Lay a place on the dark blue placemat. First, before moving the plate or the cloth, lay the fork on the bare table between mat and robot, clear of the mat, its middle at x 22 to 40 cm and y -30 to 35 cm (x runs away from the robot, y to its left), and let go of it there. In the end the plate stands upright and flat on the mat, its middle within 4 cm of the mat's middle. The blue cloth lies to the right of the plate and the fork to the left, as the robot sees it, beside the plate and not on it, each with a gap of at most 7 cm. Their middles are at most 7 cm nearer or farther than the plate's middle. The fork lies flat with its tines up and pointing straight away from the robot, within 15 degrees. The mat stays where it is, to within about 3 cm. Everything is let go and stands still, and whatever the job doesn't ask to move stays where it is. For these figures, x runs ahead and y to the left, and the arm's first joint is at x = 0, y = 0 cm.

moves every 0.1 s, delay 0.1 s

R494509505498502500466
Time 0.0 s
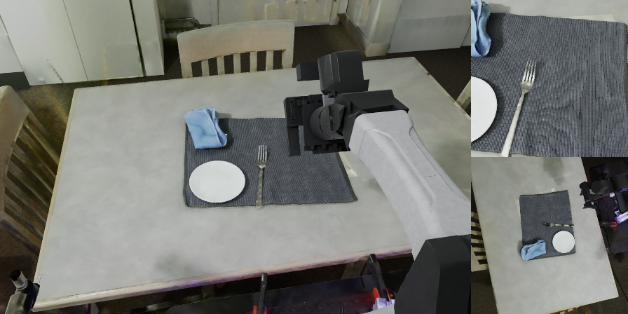C545 R537636390491570571599501512074

R489518510495503500466
R484529517493506500479
R480540522490507499500
R479545523488509499500
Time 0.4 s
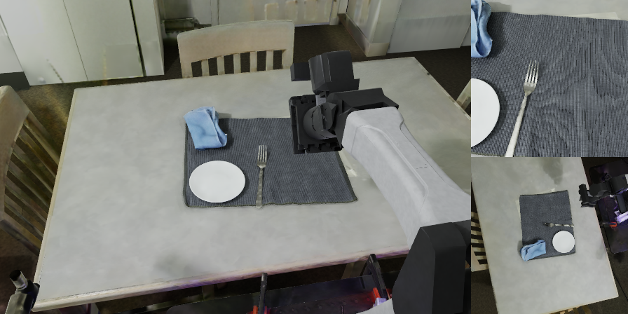C545 R534639393491572569599501511038

R487531517492508499500
R487528517493509499500
R486528519494509499500
R480536523492509499500
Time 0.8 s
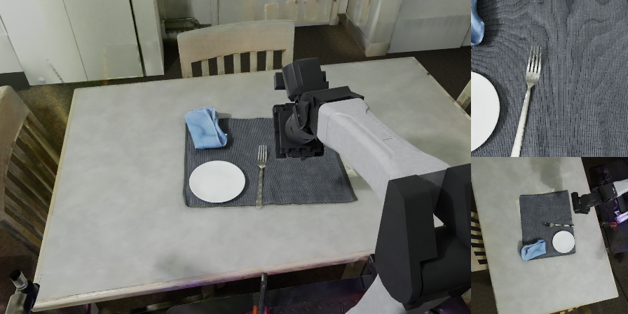C545 R529649398496578563600501505039

R484535516492508499500
R487535513491508499500
R489530512492508499500
R487528514493507499500
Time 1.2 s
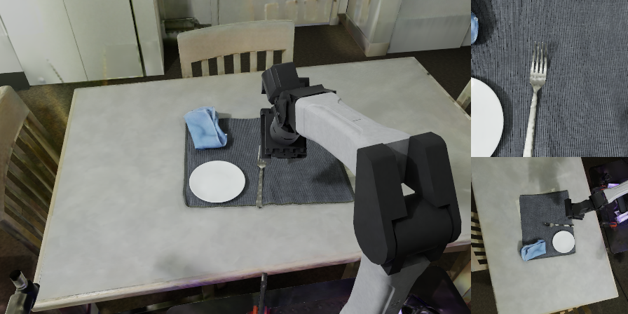C545 R523657404499582558600502499039

R488530509492506498500
R490529504492505498500
R494524501493504498500
R496522500493504497500
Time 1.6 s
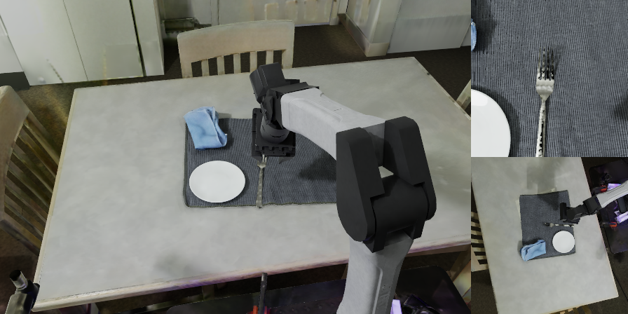C545 R519662408501584555600502495039

R497521499494504497500
R496522499493503497500
R497524497492503497500
R497524497492503497500
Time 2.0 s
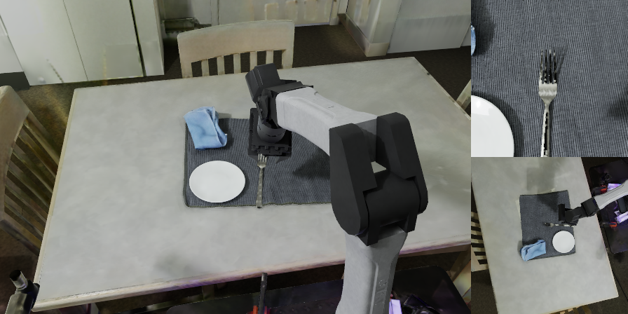C545 R518663410502584554600503493039

R497524496492503497500
R498522494492502496500
R499520492492502496500
R501519491492501496500
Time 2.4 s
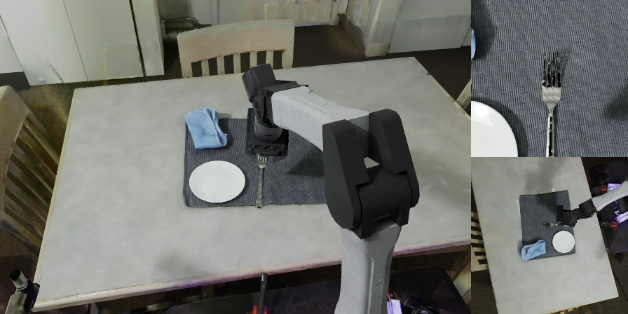C545 R516665412502584554600503491039

R502519489492501496500
R503520489492501496500
R503520489492501496500
R503517489493501497500
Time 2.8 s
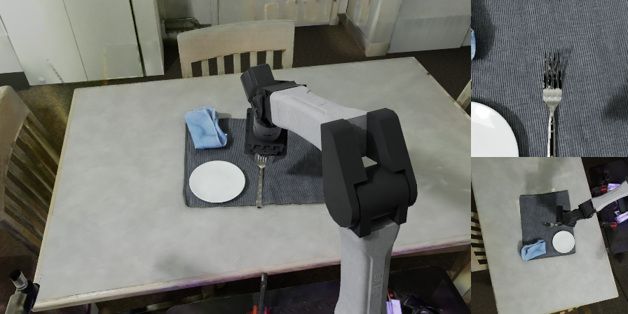C545 R516666412503585553600502491039

R502511492495501498500
R501505495
R501502498
hold
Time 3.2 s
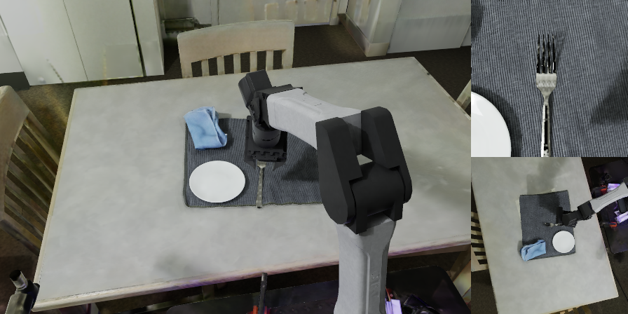C545 R517669409505588548599500490039

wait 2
R500510504
R500519508
R499532514
R499537519
R499529518503500501500
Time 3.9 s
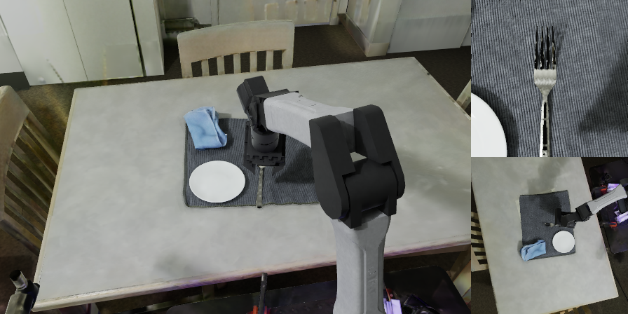C545 R517675410507589545599498489039

R499524518504499501500
R499518520505499502500
R499517520506499502500
R501513516505499502500
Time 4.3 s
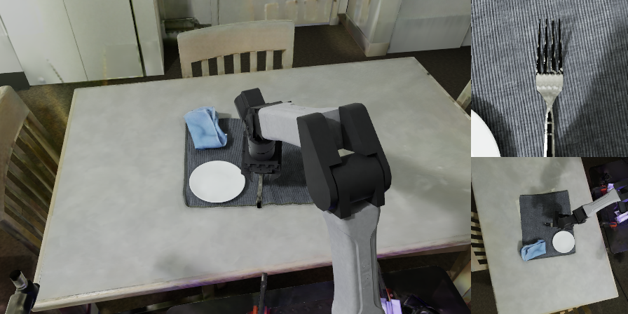C545 R516684413507589544599498490039

R502511514504499502500
R503510512504499501500
R503509511504499501500
R504510509503499501500
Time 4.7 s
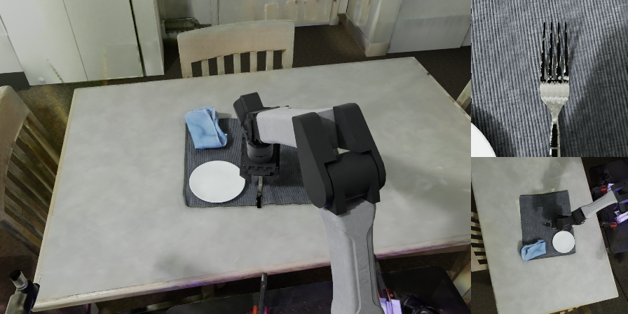C545 R515687415506589546599498489039

R504510508503499501500
R504510508
R505511508
R505512507
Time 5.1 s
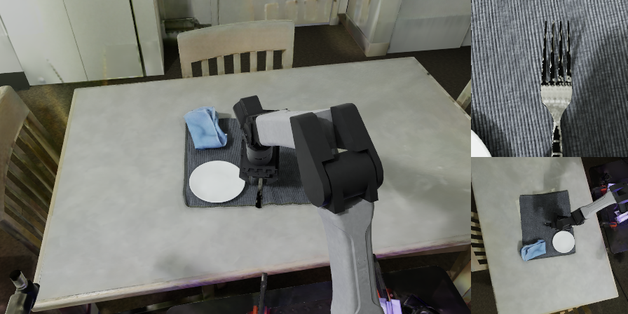C545 R515689415506589546599498489039

R505511507
R505509507
R505508507
R505508506
R505508506
R505508506
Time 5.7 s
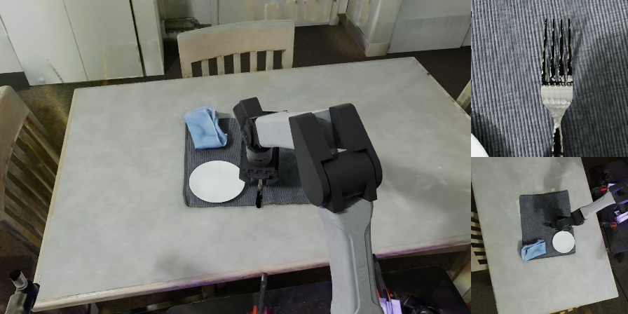C545 R515690415506588546599499490039

R505508505
R505508504
R506508503
R506508503
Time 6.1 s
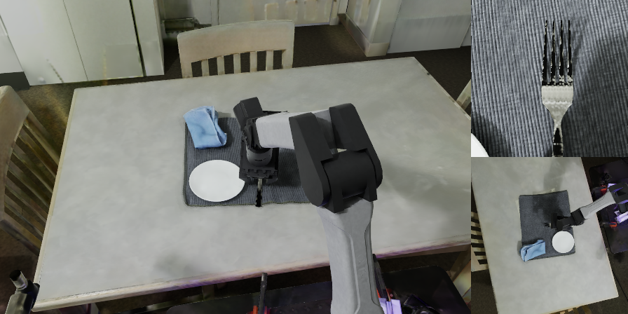C545 R515690416506588548599499490039

R505508502
R505508500
R505508499
R505508499
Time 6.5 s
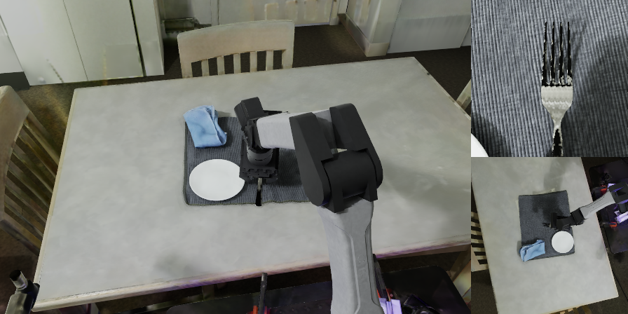C545 R515690417505587549599500490039

R505508499
R505508498
R505508497
R504508496
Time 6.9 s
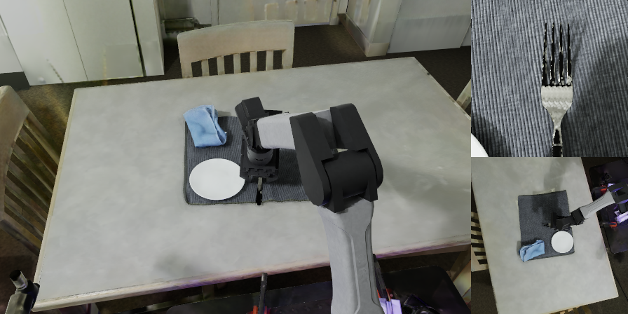C545 R515690418505587550600500490039

R504508496
R504508495
R504508495
R504504495497500499500
R504501495497500499500
R504501495497500499460
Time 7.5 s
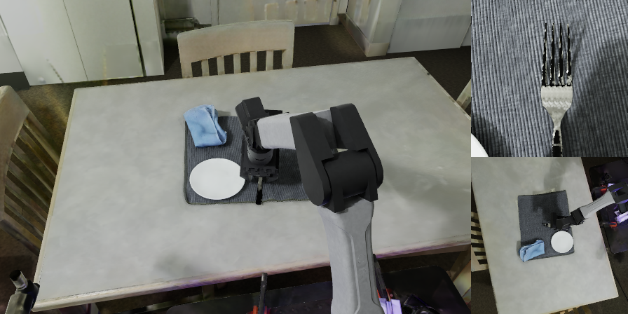C545 R515690418505586550600500491039

R504501495497500499460
R503501495497500500474
R501501494497500500493
R501501494497500500493
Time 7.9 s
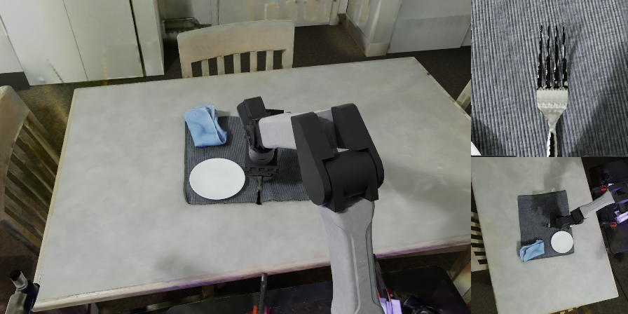C545 R516690419505586551600500490007

R501501494497500500493
R501495493497500500493
R501488493497500499493
R503480491497500499493
R504472489497500499493
R504467490
R504462491
R501462496
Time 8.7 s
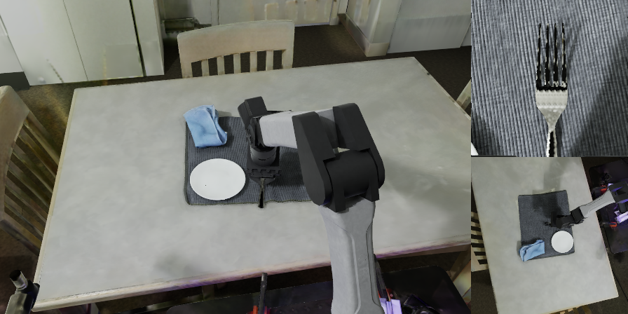C545 R518690415507589545599497490007

R497462503505500502493
R494463509508499503493
R492463512509499504493
R492462513510499504493
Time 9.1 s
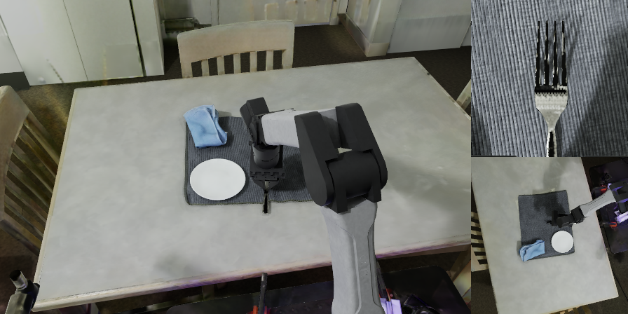C545 R520690412509591540599495489007

R492462513510499504493
R492464515510499504493
R492470516510499504493
R493481512507500503493
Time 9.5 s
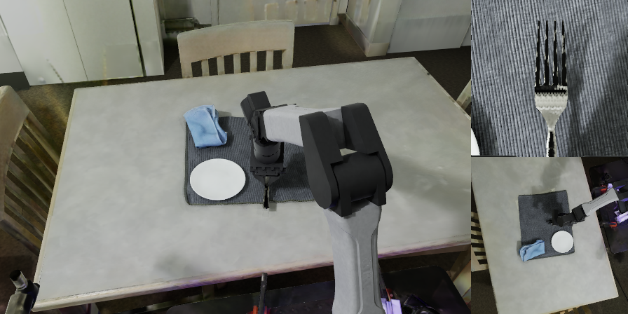C545 R519684413508590544599497489007

R495494506503500501493
R496502503
R497504502
R498504502
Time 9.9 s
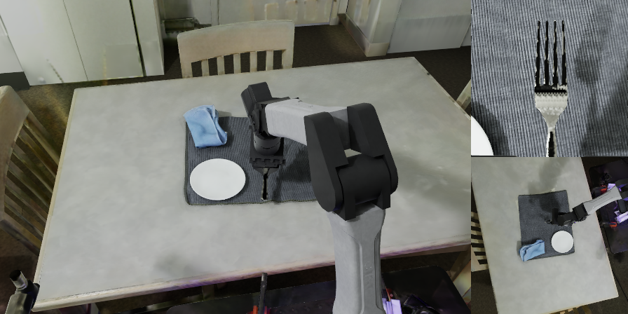C545 R518680415506588547599498489007

R499504502
R499504502
R499504502
R499504502
R499504502
R499504501
R499504500
R500505499
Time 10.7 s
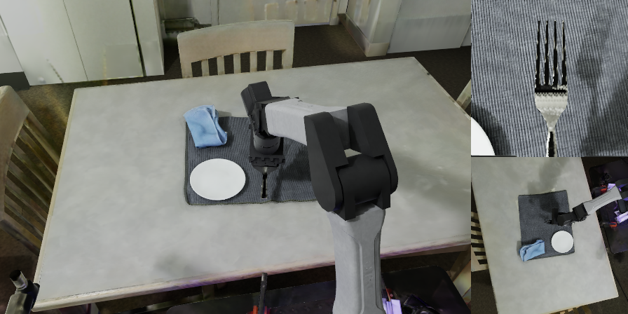C545 R518679415506587548599499489007

R500505499
R500503499
hold
hold
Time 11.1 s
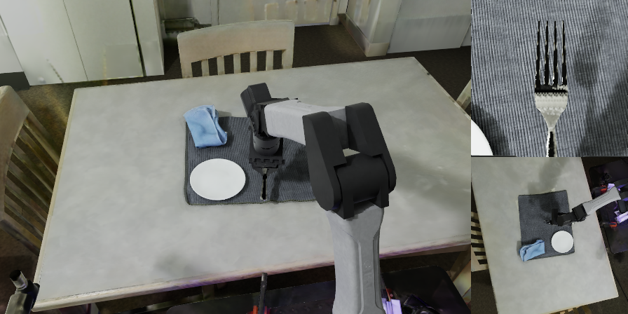C545 R518680415506588548599499489007

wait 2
R502496494500503501493
R505493489500507500493
R510488479500514500493
R515483469500519500493
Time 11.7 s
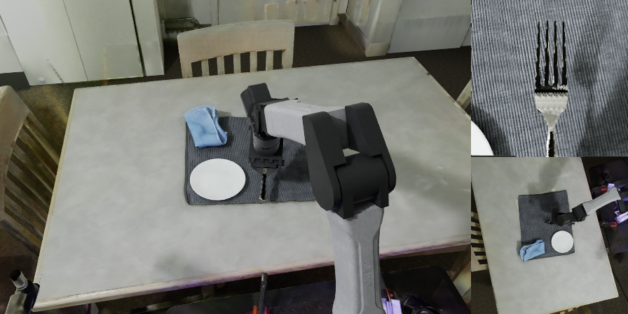C545 R518681415507588548599500486007

R520479460500524498493
R523475457500526497493
R524478457499528497493
R526483455498528497493
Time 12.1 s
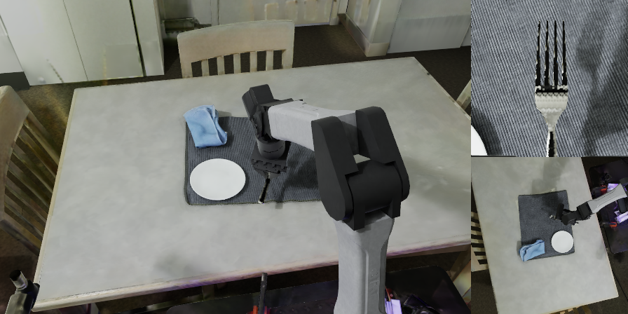C545 R520676408514587547594503466007

R529492448497529496493
R531497442496528495493
R526497452497521495493
R525502456497521496493
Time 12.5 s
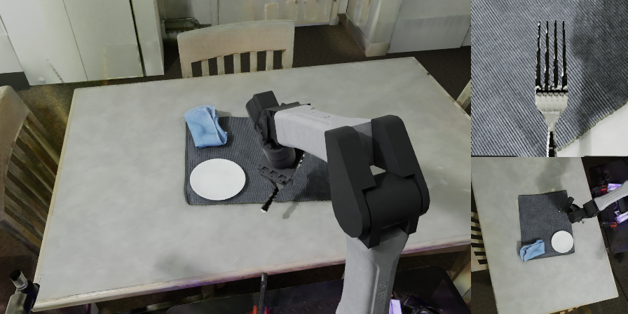C545 R526674398525588541583502444007

R525507458499523496493
R526513455498526496493
R526515454498527496493
R524519460499521496493
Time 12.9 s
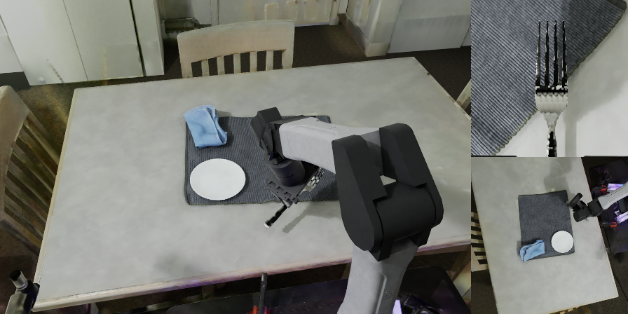C545 R530678388534588533569501427007

R522524462500514496493
R518523471501508496493
R513520484503504497493
R507512497506502498493
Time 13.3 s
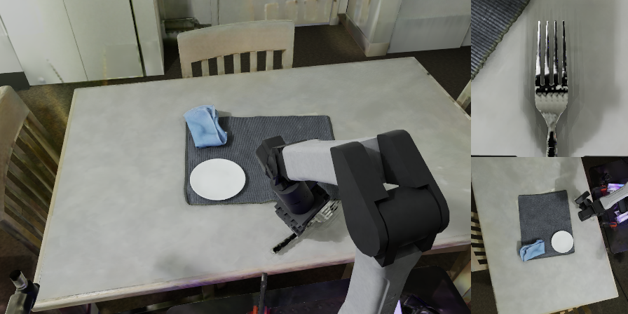C545 R535687376540589522558495419007

R505510502507502498493
R506506501505501498493
R507504498503501497493
R507503496502501497519
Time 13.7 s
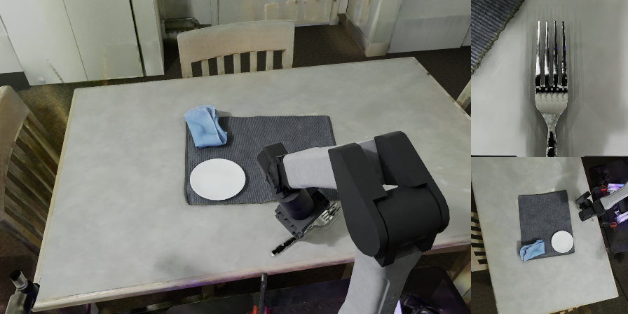C545 R535690377539588526557499418007

R508503494501501496519
R508503492500500496518
R509503491499500496500
R507502492499500497500
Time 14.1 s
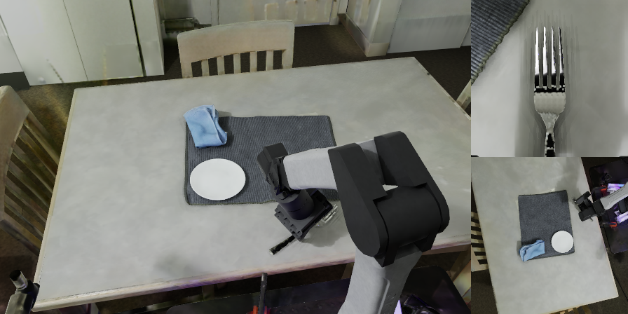C545 R536690378539588527556500417026

R504499496
R504499496
R503488495
R501476494
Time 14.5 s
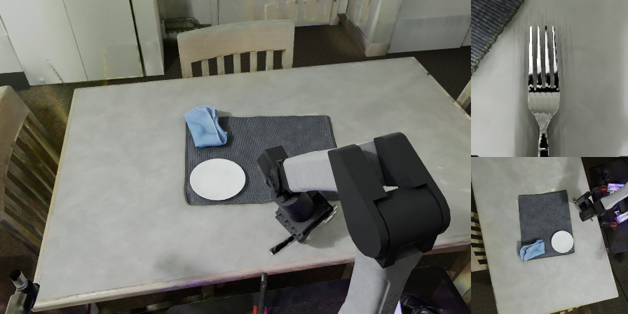C545 R536691377541587528556500417026

R495467500500496499500
R489462509501492499500
R481462524504486500500
R477465531504480499500
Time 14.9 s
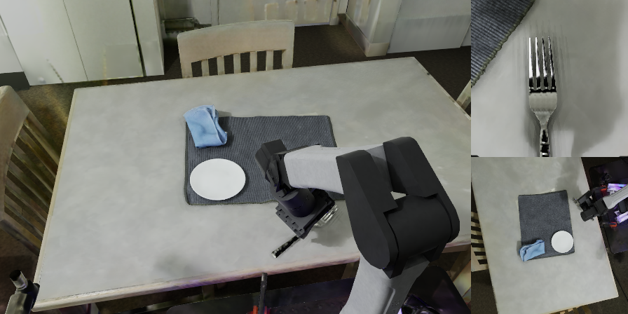C545 R535684378541586530559500419026

R482473524502482499500
R481475526502480499500
R479476530503477498500
R480479528503480499500
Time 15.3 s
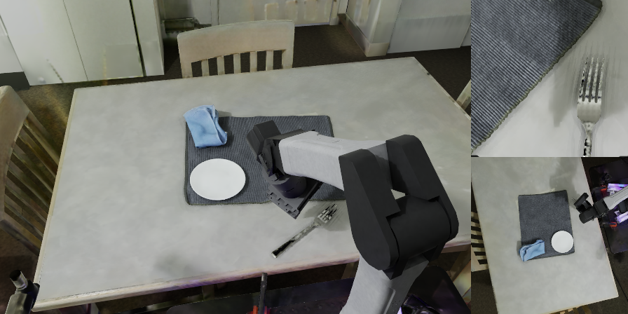C545 R531676385537584539571501430026

R475479534504478500500
R472481538504477500500
R474485534503479501500
R469486537503478502500
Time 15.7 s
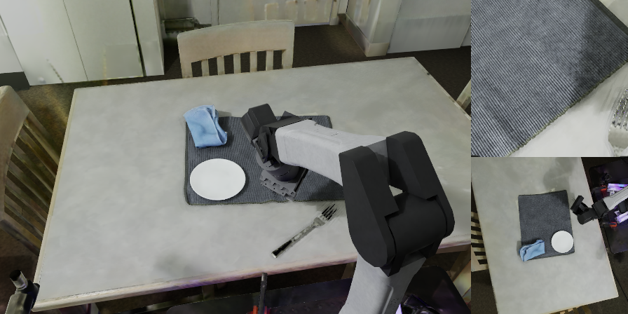C545 R527670393532581549582501443026

R466487539503476502500
R466489537503477502500
R464490540504476503500
R463491542504474502500
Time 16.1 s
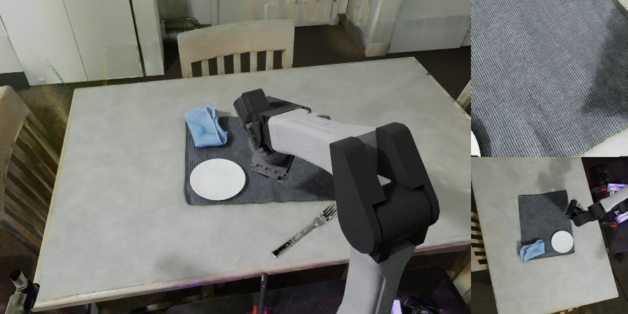C545 R522667402525579556591501458026

R465492539503477503500
R465493540504474502500
R465493539505472502500
R463495543506469502500
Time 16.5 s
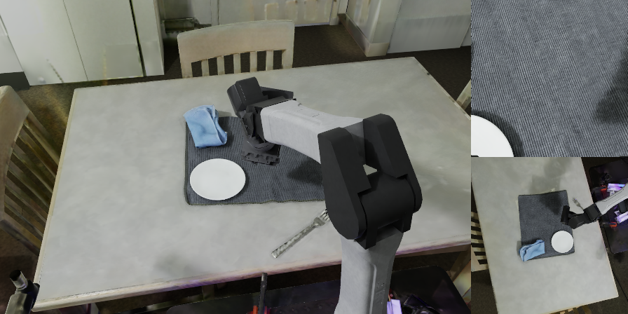C545 R515666411515577562597501475026

R461496546506467502500
R461496548507467502500
R463496545507468502500
R471496537506474502500
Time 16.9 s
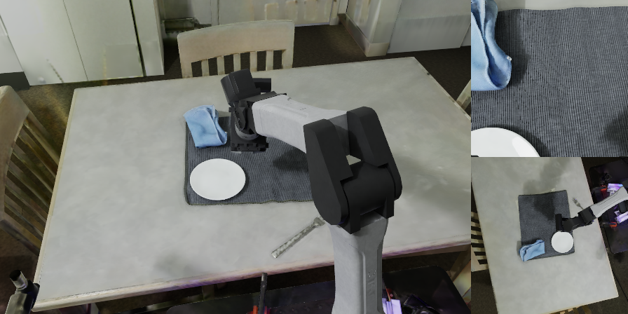C545 R506666422499574567600500502026

R476496533505478502500
R480497530505481502500
R481498528504482502500
R483499525504484502500
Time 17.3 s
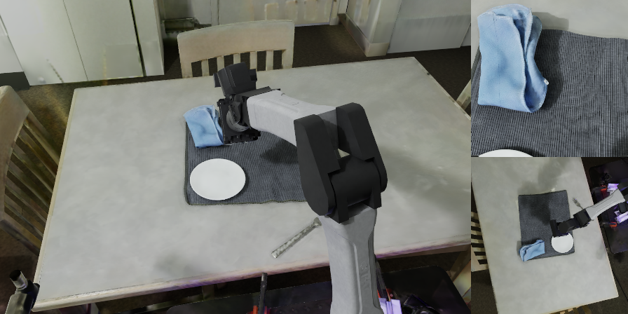C545 R500666429487572568598499519026

R485500523503486502500
R488499519503489503500
R489499518502490503500
R490499518502491503500
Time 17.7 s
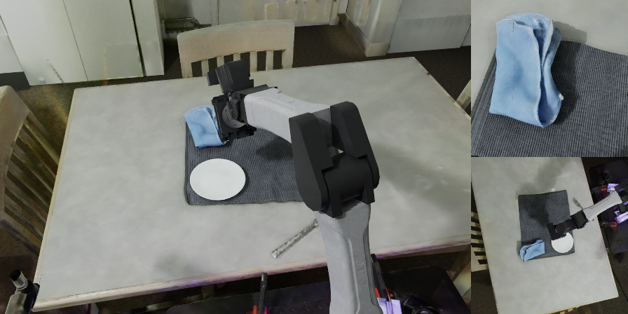C545 R497666432481571568596499528026

R489499519503490503500
R490501518502490502500
R492501516502491502500
R493501514501493502500
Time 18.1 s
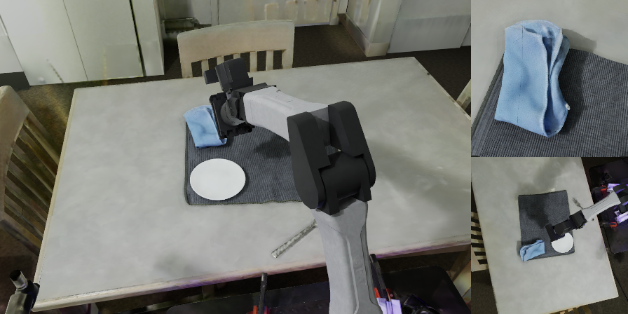C545 R496666435478570568594498533026

R495500511501494503500
R495500511501495503500
R495500510501495503500
R496501510501496503500
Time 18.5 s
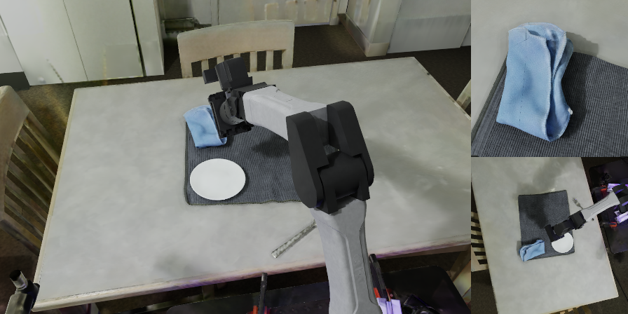C545 R495666436476570567594498535026

R497500509501496502500
R497500506501497502500
R497499503
R497498501
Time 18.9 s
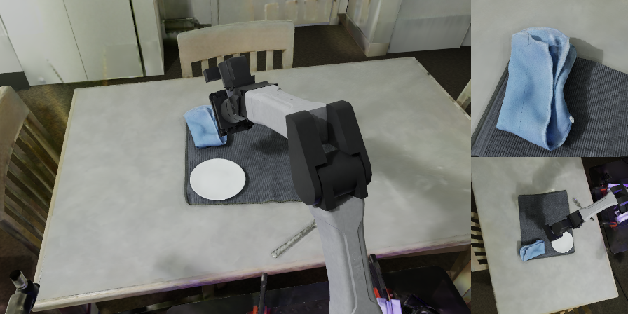C545 R495667438473569567593500537026

R498499500
hold
hold
R496506507
R493512514
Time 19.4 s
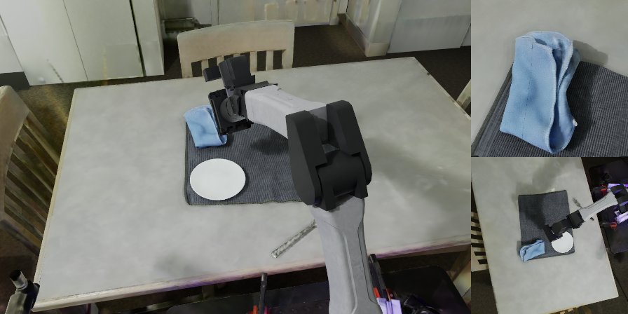C545 R494666438472568567592501538026

R489521524
R487528527
R490522518
R490522516
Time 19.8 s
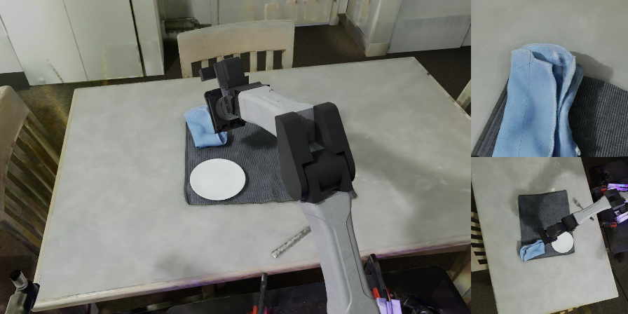C545 R491672447471568568592501538026

R489520518
R490520517
R495527507496501498500
R500531496494501497500
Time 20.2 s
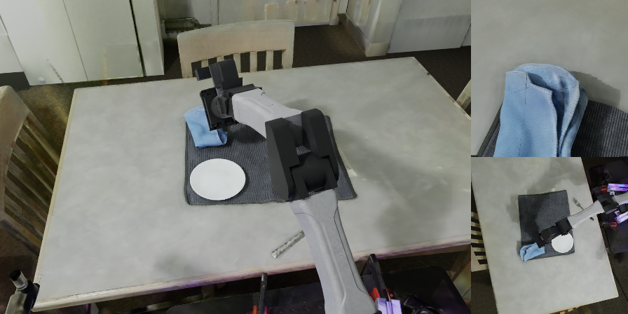C545 R487677455470565570592501538026

R500530494495501497500
R501521493496501498500
R502517494496501498500
R502517494496501498500
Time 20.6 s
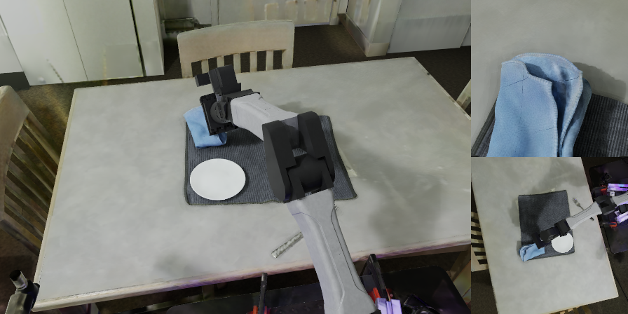C545 R487681456471566569592501538026

R502517493496501498500
R501516493496501498474
R501516493496501498474
R502516493496501498487
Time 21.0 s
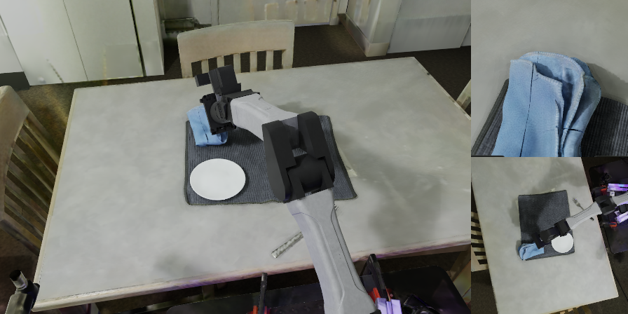C545 R487681456471566569592501538012

R503516493496501498489
R503515493496501498489
R503515493496501498489
R502504492496501498490
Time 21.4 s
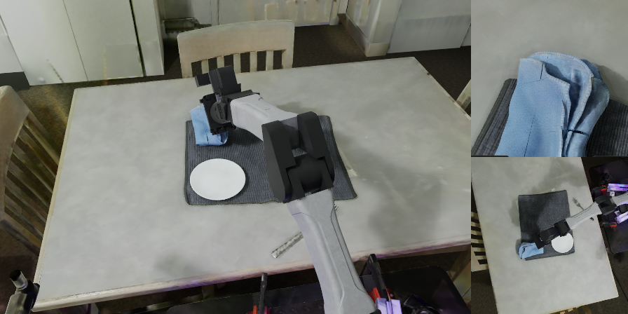C545 R487681456471566569592501538011

R503493492496501498490
R503483492496501498490
R503474492496501498490
R502475493496501498490
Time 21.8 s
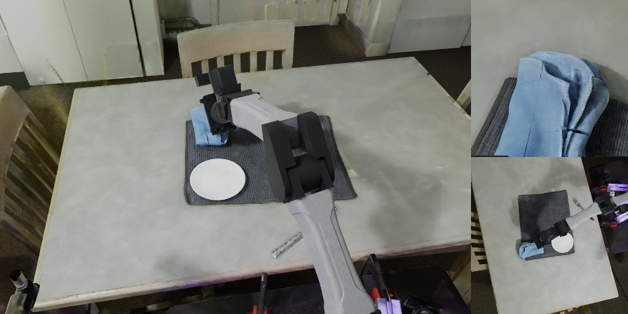C545 R487681455471567568592501538011

R501477497
R499478500
R498478502
R498477503503501501490
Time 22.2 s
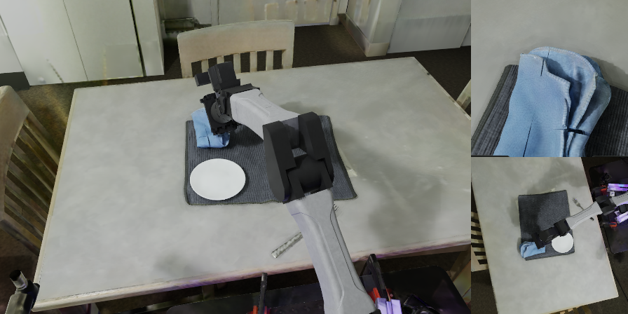C545 R488681453473571565592501538010

R498477504504501501490
R497478505504501502490
R497479505504500502490
R497481504504500502490
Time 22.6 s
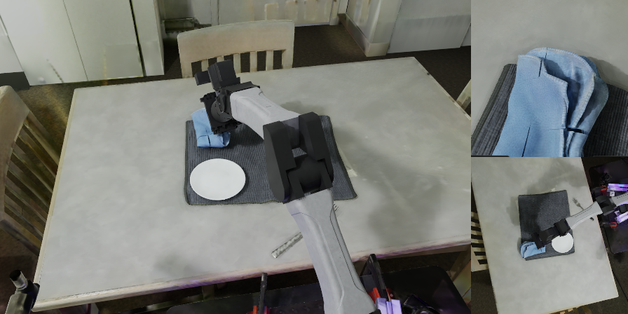C545 R488679453473572564593500538010

R497486503504500501490
R498489501
R499490501
R499490502
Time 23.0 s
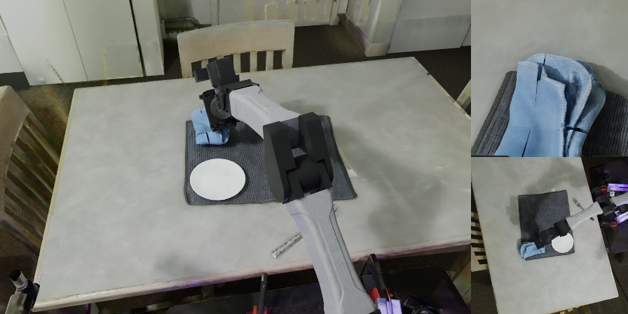C545 R488678454473571565593500538010

R500490502
R500490502
R500491502
R500492503
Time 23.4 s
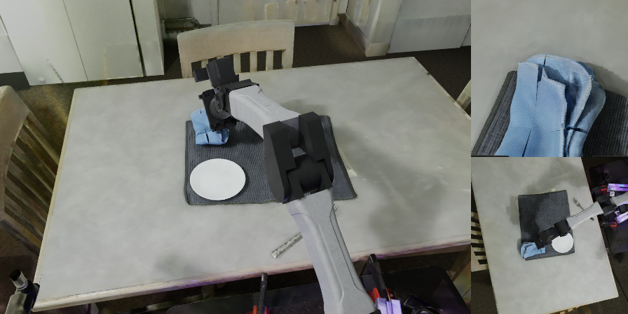C545 R488677453473571566593500538010

R500495503
R500499502
hold
R501503500
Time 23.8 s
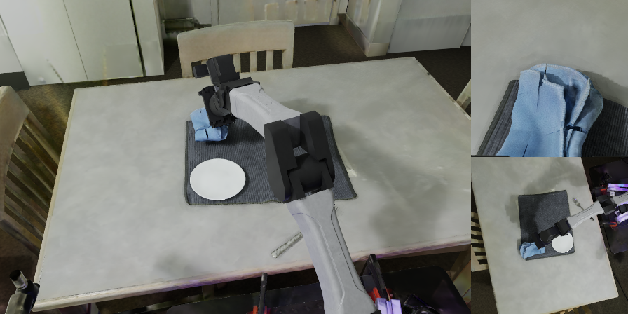C545 R487675454472569567593500538010

R501503500
R501503499
R501502499
R501502500
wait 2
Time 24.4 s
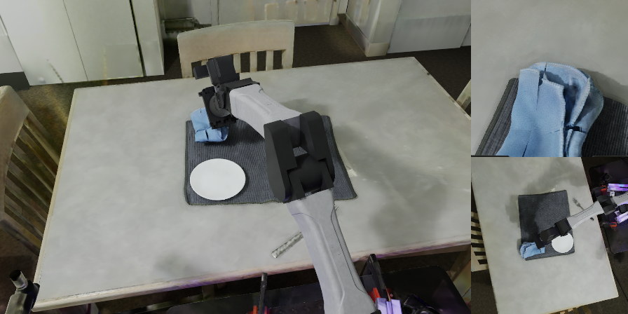C545 R487675454473569567593500538010

R511499501
R522498502
R535498502499501500490
R546494504
R544490507
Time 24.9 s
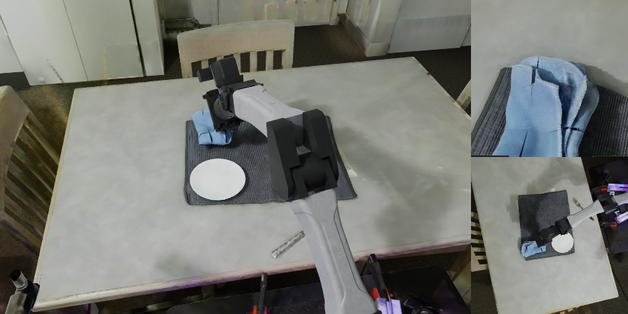C545 R492677453475571566593500536010

R542489506503499502490
R537489505503497502490
R527493501502496502491
R530494501502496502492
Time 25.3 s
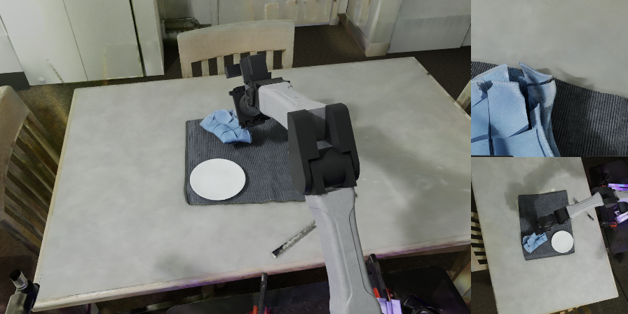C545 R508675454479571567595499531008

R535495500502496502492
R532495499501496502492
R536494500502496502492
R537494499502496502492
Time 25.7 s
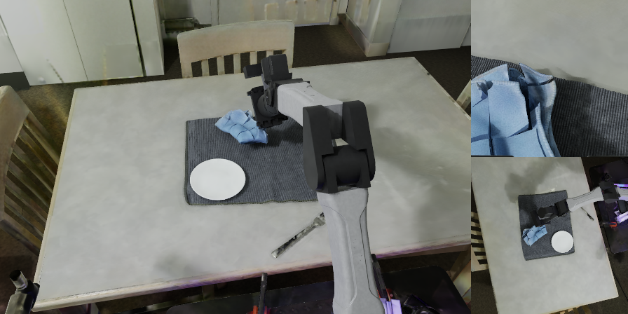C545 R519675454479571567595500530008

R531495498502496502492
R533496497502496502492
R535497496502496502492
R530498495502495502492
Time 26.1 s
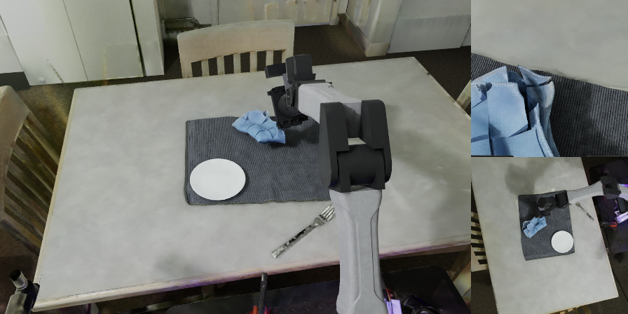C545 R531675452480571568596500528008

R533498495502496501492
R535497494502496501492
R530497494502495502492
R533498493502496502492
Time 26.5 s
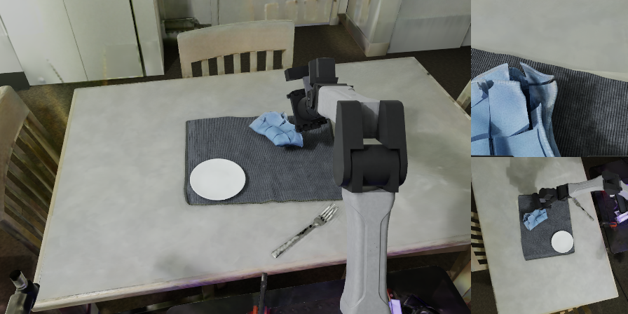C545 R543676450481571568596500527008

R536499492503496502492
R530499493502496501492
R528500489502496501492
R524500486502495501492
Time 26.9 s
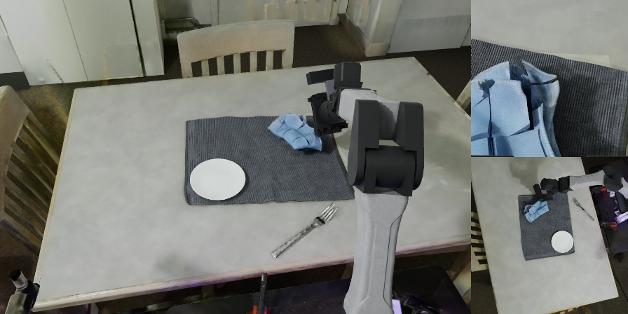C545 R555676448482571568597501525008

R516500486502495502492
R510501486502495502492
R505501487503495501492
R501503485503495501492
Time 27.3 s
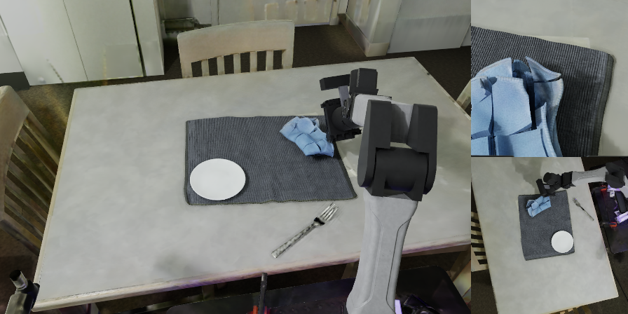C545 R561677442482571568597501525008

R501503487503495501492
R502502493502496502492
R503503496502496501492
R502505497502496501492
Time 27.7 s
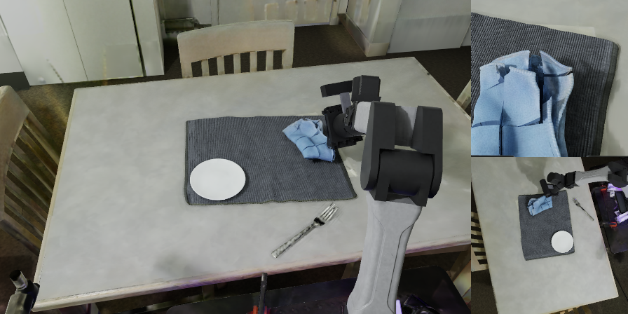C545 R561678439481570569596501527008

R501508495501496501492
R501510494501497502492
R501510494500497502492
R501509494499497502492
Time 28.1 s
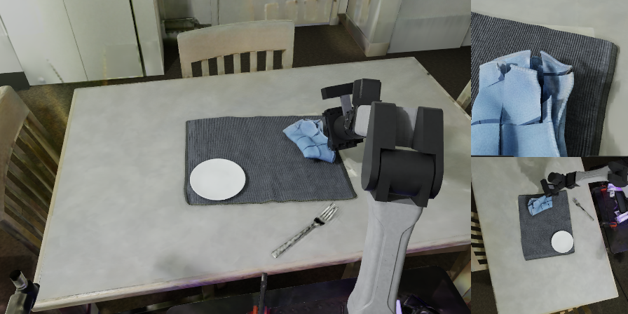C545 R562679438480569570596500527008

R501508494499497502492
R501508494498497502492
R501508494498497502492
R501508494498497502492
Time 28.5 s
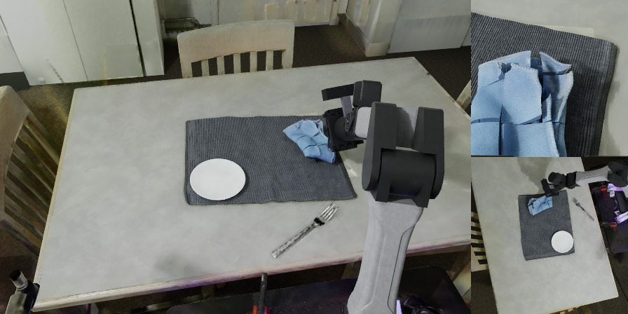C545 R562680438480568571596500527008

R501508494498497501492
R500508494498498501492
R500508495
R499507496
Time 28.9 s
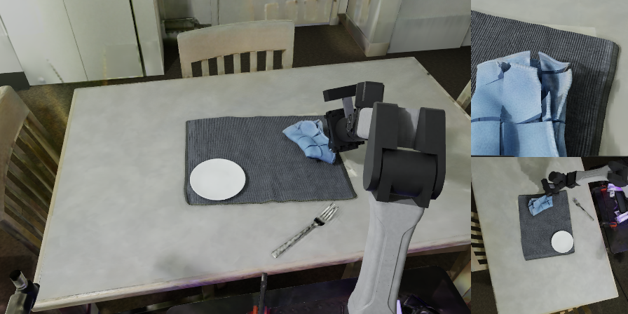C545 R562680438478568570596500529008

R499506497
R499505497
R499505497
R500505497
R500504498
R500504498
R500503498
R500503498
R500503498
R500503498
R500503498
R500503498
R500503498
R500503498
R500503499
R508499500
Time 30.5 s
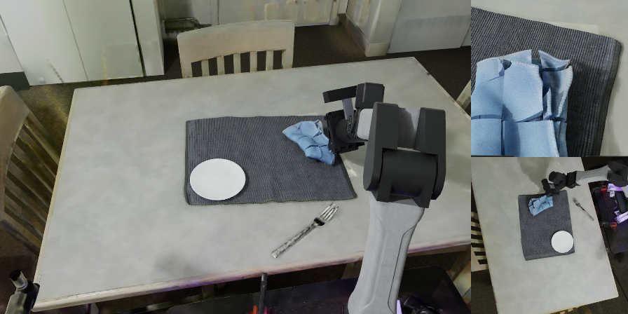C545 R562680437478568570596501530008

R516495502
R522499503
R525502506
R517503509
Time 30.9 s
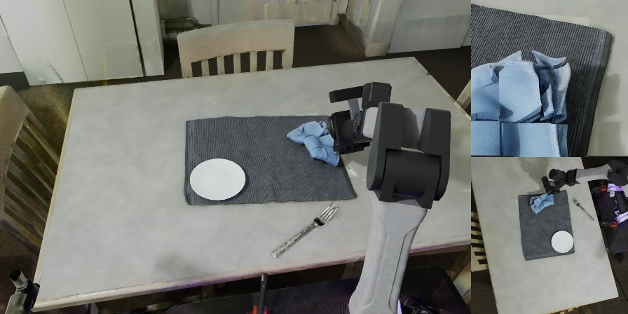C545 R566680436478569569596502528008

R508502509
R502500509502497499516
R501499509502498499516
R501499509502498499515
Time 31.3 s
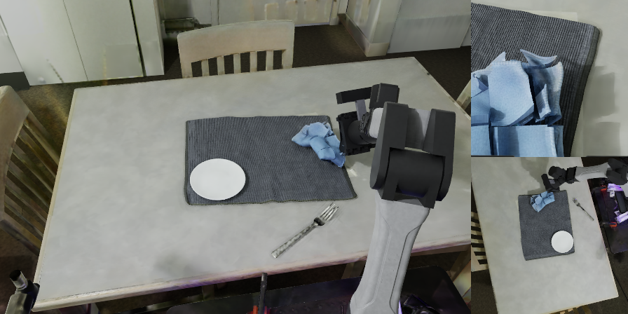C545 R569681436478569569596503528017

R500500509
R500499508
R499499506
R499499504
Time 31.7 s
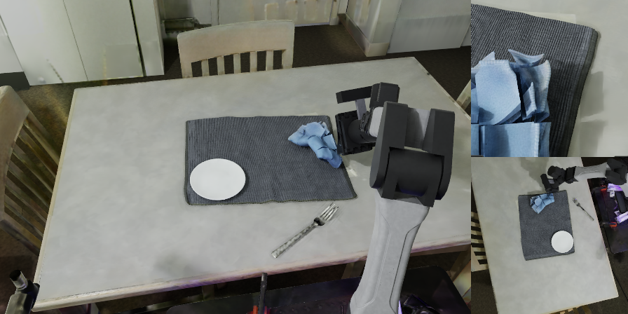C545 R570681437478569569596502529023

R499487500
R500475498
R494469493503497497500
R488462490506494494500
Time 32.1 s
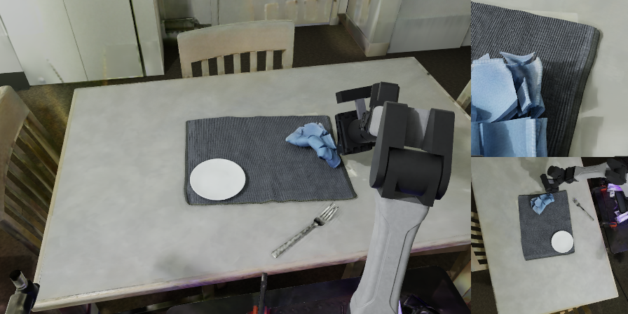C545 R569682437477570568595502530023

R477458485510490489500
R468456481514487484500
R460457482517484481500
R461458488520484479500
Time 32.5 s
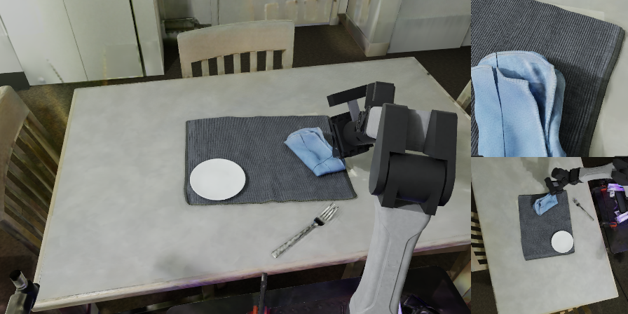C545 R563678429475571566592496540023

R467458492523485478500
R471458494525486477500
R471460494525487478500
R470463494525488479500
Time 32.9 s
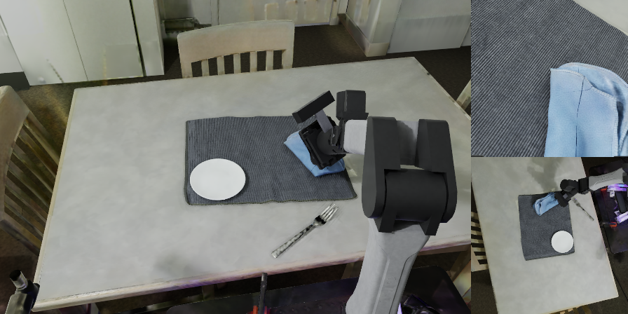C545 R548674422472569567579477557023

R479466499522492483500
R479470498521493484500
R478472496522493485500
R477474494521494486500
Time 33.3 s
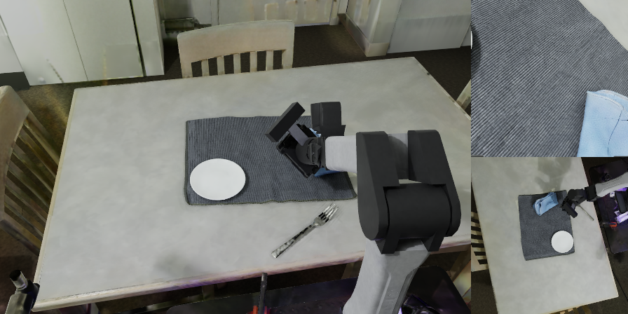C545 R538673417472566570565460564023

R475475494522491486500
R477474497524490485500
R479475497525489483500
R477475496526487482500
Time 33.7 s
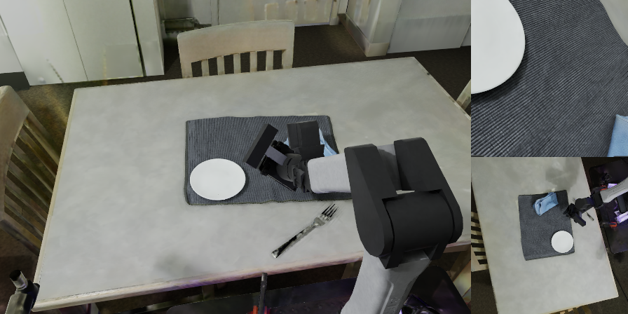C545 R529676411470563571548446569023

R476475497526487483500
R476475497527487483500
R475476498527487484500
R473478497527487484500
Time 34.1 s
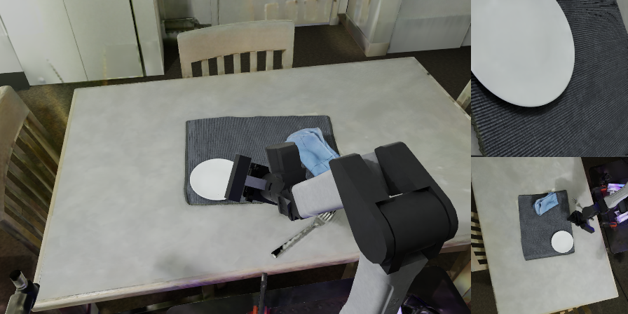C545 R520680406467560573524431568023

R473483496525487485500
R476489495523489486500
R483489497519492489500
R487486498518494491500
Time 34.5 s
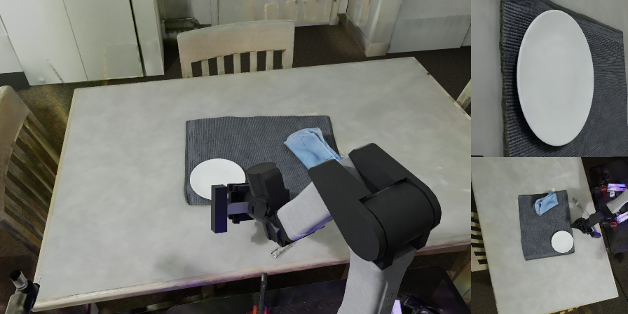C545 R511682402462555574499419559023

R489483500517496494500
R489484499516497495500
R491486498514497496500
R493486499512498497500
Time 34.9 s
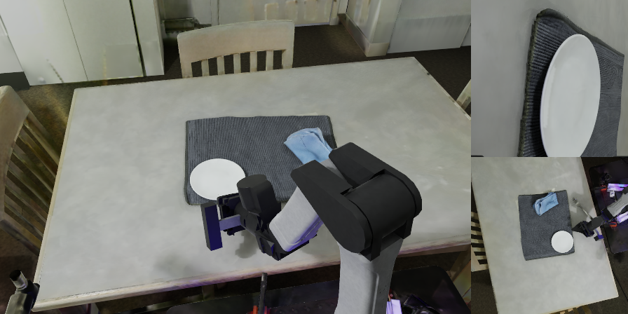C545 R506683401460552576487415552023

R496484500511500499500
R496485500511500499500
R496486498510500499500
R496489497509500499500
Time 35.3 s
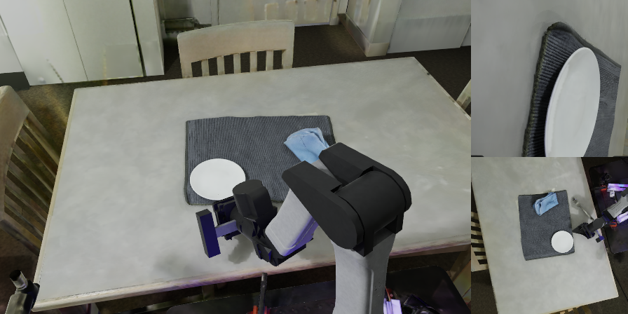C545 R504684400459550576481414547023

R496488498509500500500
R499486499508501501500
R501485500508502502500
R502484501507502502500
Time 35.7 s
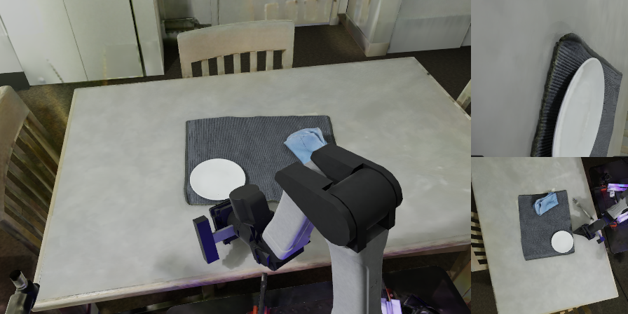C545 R502685399459550576478414545023

R501484501507503502500
R501485500507503502500
R501486500506502502500
R501487501505502503500
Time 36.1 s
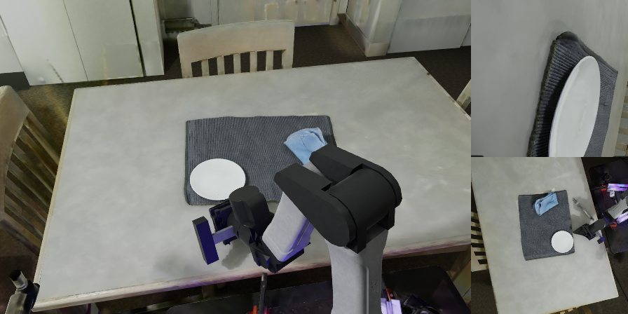C545 R503684399459548578478412543023

R501489503504501502500
R499490503503501502500
R499493502
R499495501
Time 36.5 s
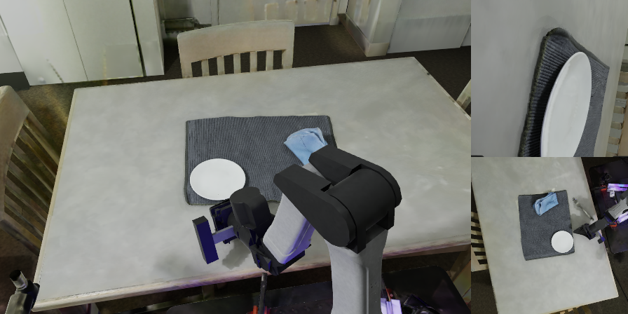C545 R503682399460545580479411540023

R499496500
R499498500
hold
hold
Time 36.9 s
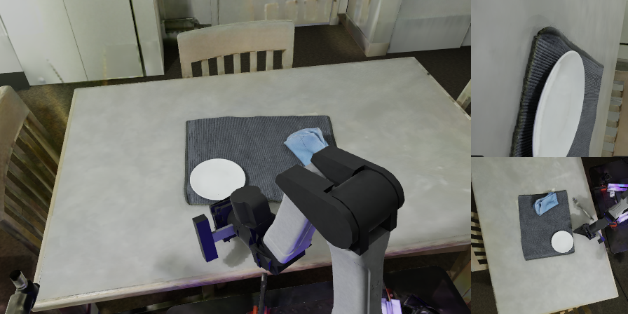C545 R503681400460544580480410539023

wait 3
R493507505499499500500
R487513511499498500500
R482515516
R480516519
R483512518
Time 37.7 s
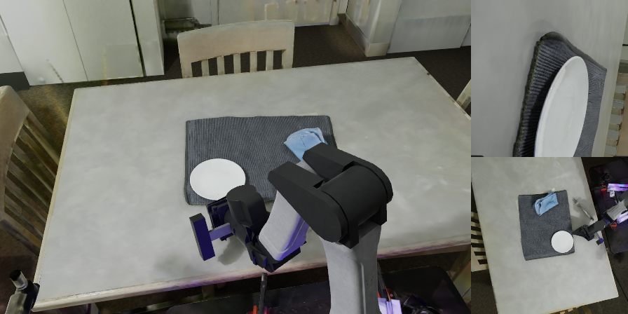C545 R501683402460545580480411540023

R485509518
R487509517
R488510517
R492511512
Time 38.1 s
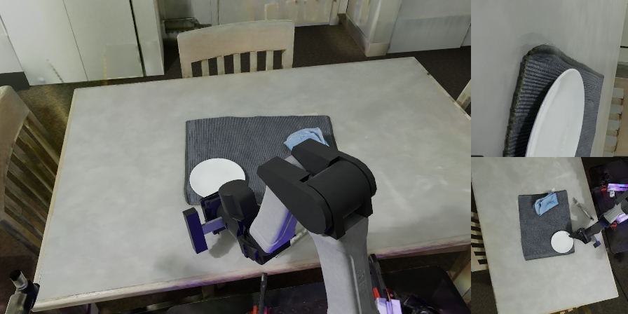C545 R497683407459543581481410538023

R495512508498498499500
R498513504497498499476
R499513504497498498476
R498513503497498498490
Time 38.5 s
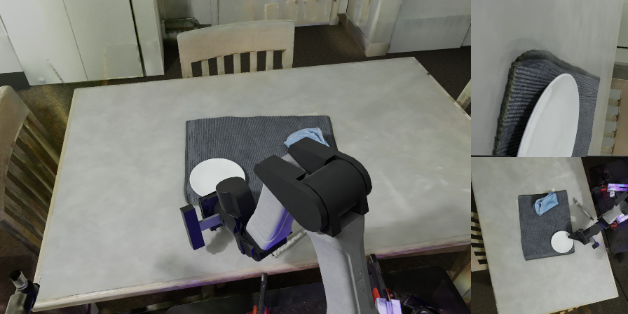C545 R495683409459542581481409538005

R497513503497498499500
R498511502498498499500
R499508501
R501495502
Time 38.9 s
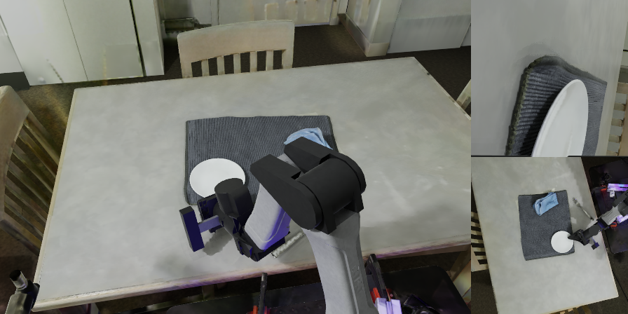C545 R494686409458544579480410539000

R502483504
R503470505
R503458505
R502454505
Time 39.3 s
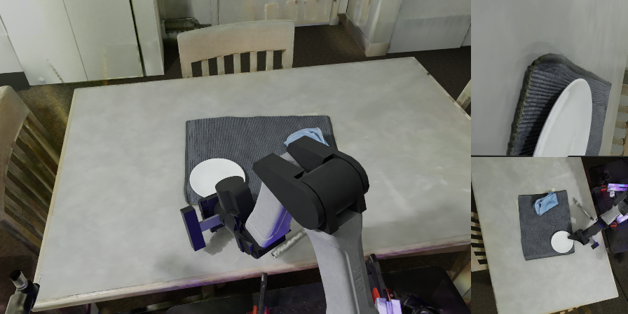C545 R495685409458546578479411540000

R502460503
R503479500
R505494496497500498500
R505499496497500498500
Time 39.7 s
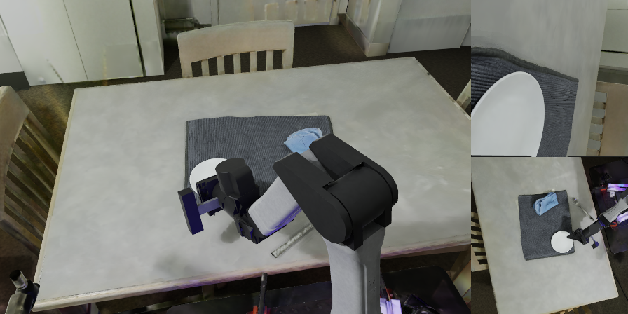C545 R494674411457542580481409537000

R504496497
R503493498
R503492499
R503491499
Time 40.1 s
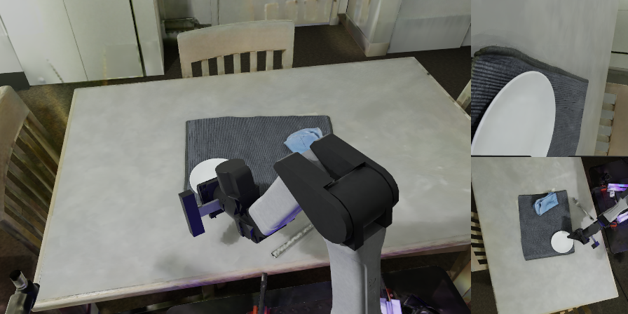C545 R495675411457545578479411540000

R502493500
R501497500
hold
R501503499
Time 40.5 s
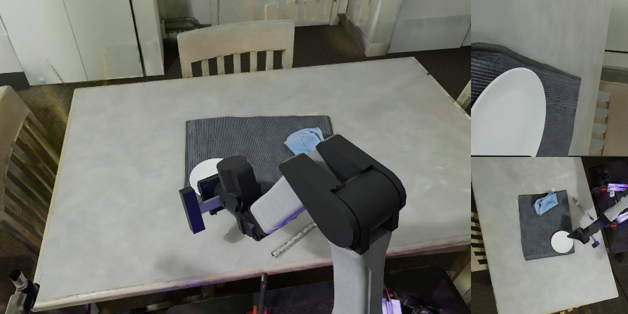C545 R495672411457544579480410539000

R501502499
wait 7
R503508490500500499523
R506514481500500499523
R508519476500500500518
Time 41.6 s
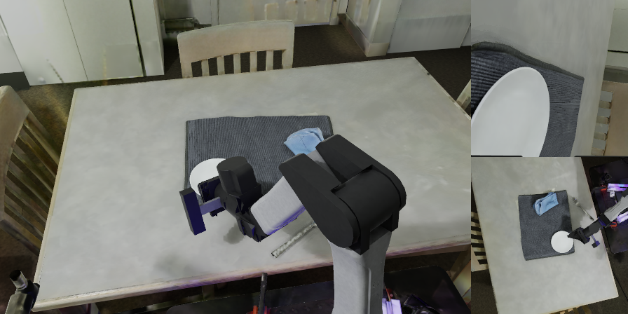C545 R496674409458546578479411540014

R506514479
R499505485505500504500
R495498492506500504500
R493501497505501504500
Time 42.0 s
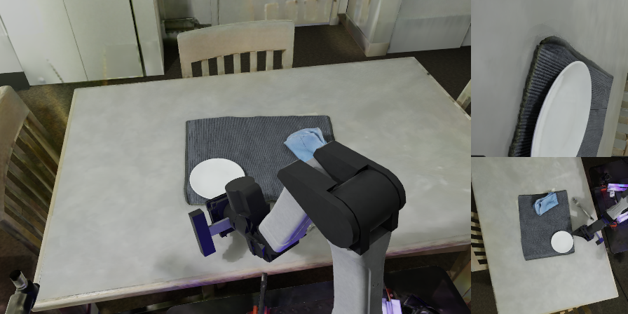C545 R500682402458549576476413543023

R494506501504502503500
R496511501503502502500
R498514500502502501500
R498511500502502502500
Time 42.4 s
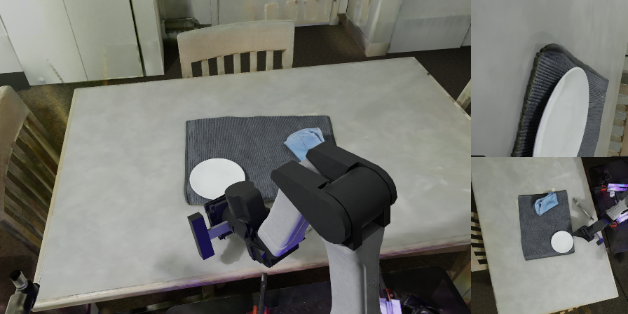C545 R499683402457547577477412541023

R498510500502502502500
R498510499502502502500
R498511499502502501500
R499509499
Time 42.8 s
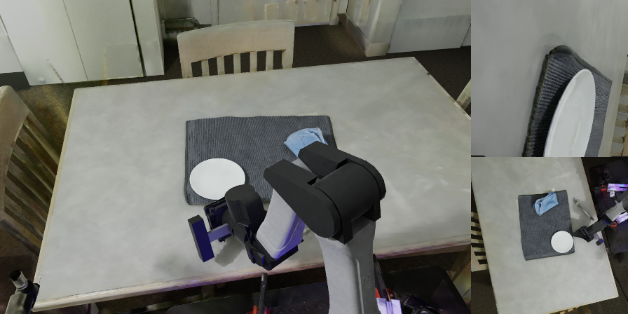C545 R499685402457546577478411540023

R499506499
R498504499502502501500
R499504499
R499505498
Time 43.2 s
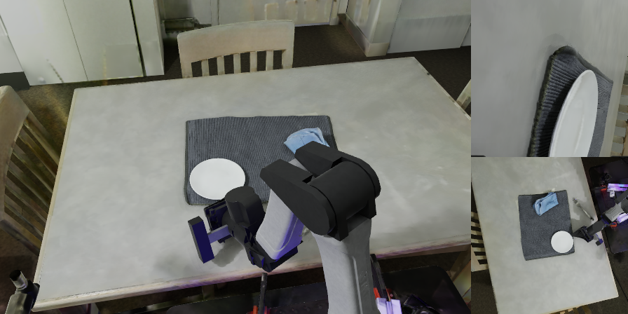C545 R499686402456545578478411540023

R499505498
R499505498
R500502499
hold
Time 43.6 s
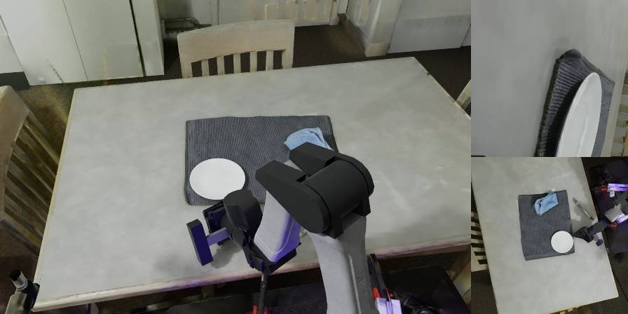C545 R498687402457545578478411539023

hold
hold
hold
R500502499
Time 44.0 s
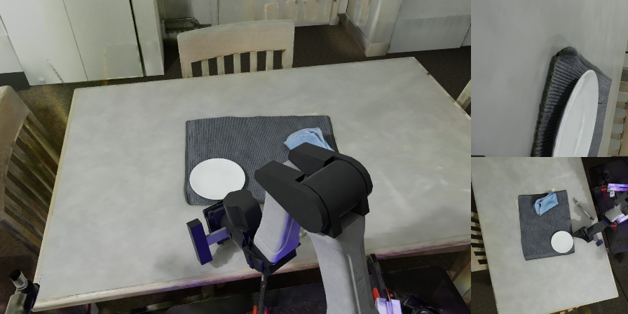C545 R498687402458544579479410538023

hold
R497501504
R494500509
R491499514
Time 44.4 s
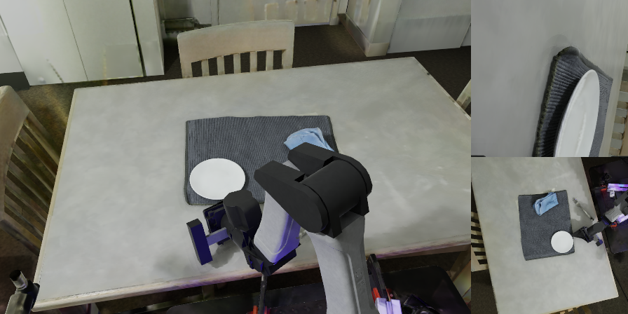C545 R499687402458544579479410539023

R489497519
R488498521
R491502519
R494504513497499499500
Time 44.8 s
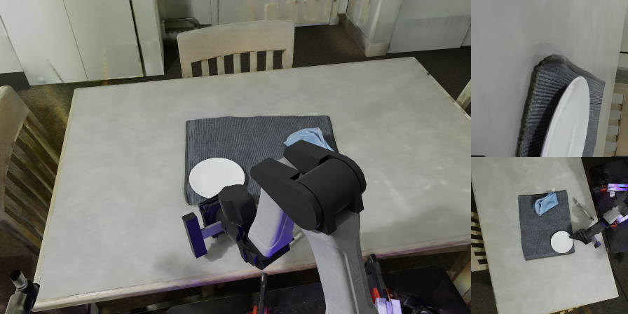C545 R495686406457542580480409537023

R496503508497499499500
R498502506498499499477
R498501506498499499477
R498500506498499499490
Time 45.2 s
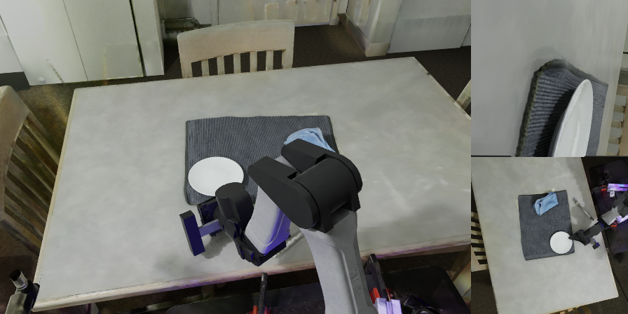C545 R494687407457543580480410538006

R498499506
R499499506
R500499504
R500491503
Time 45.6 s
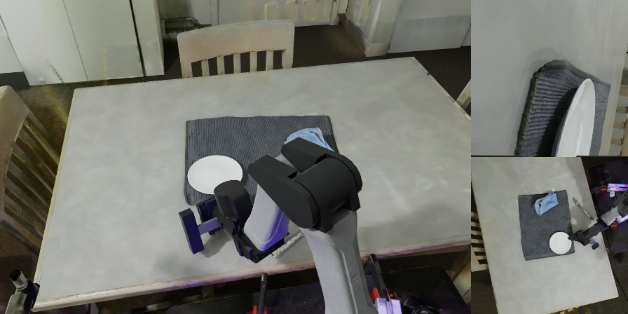C545 R494687409458544579479410539003

R501483502
R501471502
R502459503
R501455504
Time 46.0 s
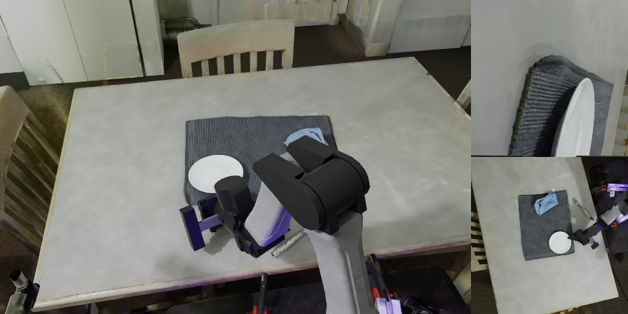C545 R495686409459548578478412542003

R498455506504499502497
R497465505505499503497
R496473504505499503497
R496475505506499503497
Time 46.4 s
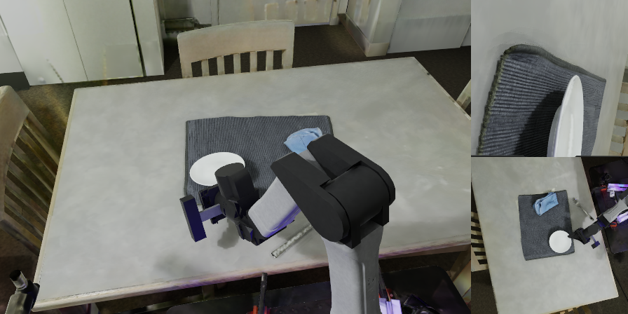C545 R496680409459550576476414545003

R495473506507499504497
R494471507508500505497
R494469508509500505497
R494470508509500505497
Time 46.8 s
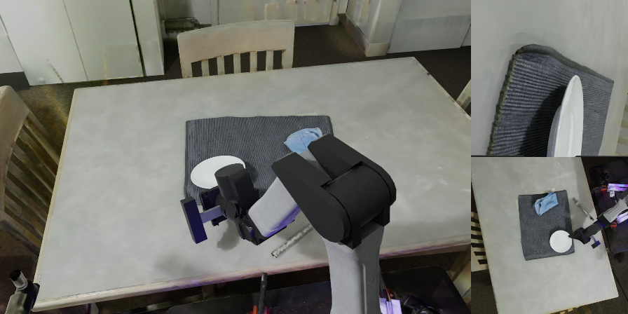C545 R496680408460552575475415546003

R495475507508500504497
R496483506506500503497
R497490504504500502497
R498495502
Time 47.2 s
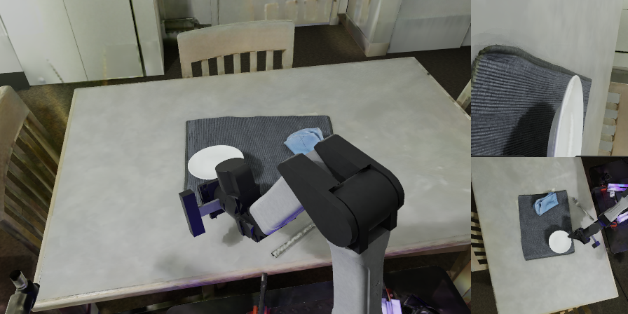C545 R495675410458547578479411541003

R499498501
hold
hold
hold
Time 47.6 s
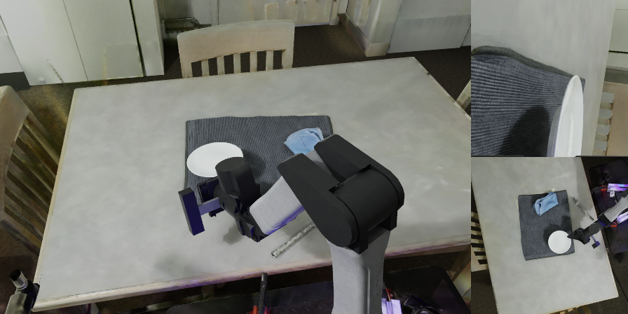C545 R495673410457545579480411540003

hold
R500502499
R500502499
R500502499
R500502499
R501502499
R509498506500503499497
R518494511500506499497
R530492519499510499497
R540491525499513499497
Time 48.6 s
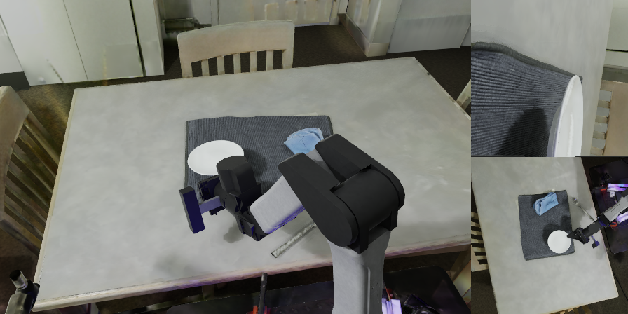C545 R496672412458544580481410539003

R542493524498514499497
R542503522497514498497
R541513520496513498497
R537519516496512498497
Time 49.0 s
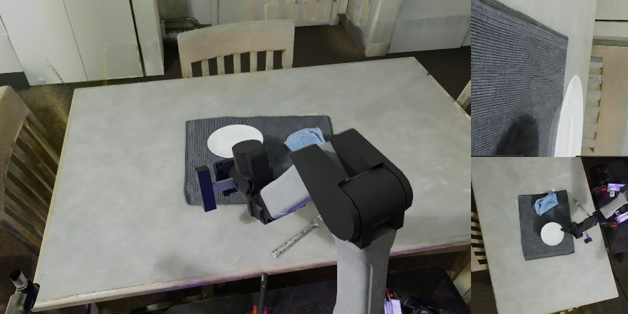C545 R507668421467540585487409538003

R532534512494509497497
R526546509494506497497
R517548505494504498497
R510542502496502499497
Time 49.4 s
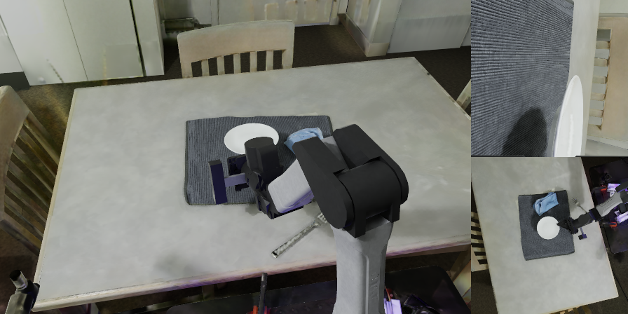C545 R515673425475543587489410541003

R505534500
R503530500
R504525498
R504521497
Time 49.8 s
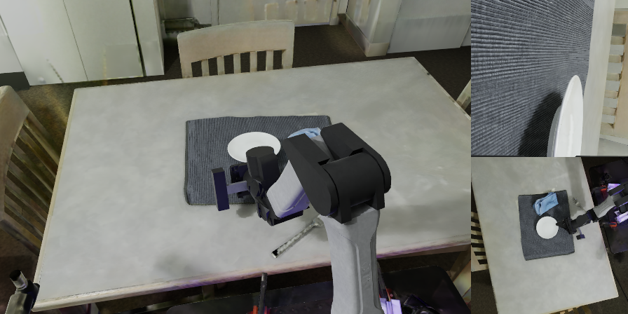C545 R516680426476543587489410542003

R505517496498501499517
R505517496497501499517
R505520495496501498515
R506525492494501498500
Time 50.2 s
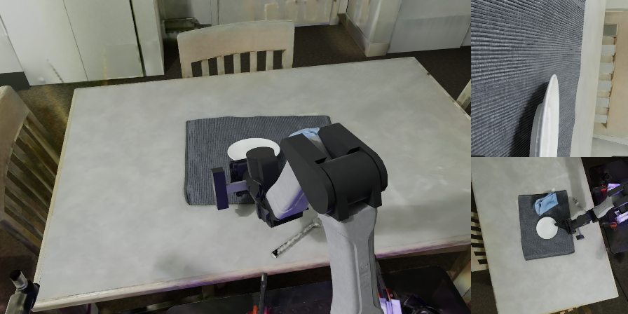C545 R516679428475539589490408538021

R506526492493501497500
R506522492493500498500
R505516493495500498500
R507506485496500499500
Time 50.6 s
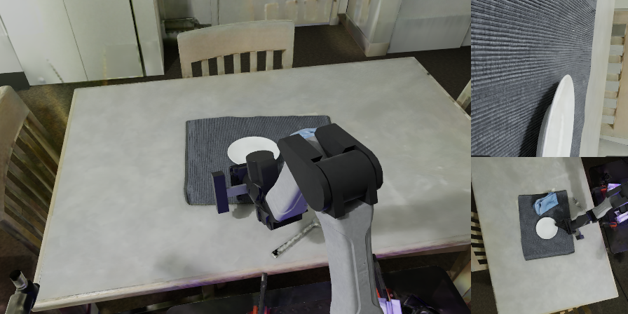C545 R517682427476541588490409540020

R508498477497500499500
R507489475498504502524
R504473481501508506524
R502468486502514512514
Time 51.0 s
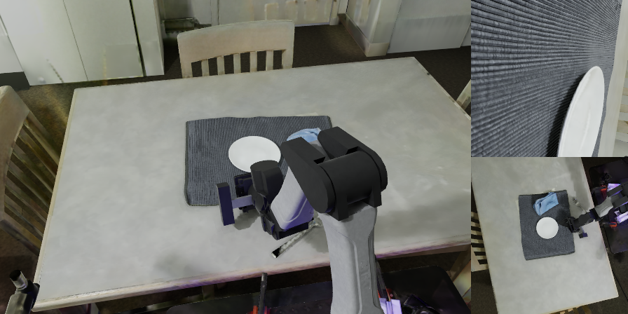C545 R520685421478546586489411544038

R502476483500519514500
R503483480497522516500
R506486478496524516500
R509485478496525517500
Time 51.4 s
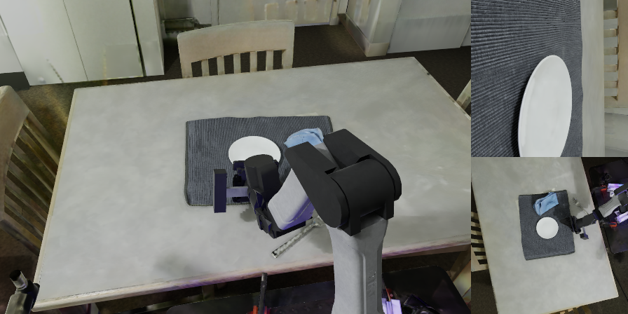C545 R519677418485541590506409542044

R509483479497526517500
R508482480498526518500
R507480481498526518500
R506477483499526518500
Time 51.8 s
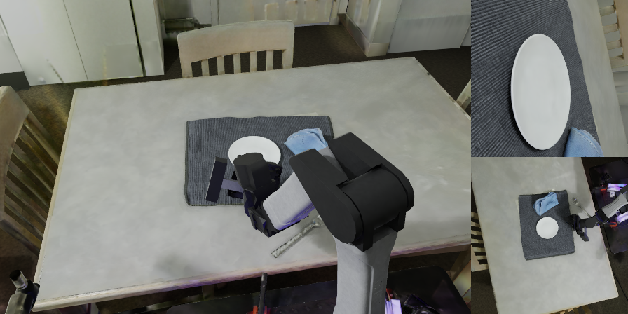C545 R522675412499542591528413541044

R505475483500526518500
R505476481500526518500
R505479478500526518500
R506481476499526518500
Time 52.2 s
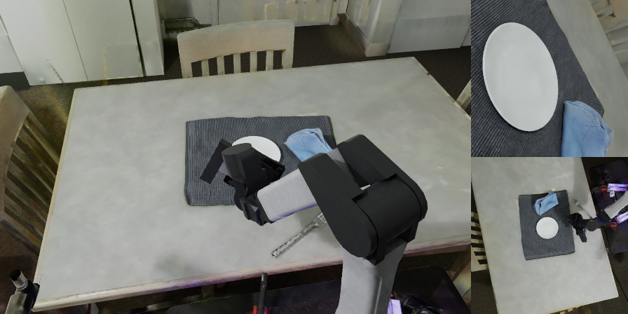C545 R523670409513543589550420532044

R506482475500526517500
R506483474500525517500
R506484472500525517500
R506485470500525517500
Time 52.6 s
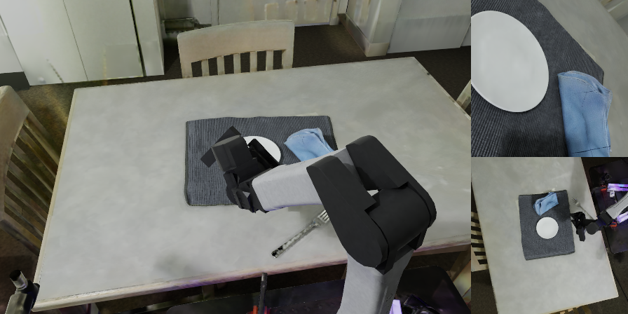C545 R524668403526548584568429519044

R506486469501526517500
R505487471501525517500
R505488473501525517500
R505488475502525517500
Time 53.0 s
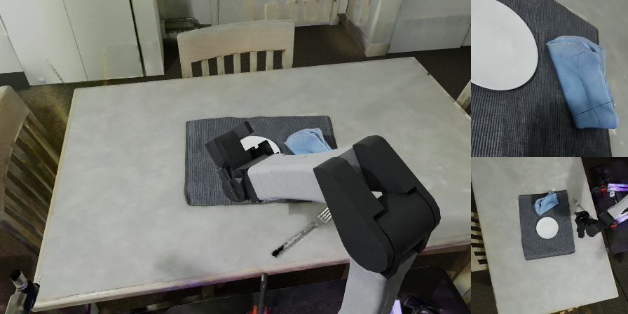C545 R525668397537554576581441503044

R504488476502525517500
R504489476502525517500
R505491476501525516500
R505493476501525516500
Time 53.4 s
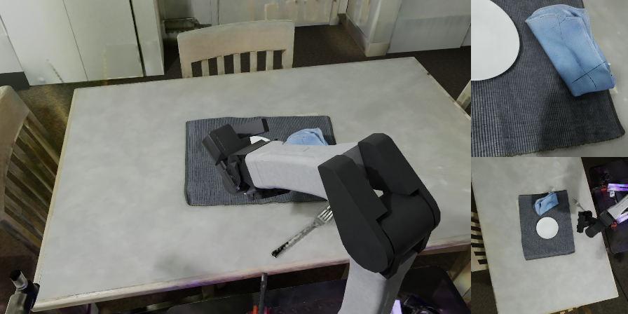C545 R526667392544560567587455483044

R504496476500525516500
R504498475499525517500
R503500476498525518500
R503502475498525519500
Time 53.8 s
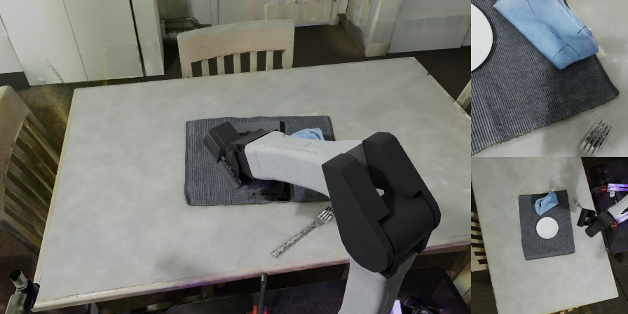C545 R527667387549565558587467463044

R501502475498524519500
R500501475498524519500
R499500475499524519500
R499498475500524519500
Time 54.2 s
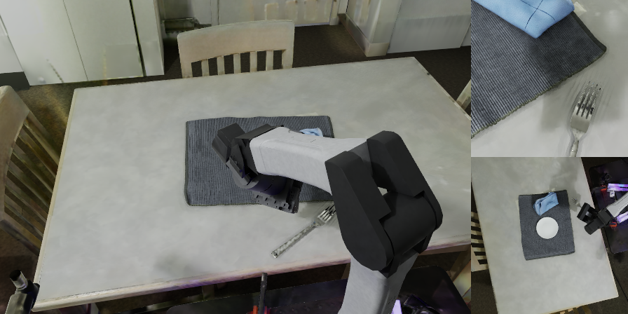C545 R528670381551574545580479444044

R498497477500522518500
R499495478501519516500
R500497479500516513500
R501498478499514511500
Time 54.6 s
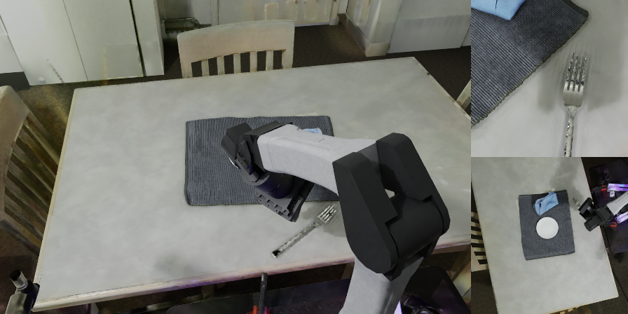C545 R528671378547580537570491430044

R501499479498514511500
R501497481499512509500
R501496483499511509500
R501496483499510508500
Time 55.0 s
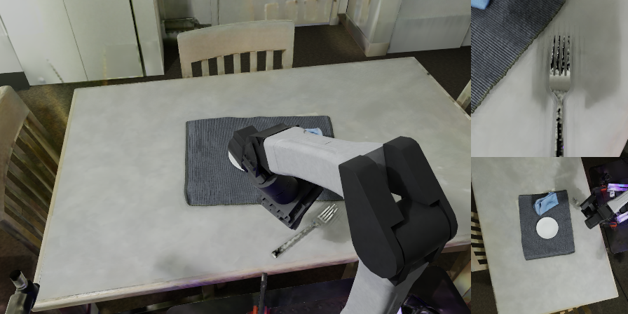C545 R528672375545584531563495422044

R501495485499508506500
R501494487499506505500
R501494489499504503500
R501493489499503503500
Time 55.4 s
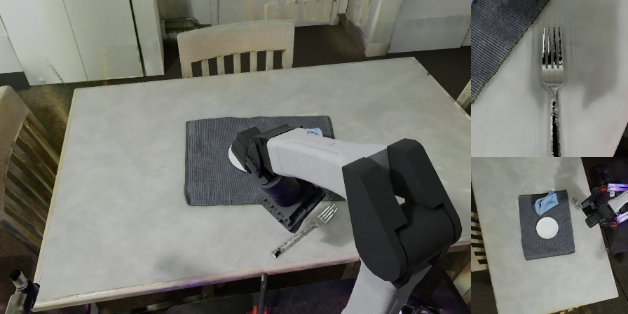C545 R528673373543585529559498419044

R501493490499503502500
R502493490499503502500
R502494491
R501497493
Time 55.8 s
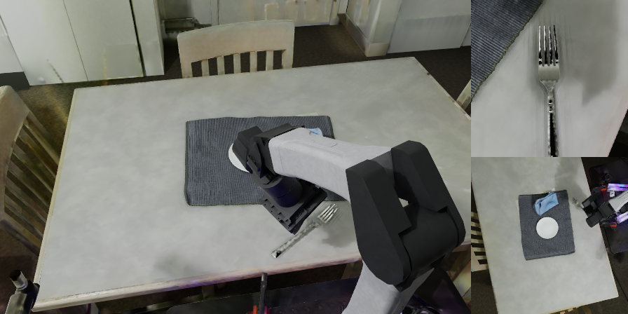C545 R528672372542586528557499418044

R501500496
R500501498
hold
hold
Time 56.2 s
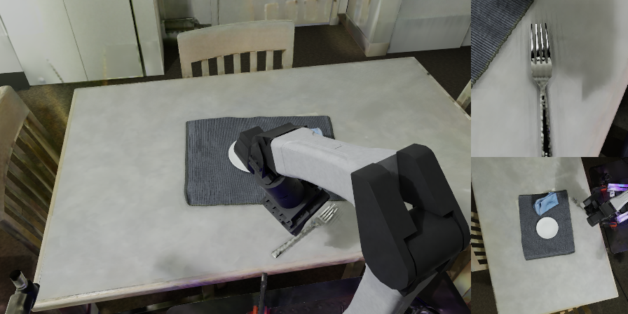C545 R528671371542587527556498417044

hold
R504510505500498500500
R510520509500497500500
R515531515501495501500
R513534521502494501500
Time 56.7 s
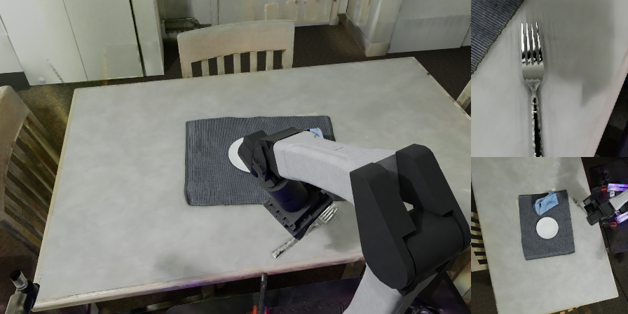C545 R532674369543587524555496417044

R508530525504492502500
R503527527504492502500
R501524524504492502500
R501521522504493501500
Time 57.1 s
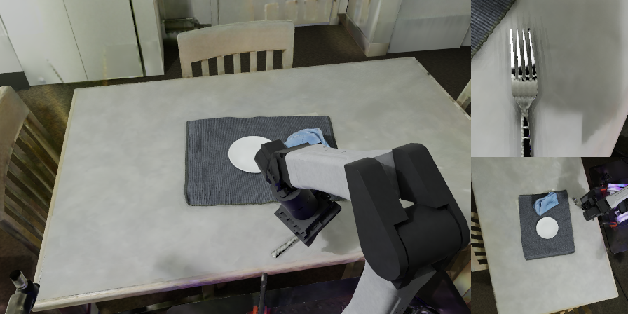C545 R536683372542587525558496418044

R500518518503494501500
R499516516503495500500
R499515514502496500500
R499514511502497500500
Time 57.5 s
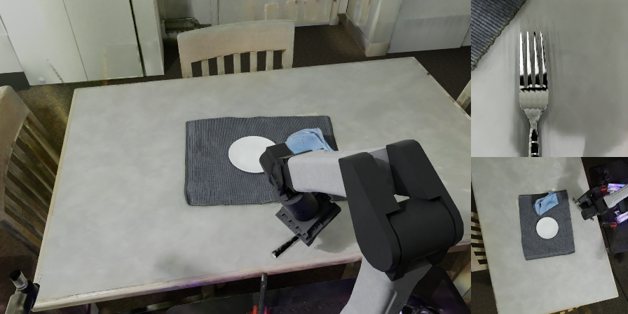C545 R537687375540587528560498420044

R499514510501497500500
R499514509
R499515508
R499513507
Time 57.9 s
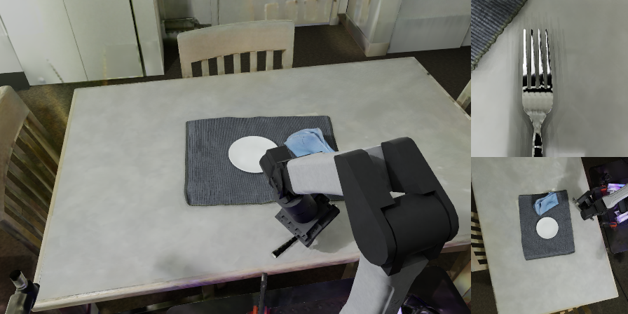C545 R537690375540587528560498420044

R499510507
R499507508
R499508508
R499507508
R499507508
R499508508
R499508508
R499508508
R499508508
R499508507
R499508508
R499508508
R499504507
R499501508
R499501508501498500460
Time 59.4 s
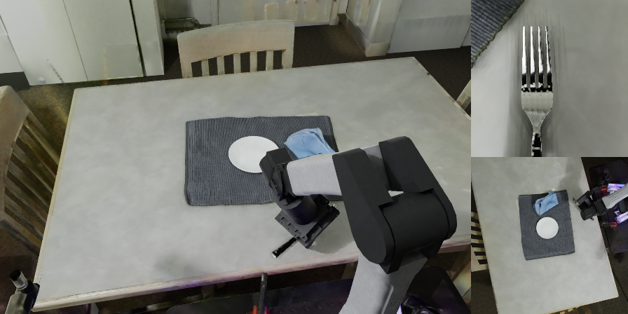C545 R537690375540587528561498421044

R499501508501498500460
R499501507501498500470
R499501507501498500491
R499501507501498499493
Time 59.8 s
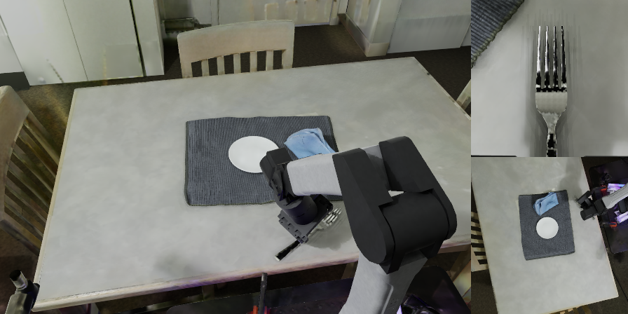C545 R537690375540587528561498421007

R499501507501498499493
R499501507501498500493
R499494507
R499488507
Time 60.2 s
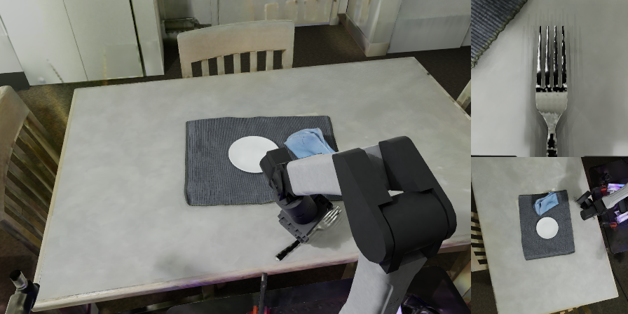C545 R537690376540587529562498422007

R497480508
R495474507
R496473503
R496475498
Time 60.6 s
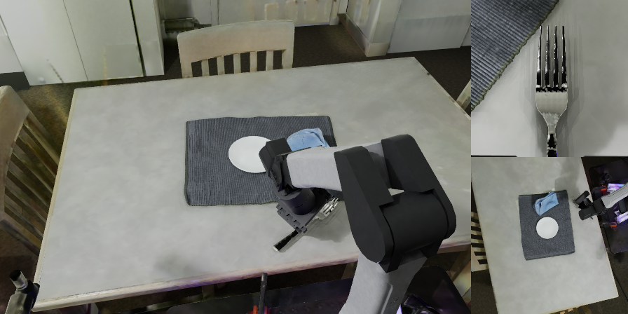C545 R536686380539587532562501422007

R498482493497501499493
R500488490497501499493
R501491490
R500492491
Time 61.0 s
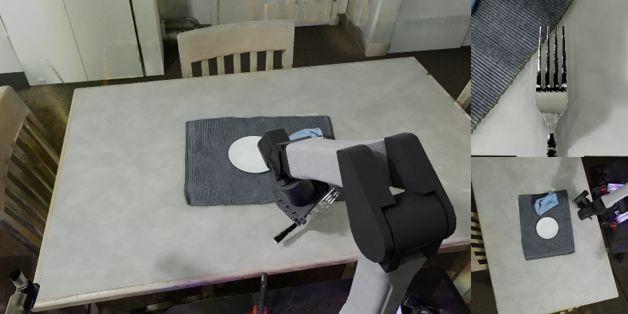C545 R536683381539587531562500422007

R499492493
R499492494
R499492496
R498492498
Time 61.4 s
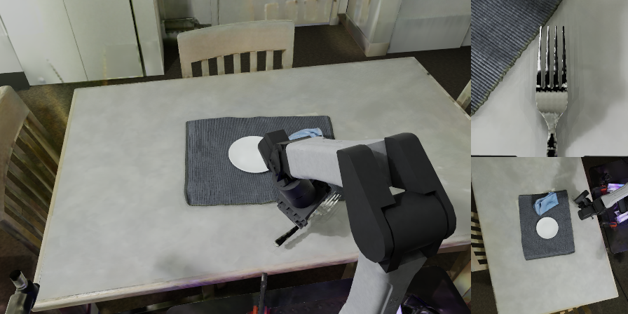C545 R536683379540587528562497422007

R497493501
R498496501
hold
hold
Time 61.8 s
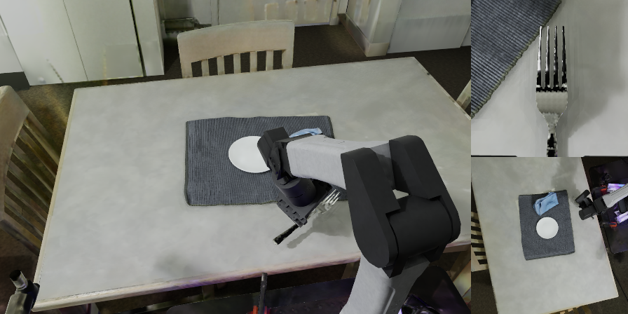C545 R536681379539587529562498421007

hold
R494499506500496499493
R489498512500492499493
R479495522500485499493
R473496529499479499493
R479503521497482498493
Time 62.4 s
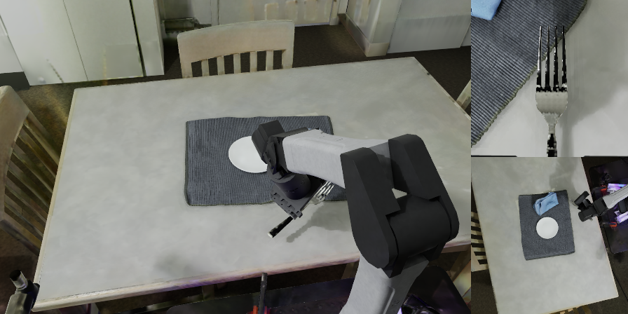C545 R532677384537586535567501426007

R477507522496480498493
R474507525496477499493
R468506532497473499493
R465505535498470500493
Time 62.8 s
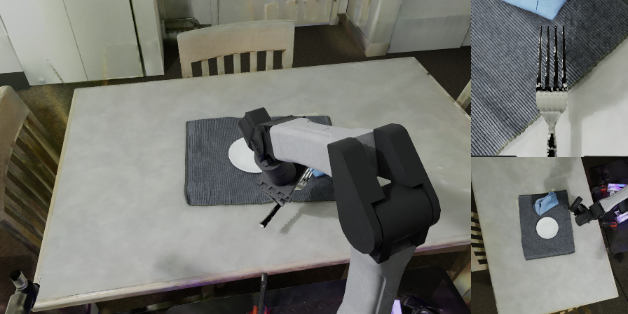C545 R525675390531587539579499439007

R463505536499471500493
R463507537499472500493
R468508532499476499493
R467511532498477499493
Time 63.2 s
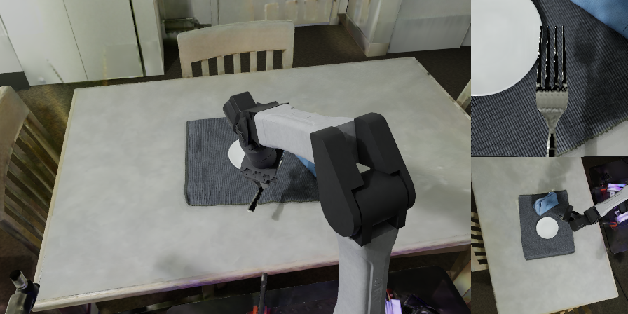C545 R514673400520587546591500460007

R467512532498478499493
R467514532498478499493
R467516530497477499493
R467518530497475498493
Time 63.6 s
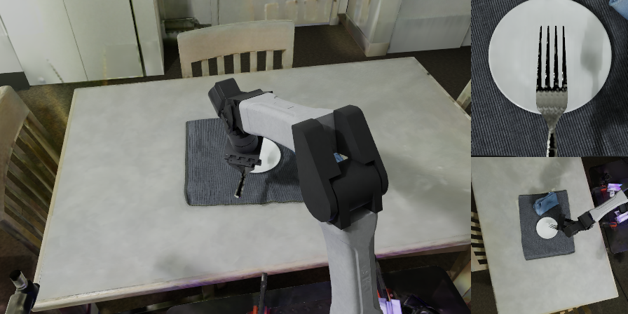C545 R505672411511586550597501477007

R473519524497478498493
R473522522496476497493
R472525522495474497493
R471533525496477497493
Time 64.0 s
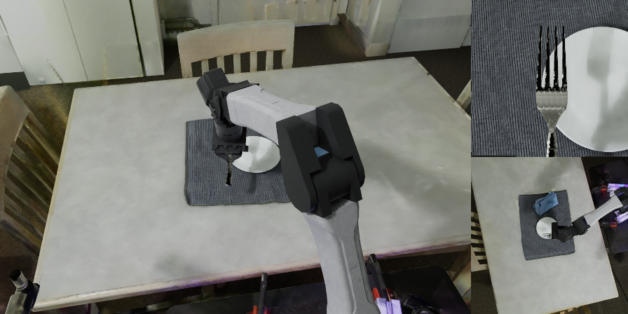C545 R496672420501585552600501496007

R473542520495481497493
R482549510494486496493
R488550505494490496493
R495545500495493497493
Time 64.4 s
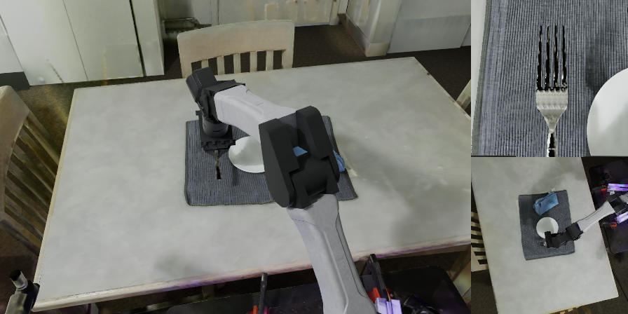C545 R488678427494586551599500511007

R497537502497495499493
R497528504499496500493
R497527504499496500493
R499527502499497499524
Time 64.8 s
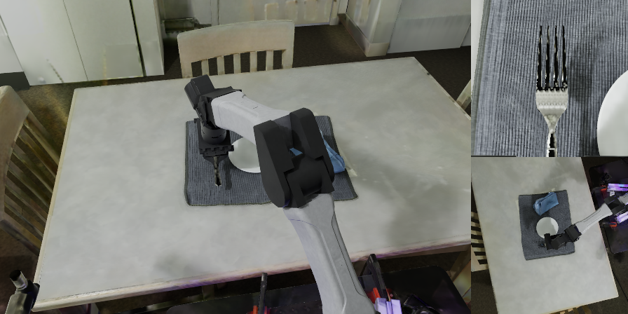C545 R487682427494587549599500513007

R499528501498497498524
R500528500498497498522
R501528500497497498500
R501527498497497498500
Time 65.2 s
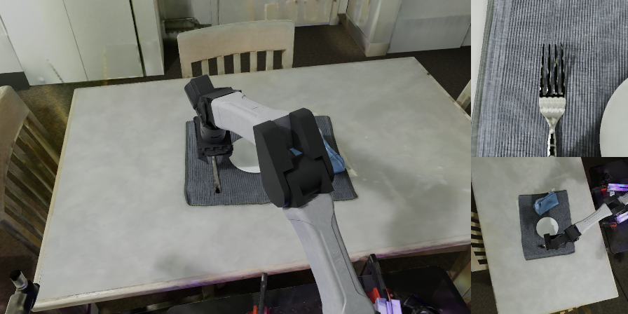C545 R487683428493586550599500513031

R501521497497498498500
R501511498
R500489500
R499476499
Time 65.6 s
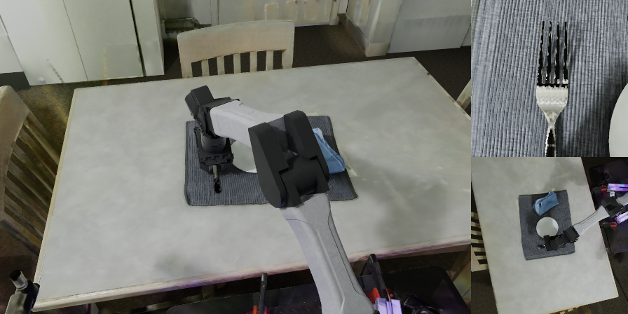C545 R487690427494588547599498515031

R502465494503498502514
R504454489504496502514
R510443478509492504508
R513432472516488507500
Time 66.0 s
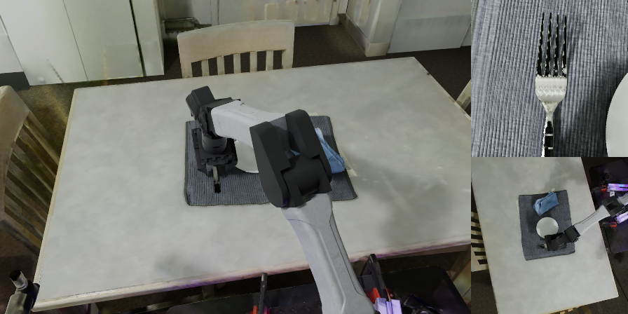C545 R489689424494589546598498518047

R514425470521485509500
R510421478526484511500
R506424486527484512500
R507431486526484512500
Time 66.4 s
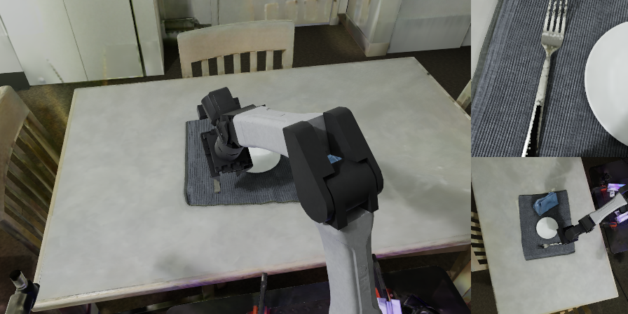C545 R496675409483583553595499532046

R506443489521487510500
R506453492517490508500
R504464500512495505500
R504474503509498504500
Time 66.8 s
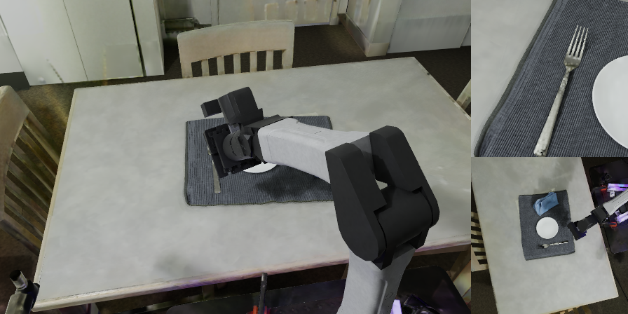C545 R496663403468571562589500545046

R504479504506500503500
R505481502505500503500
R506480502504501502500
R506480502504501502500
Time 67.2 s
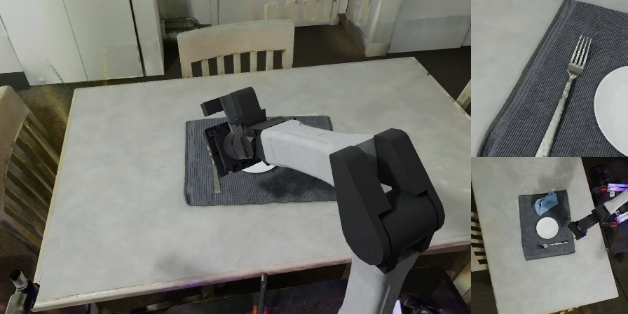C545 R496662404466569564588500547046

R505482502504502502500
R503488501502501502500
R502495500
hold
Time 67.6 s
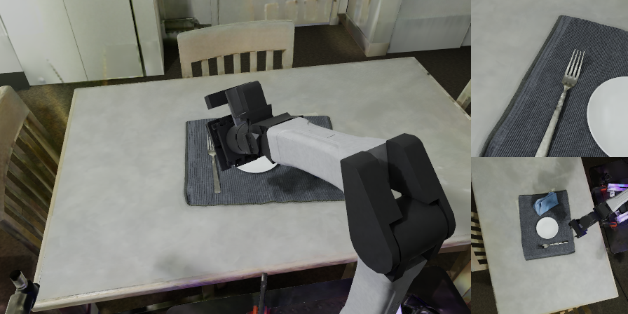C545 R497657404465566567589500546046

R501502499
R500502499
R499502499
R499502499
R500502499
R500502499
R500502499
R500502499
R500502499
R500502499
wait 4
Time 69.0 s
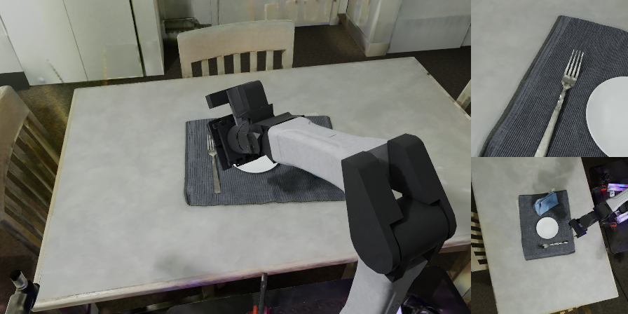C545 R498657405465566567589500546046

hold
hold
hold
hold
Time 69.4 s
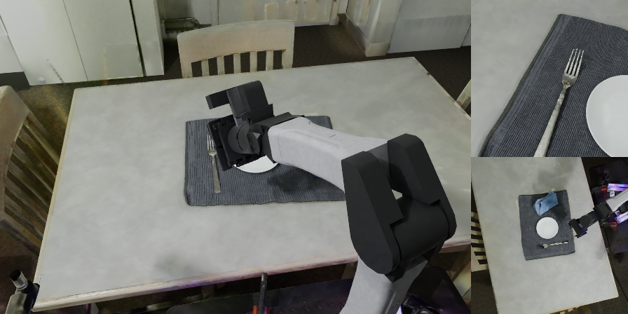C545 R498657404465566566589500546046

hold
hold
hold
hold
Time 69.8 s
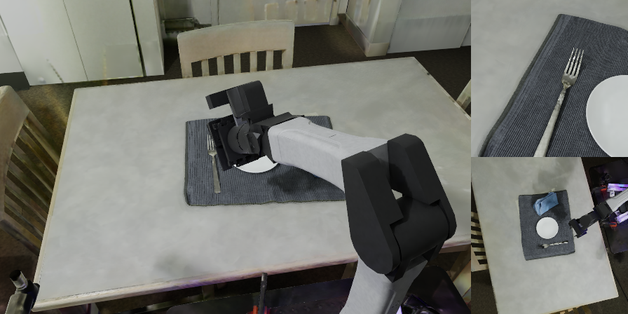C545 R498657404465566566589500546046

done
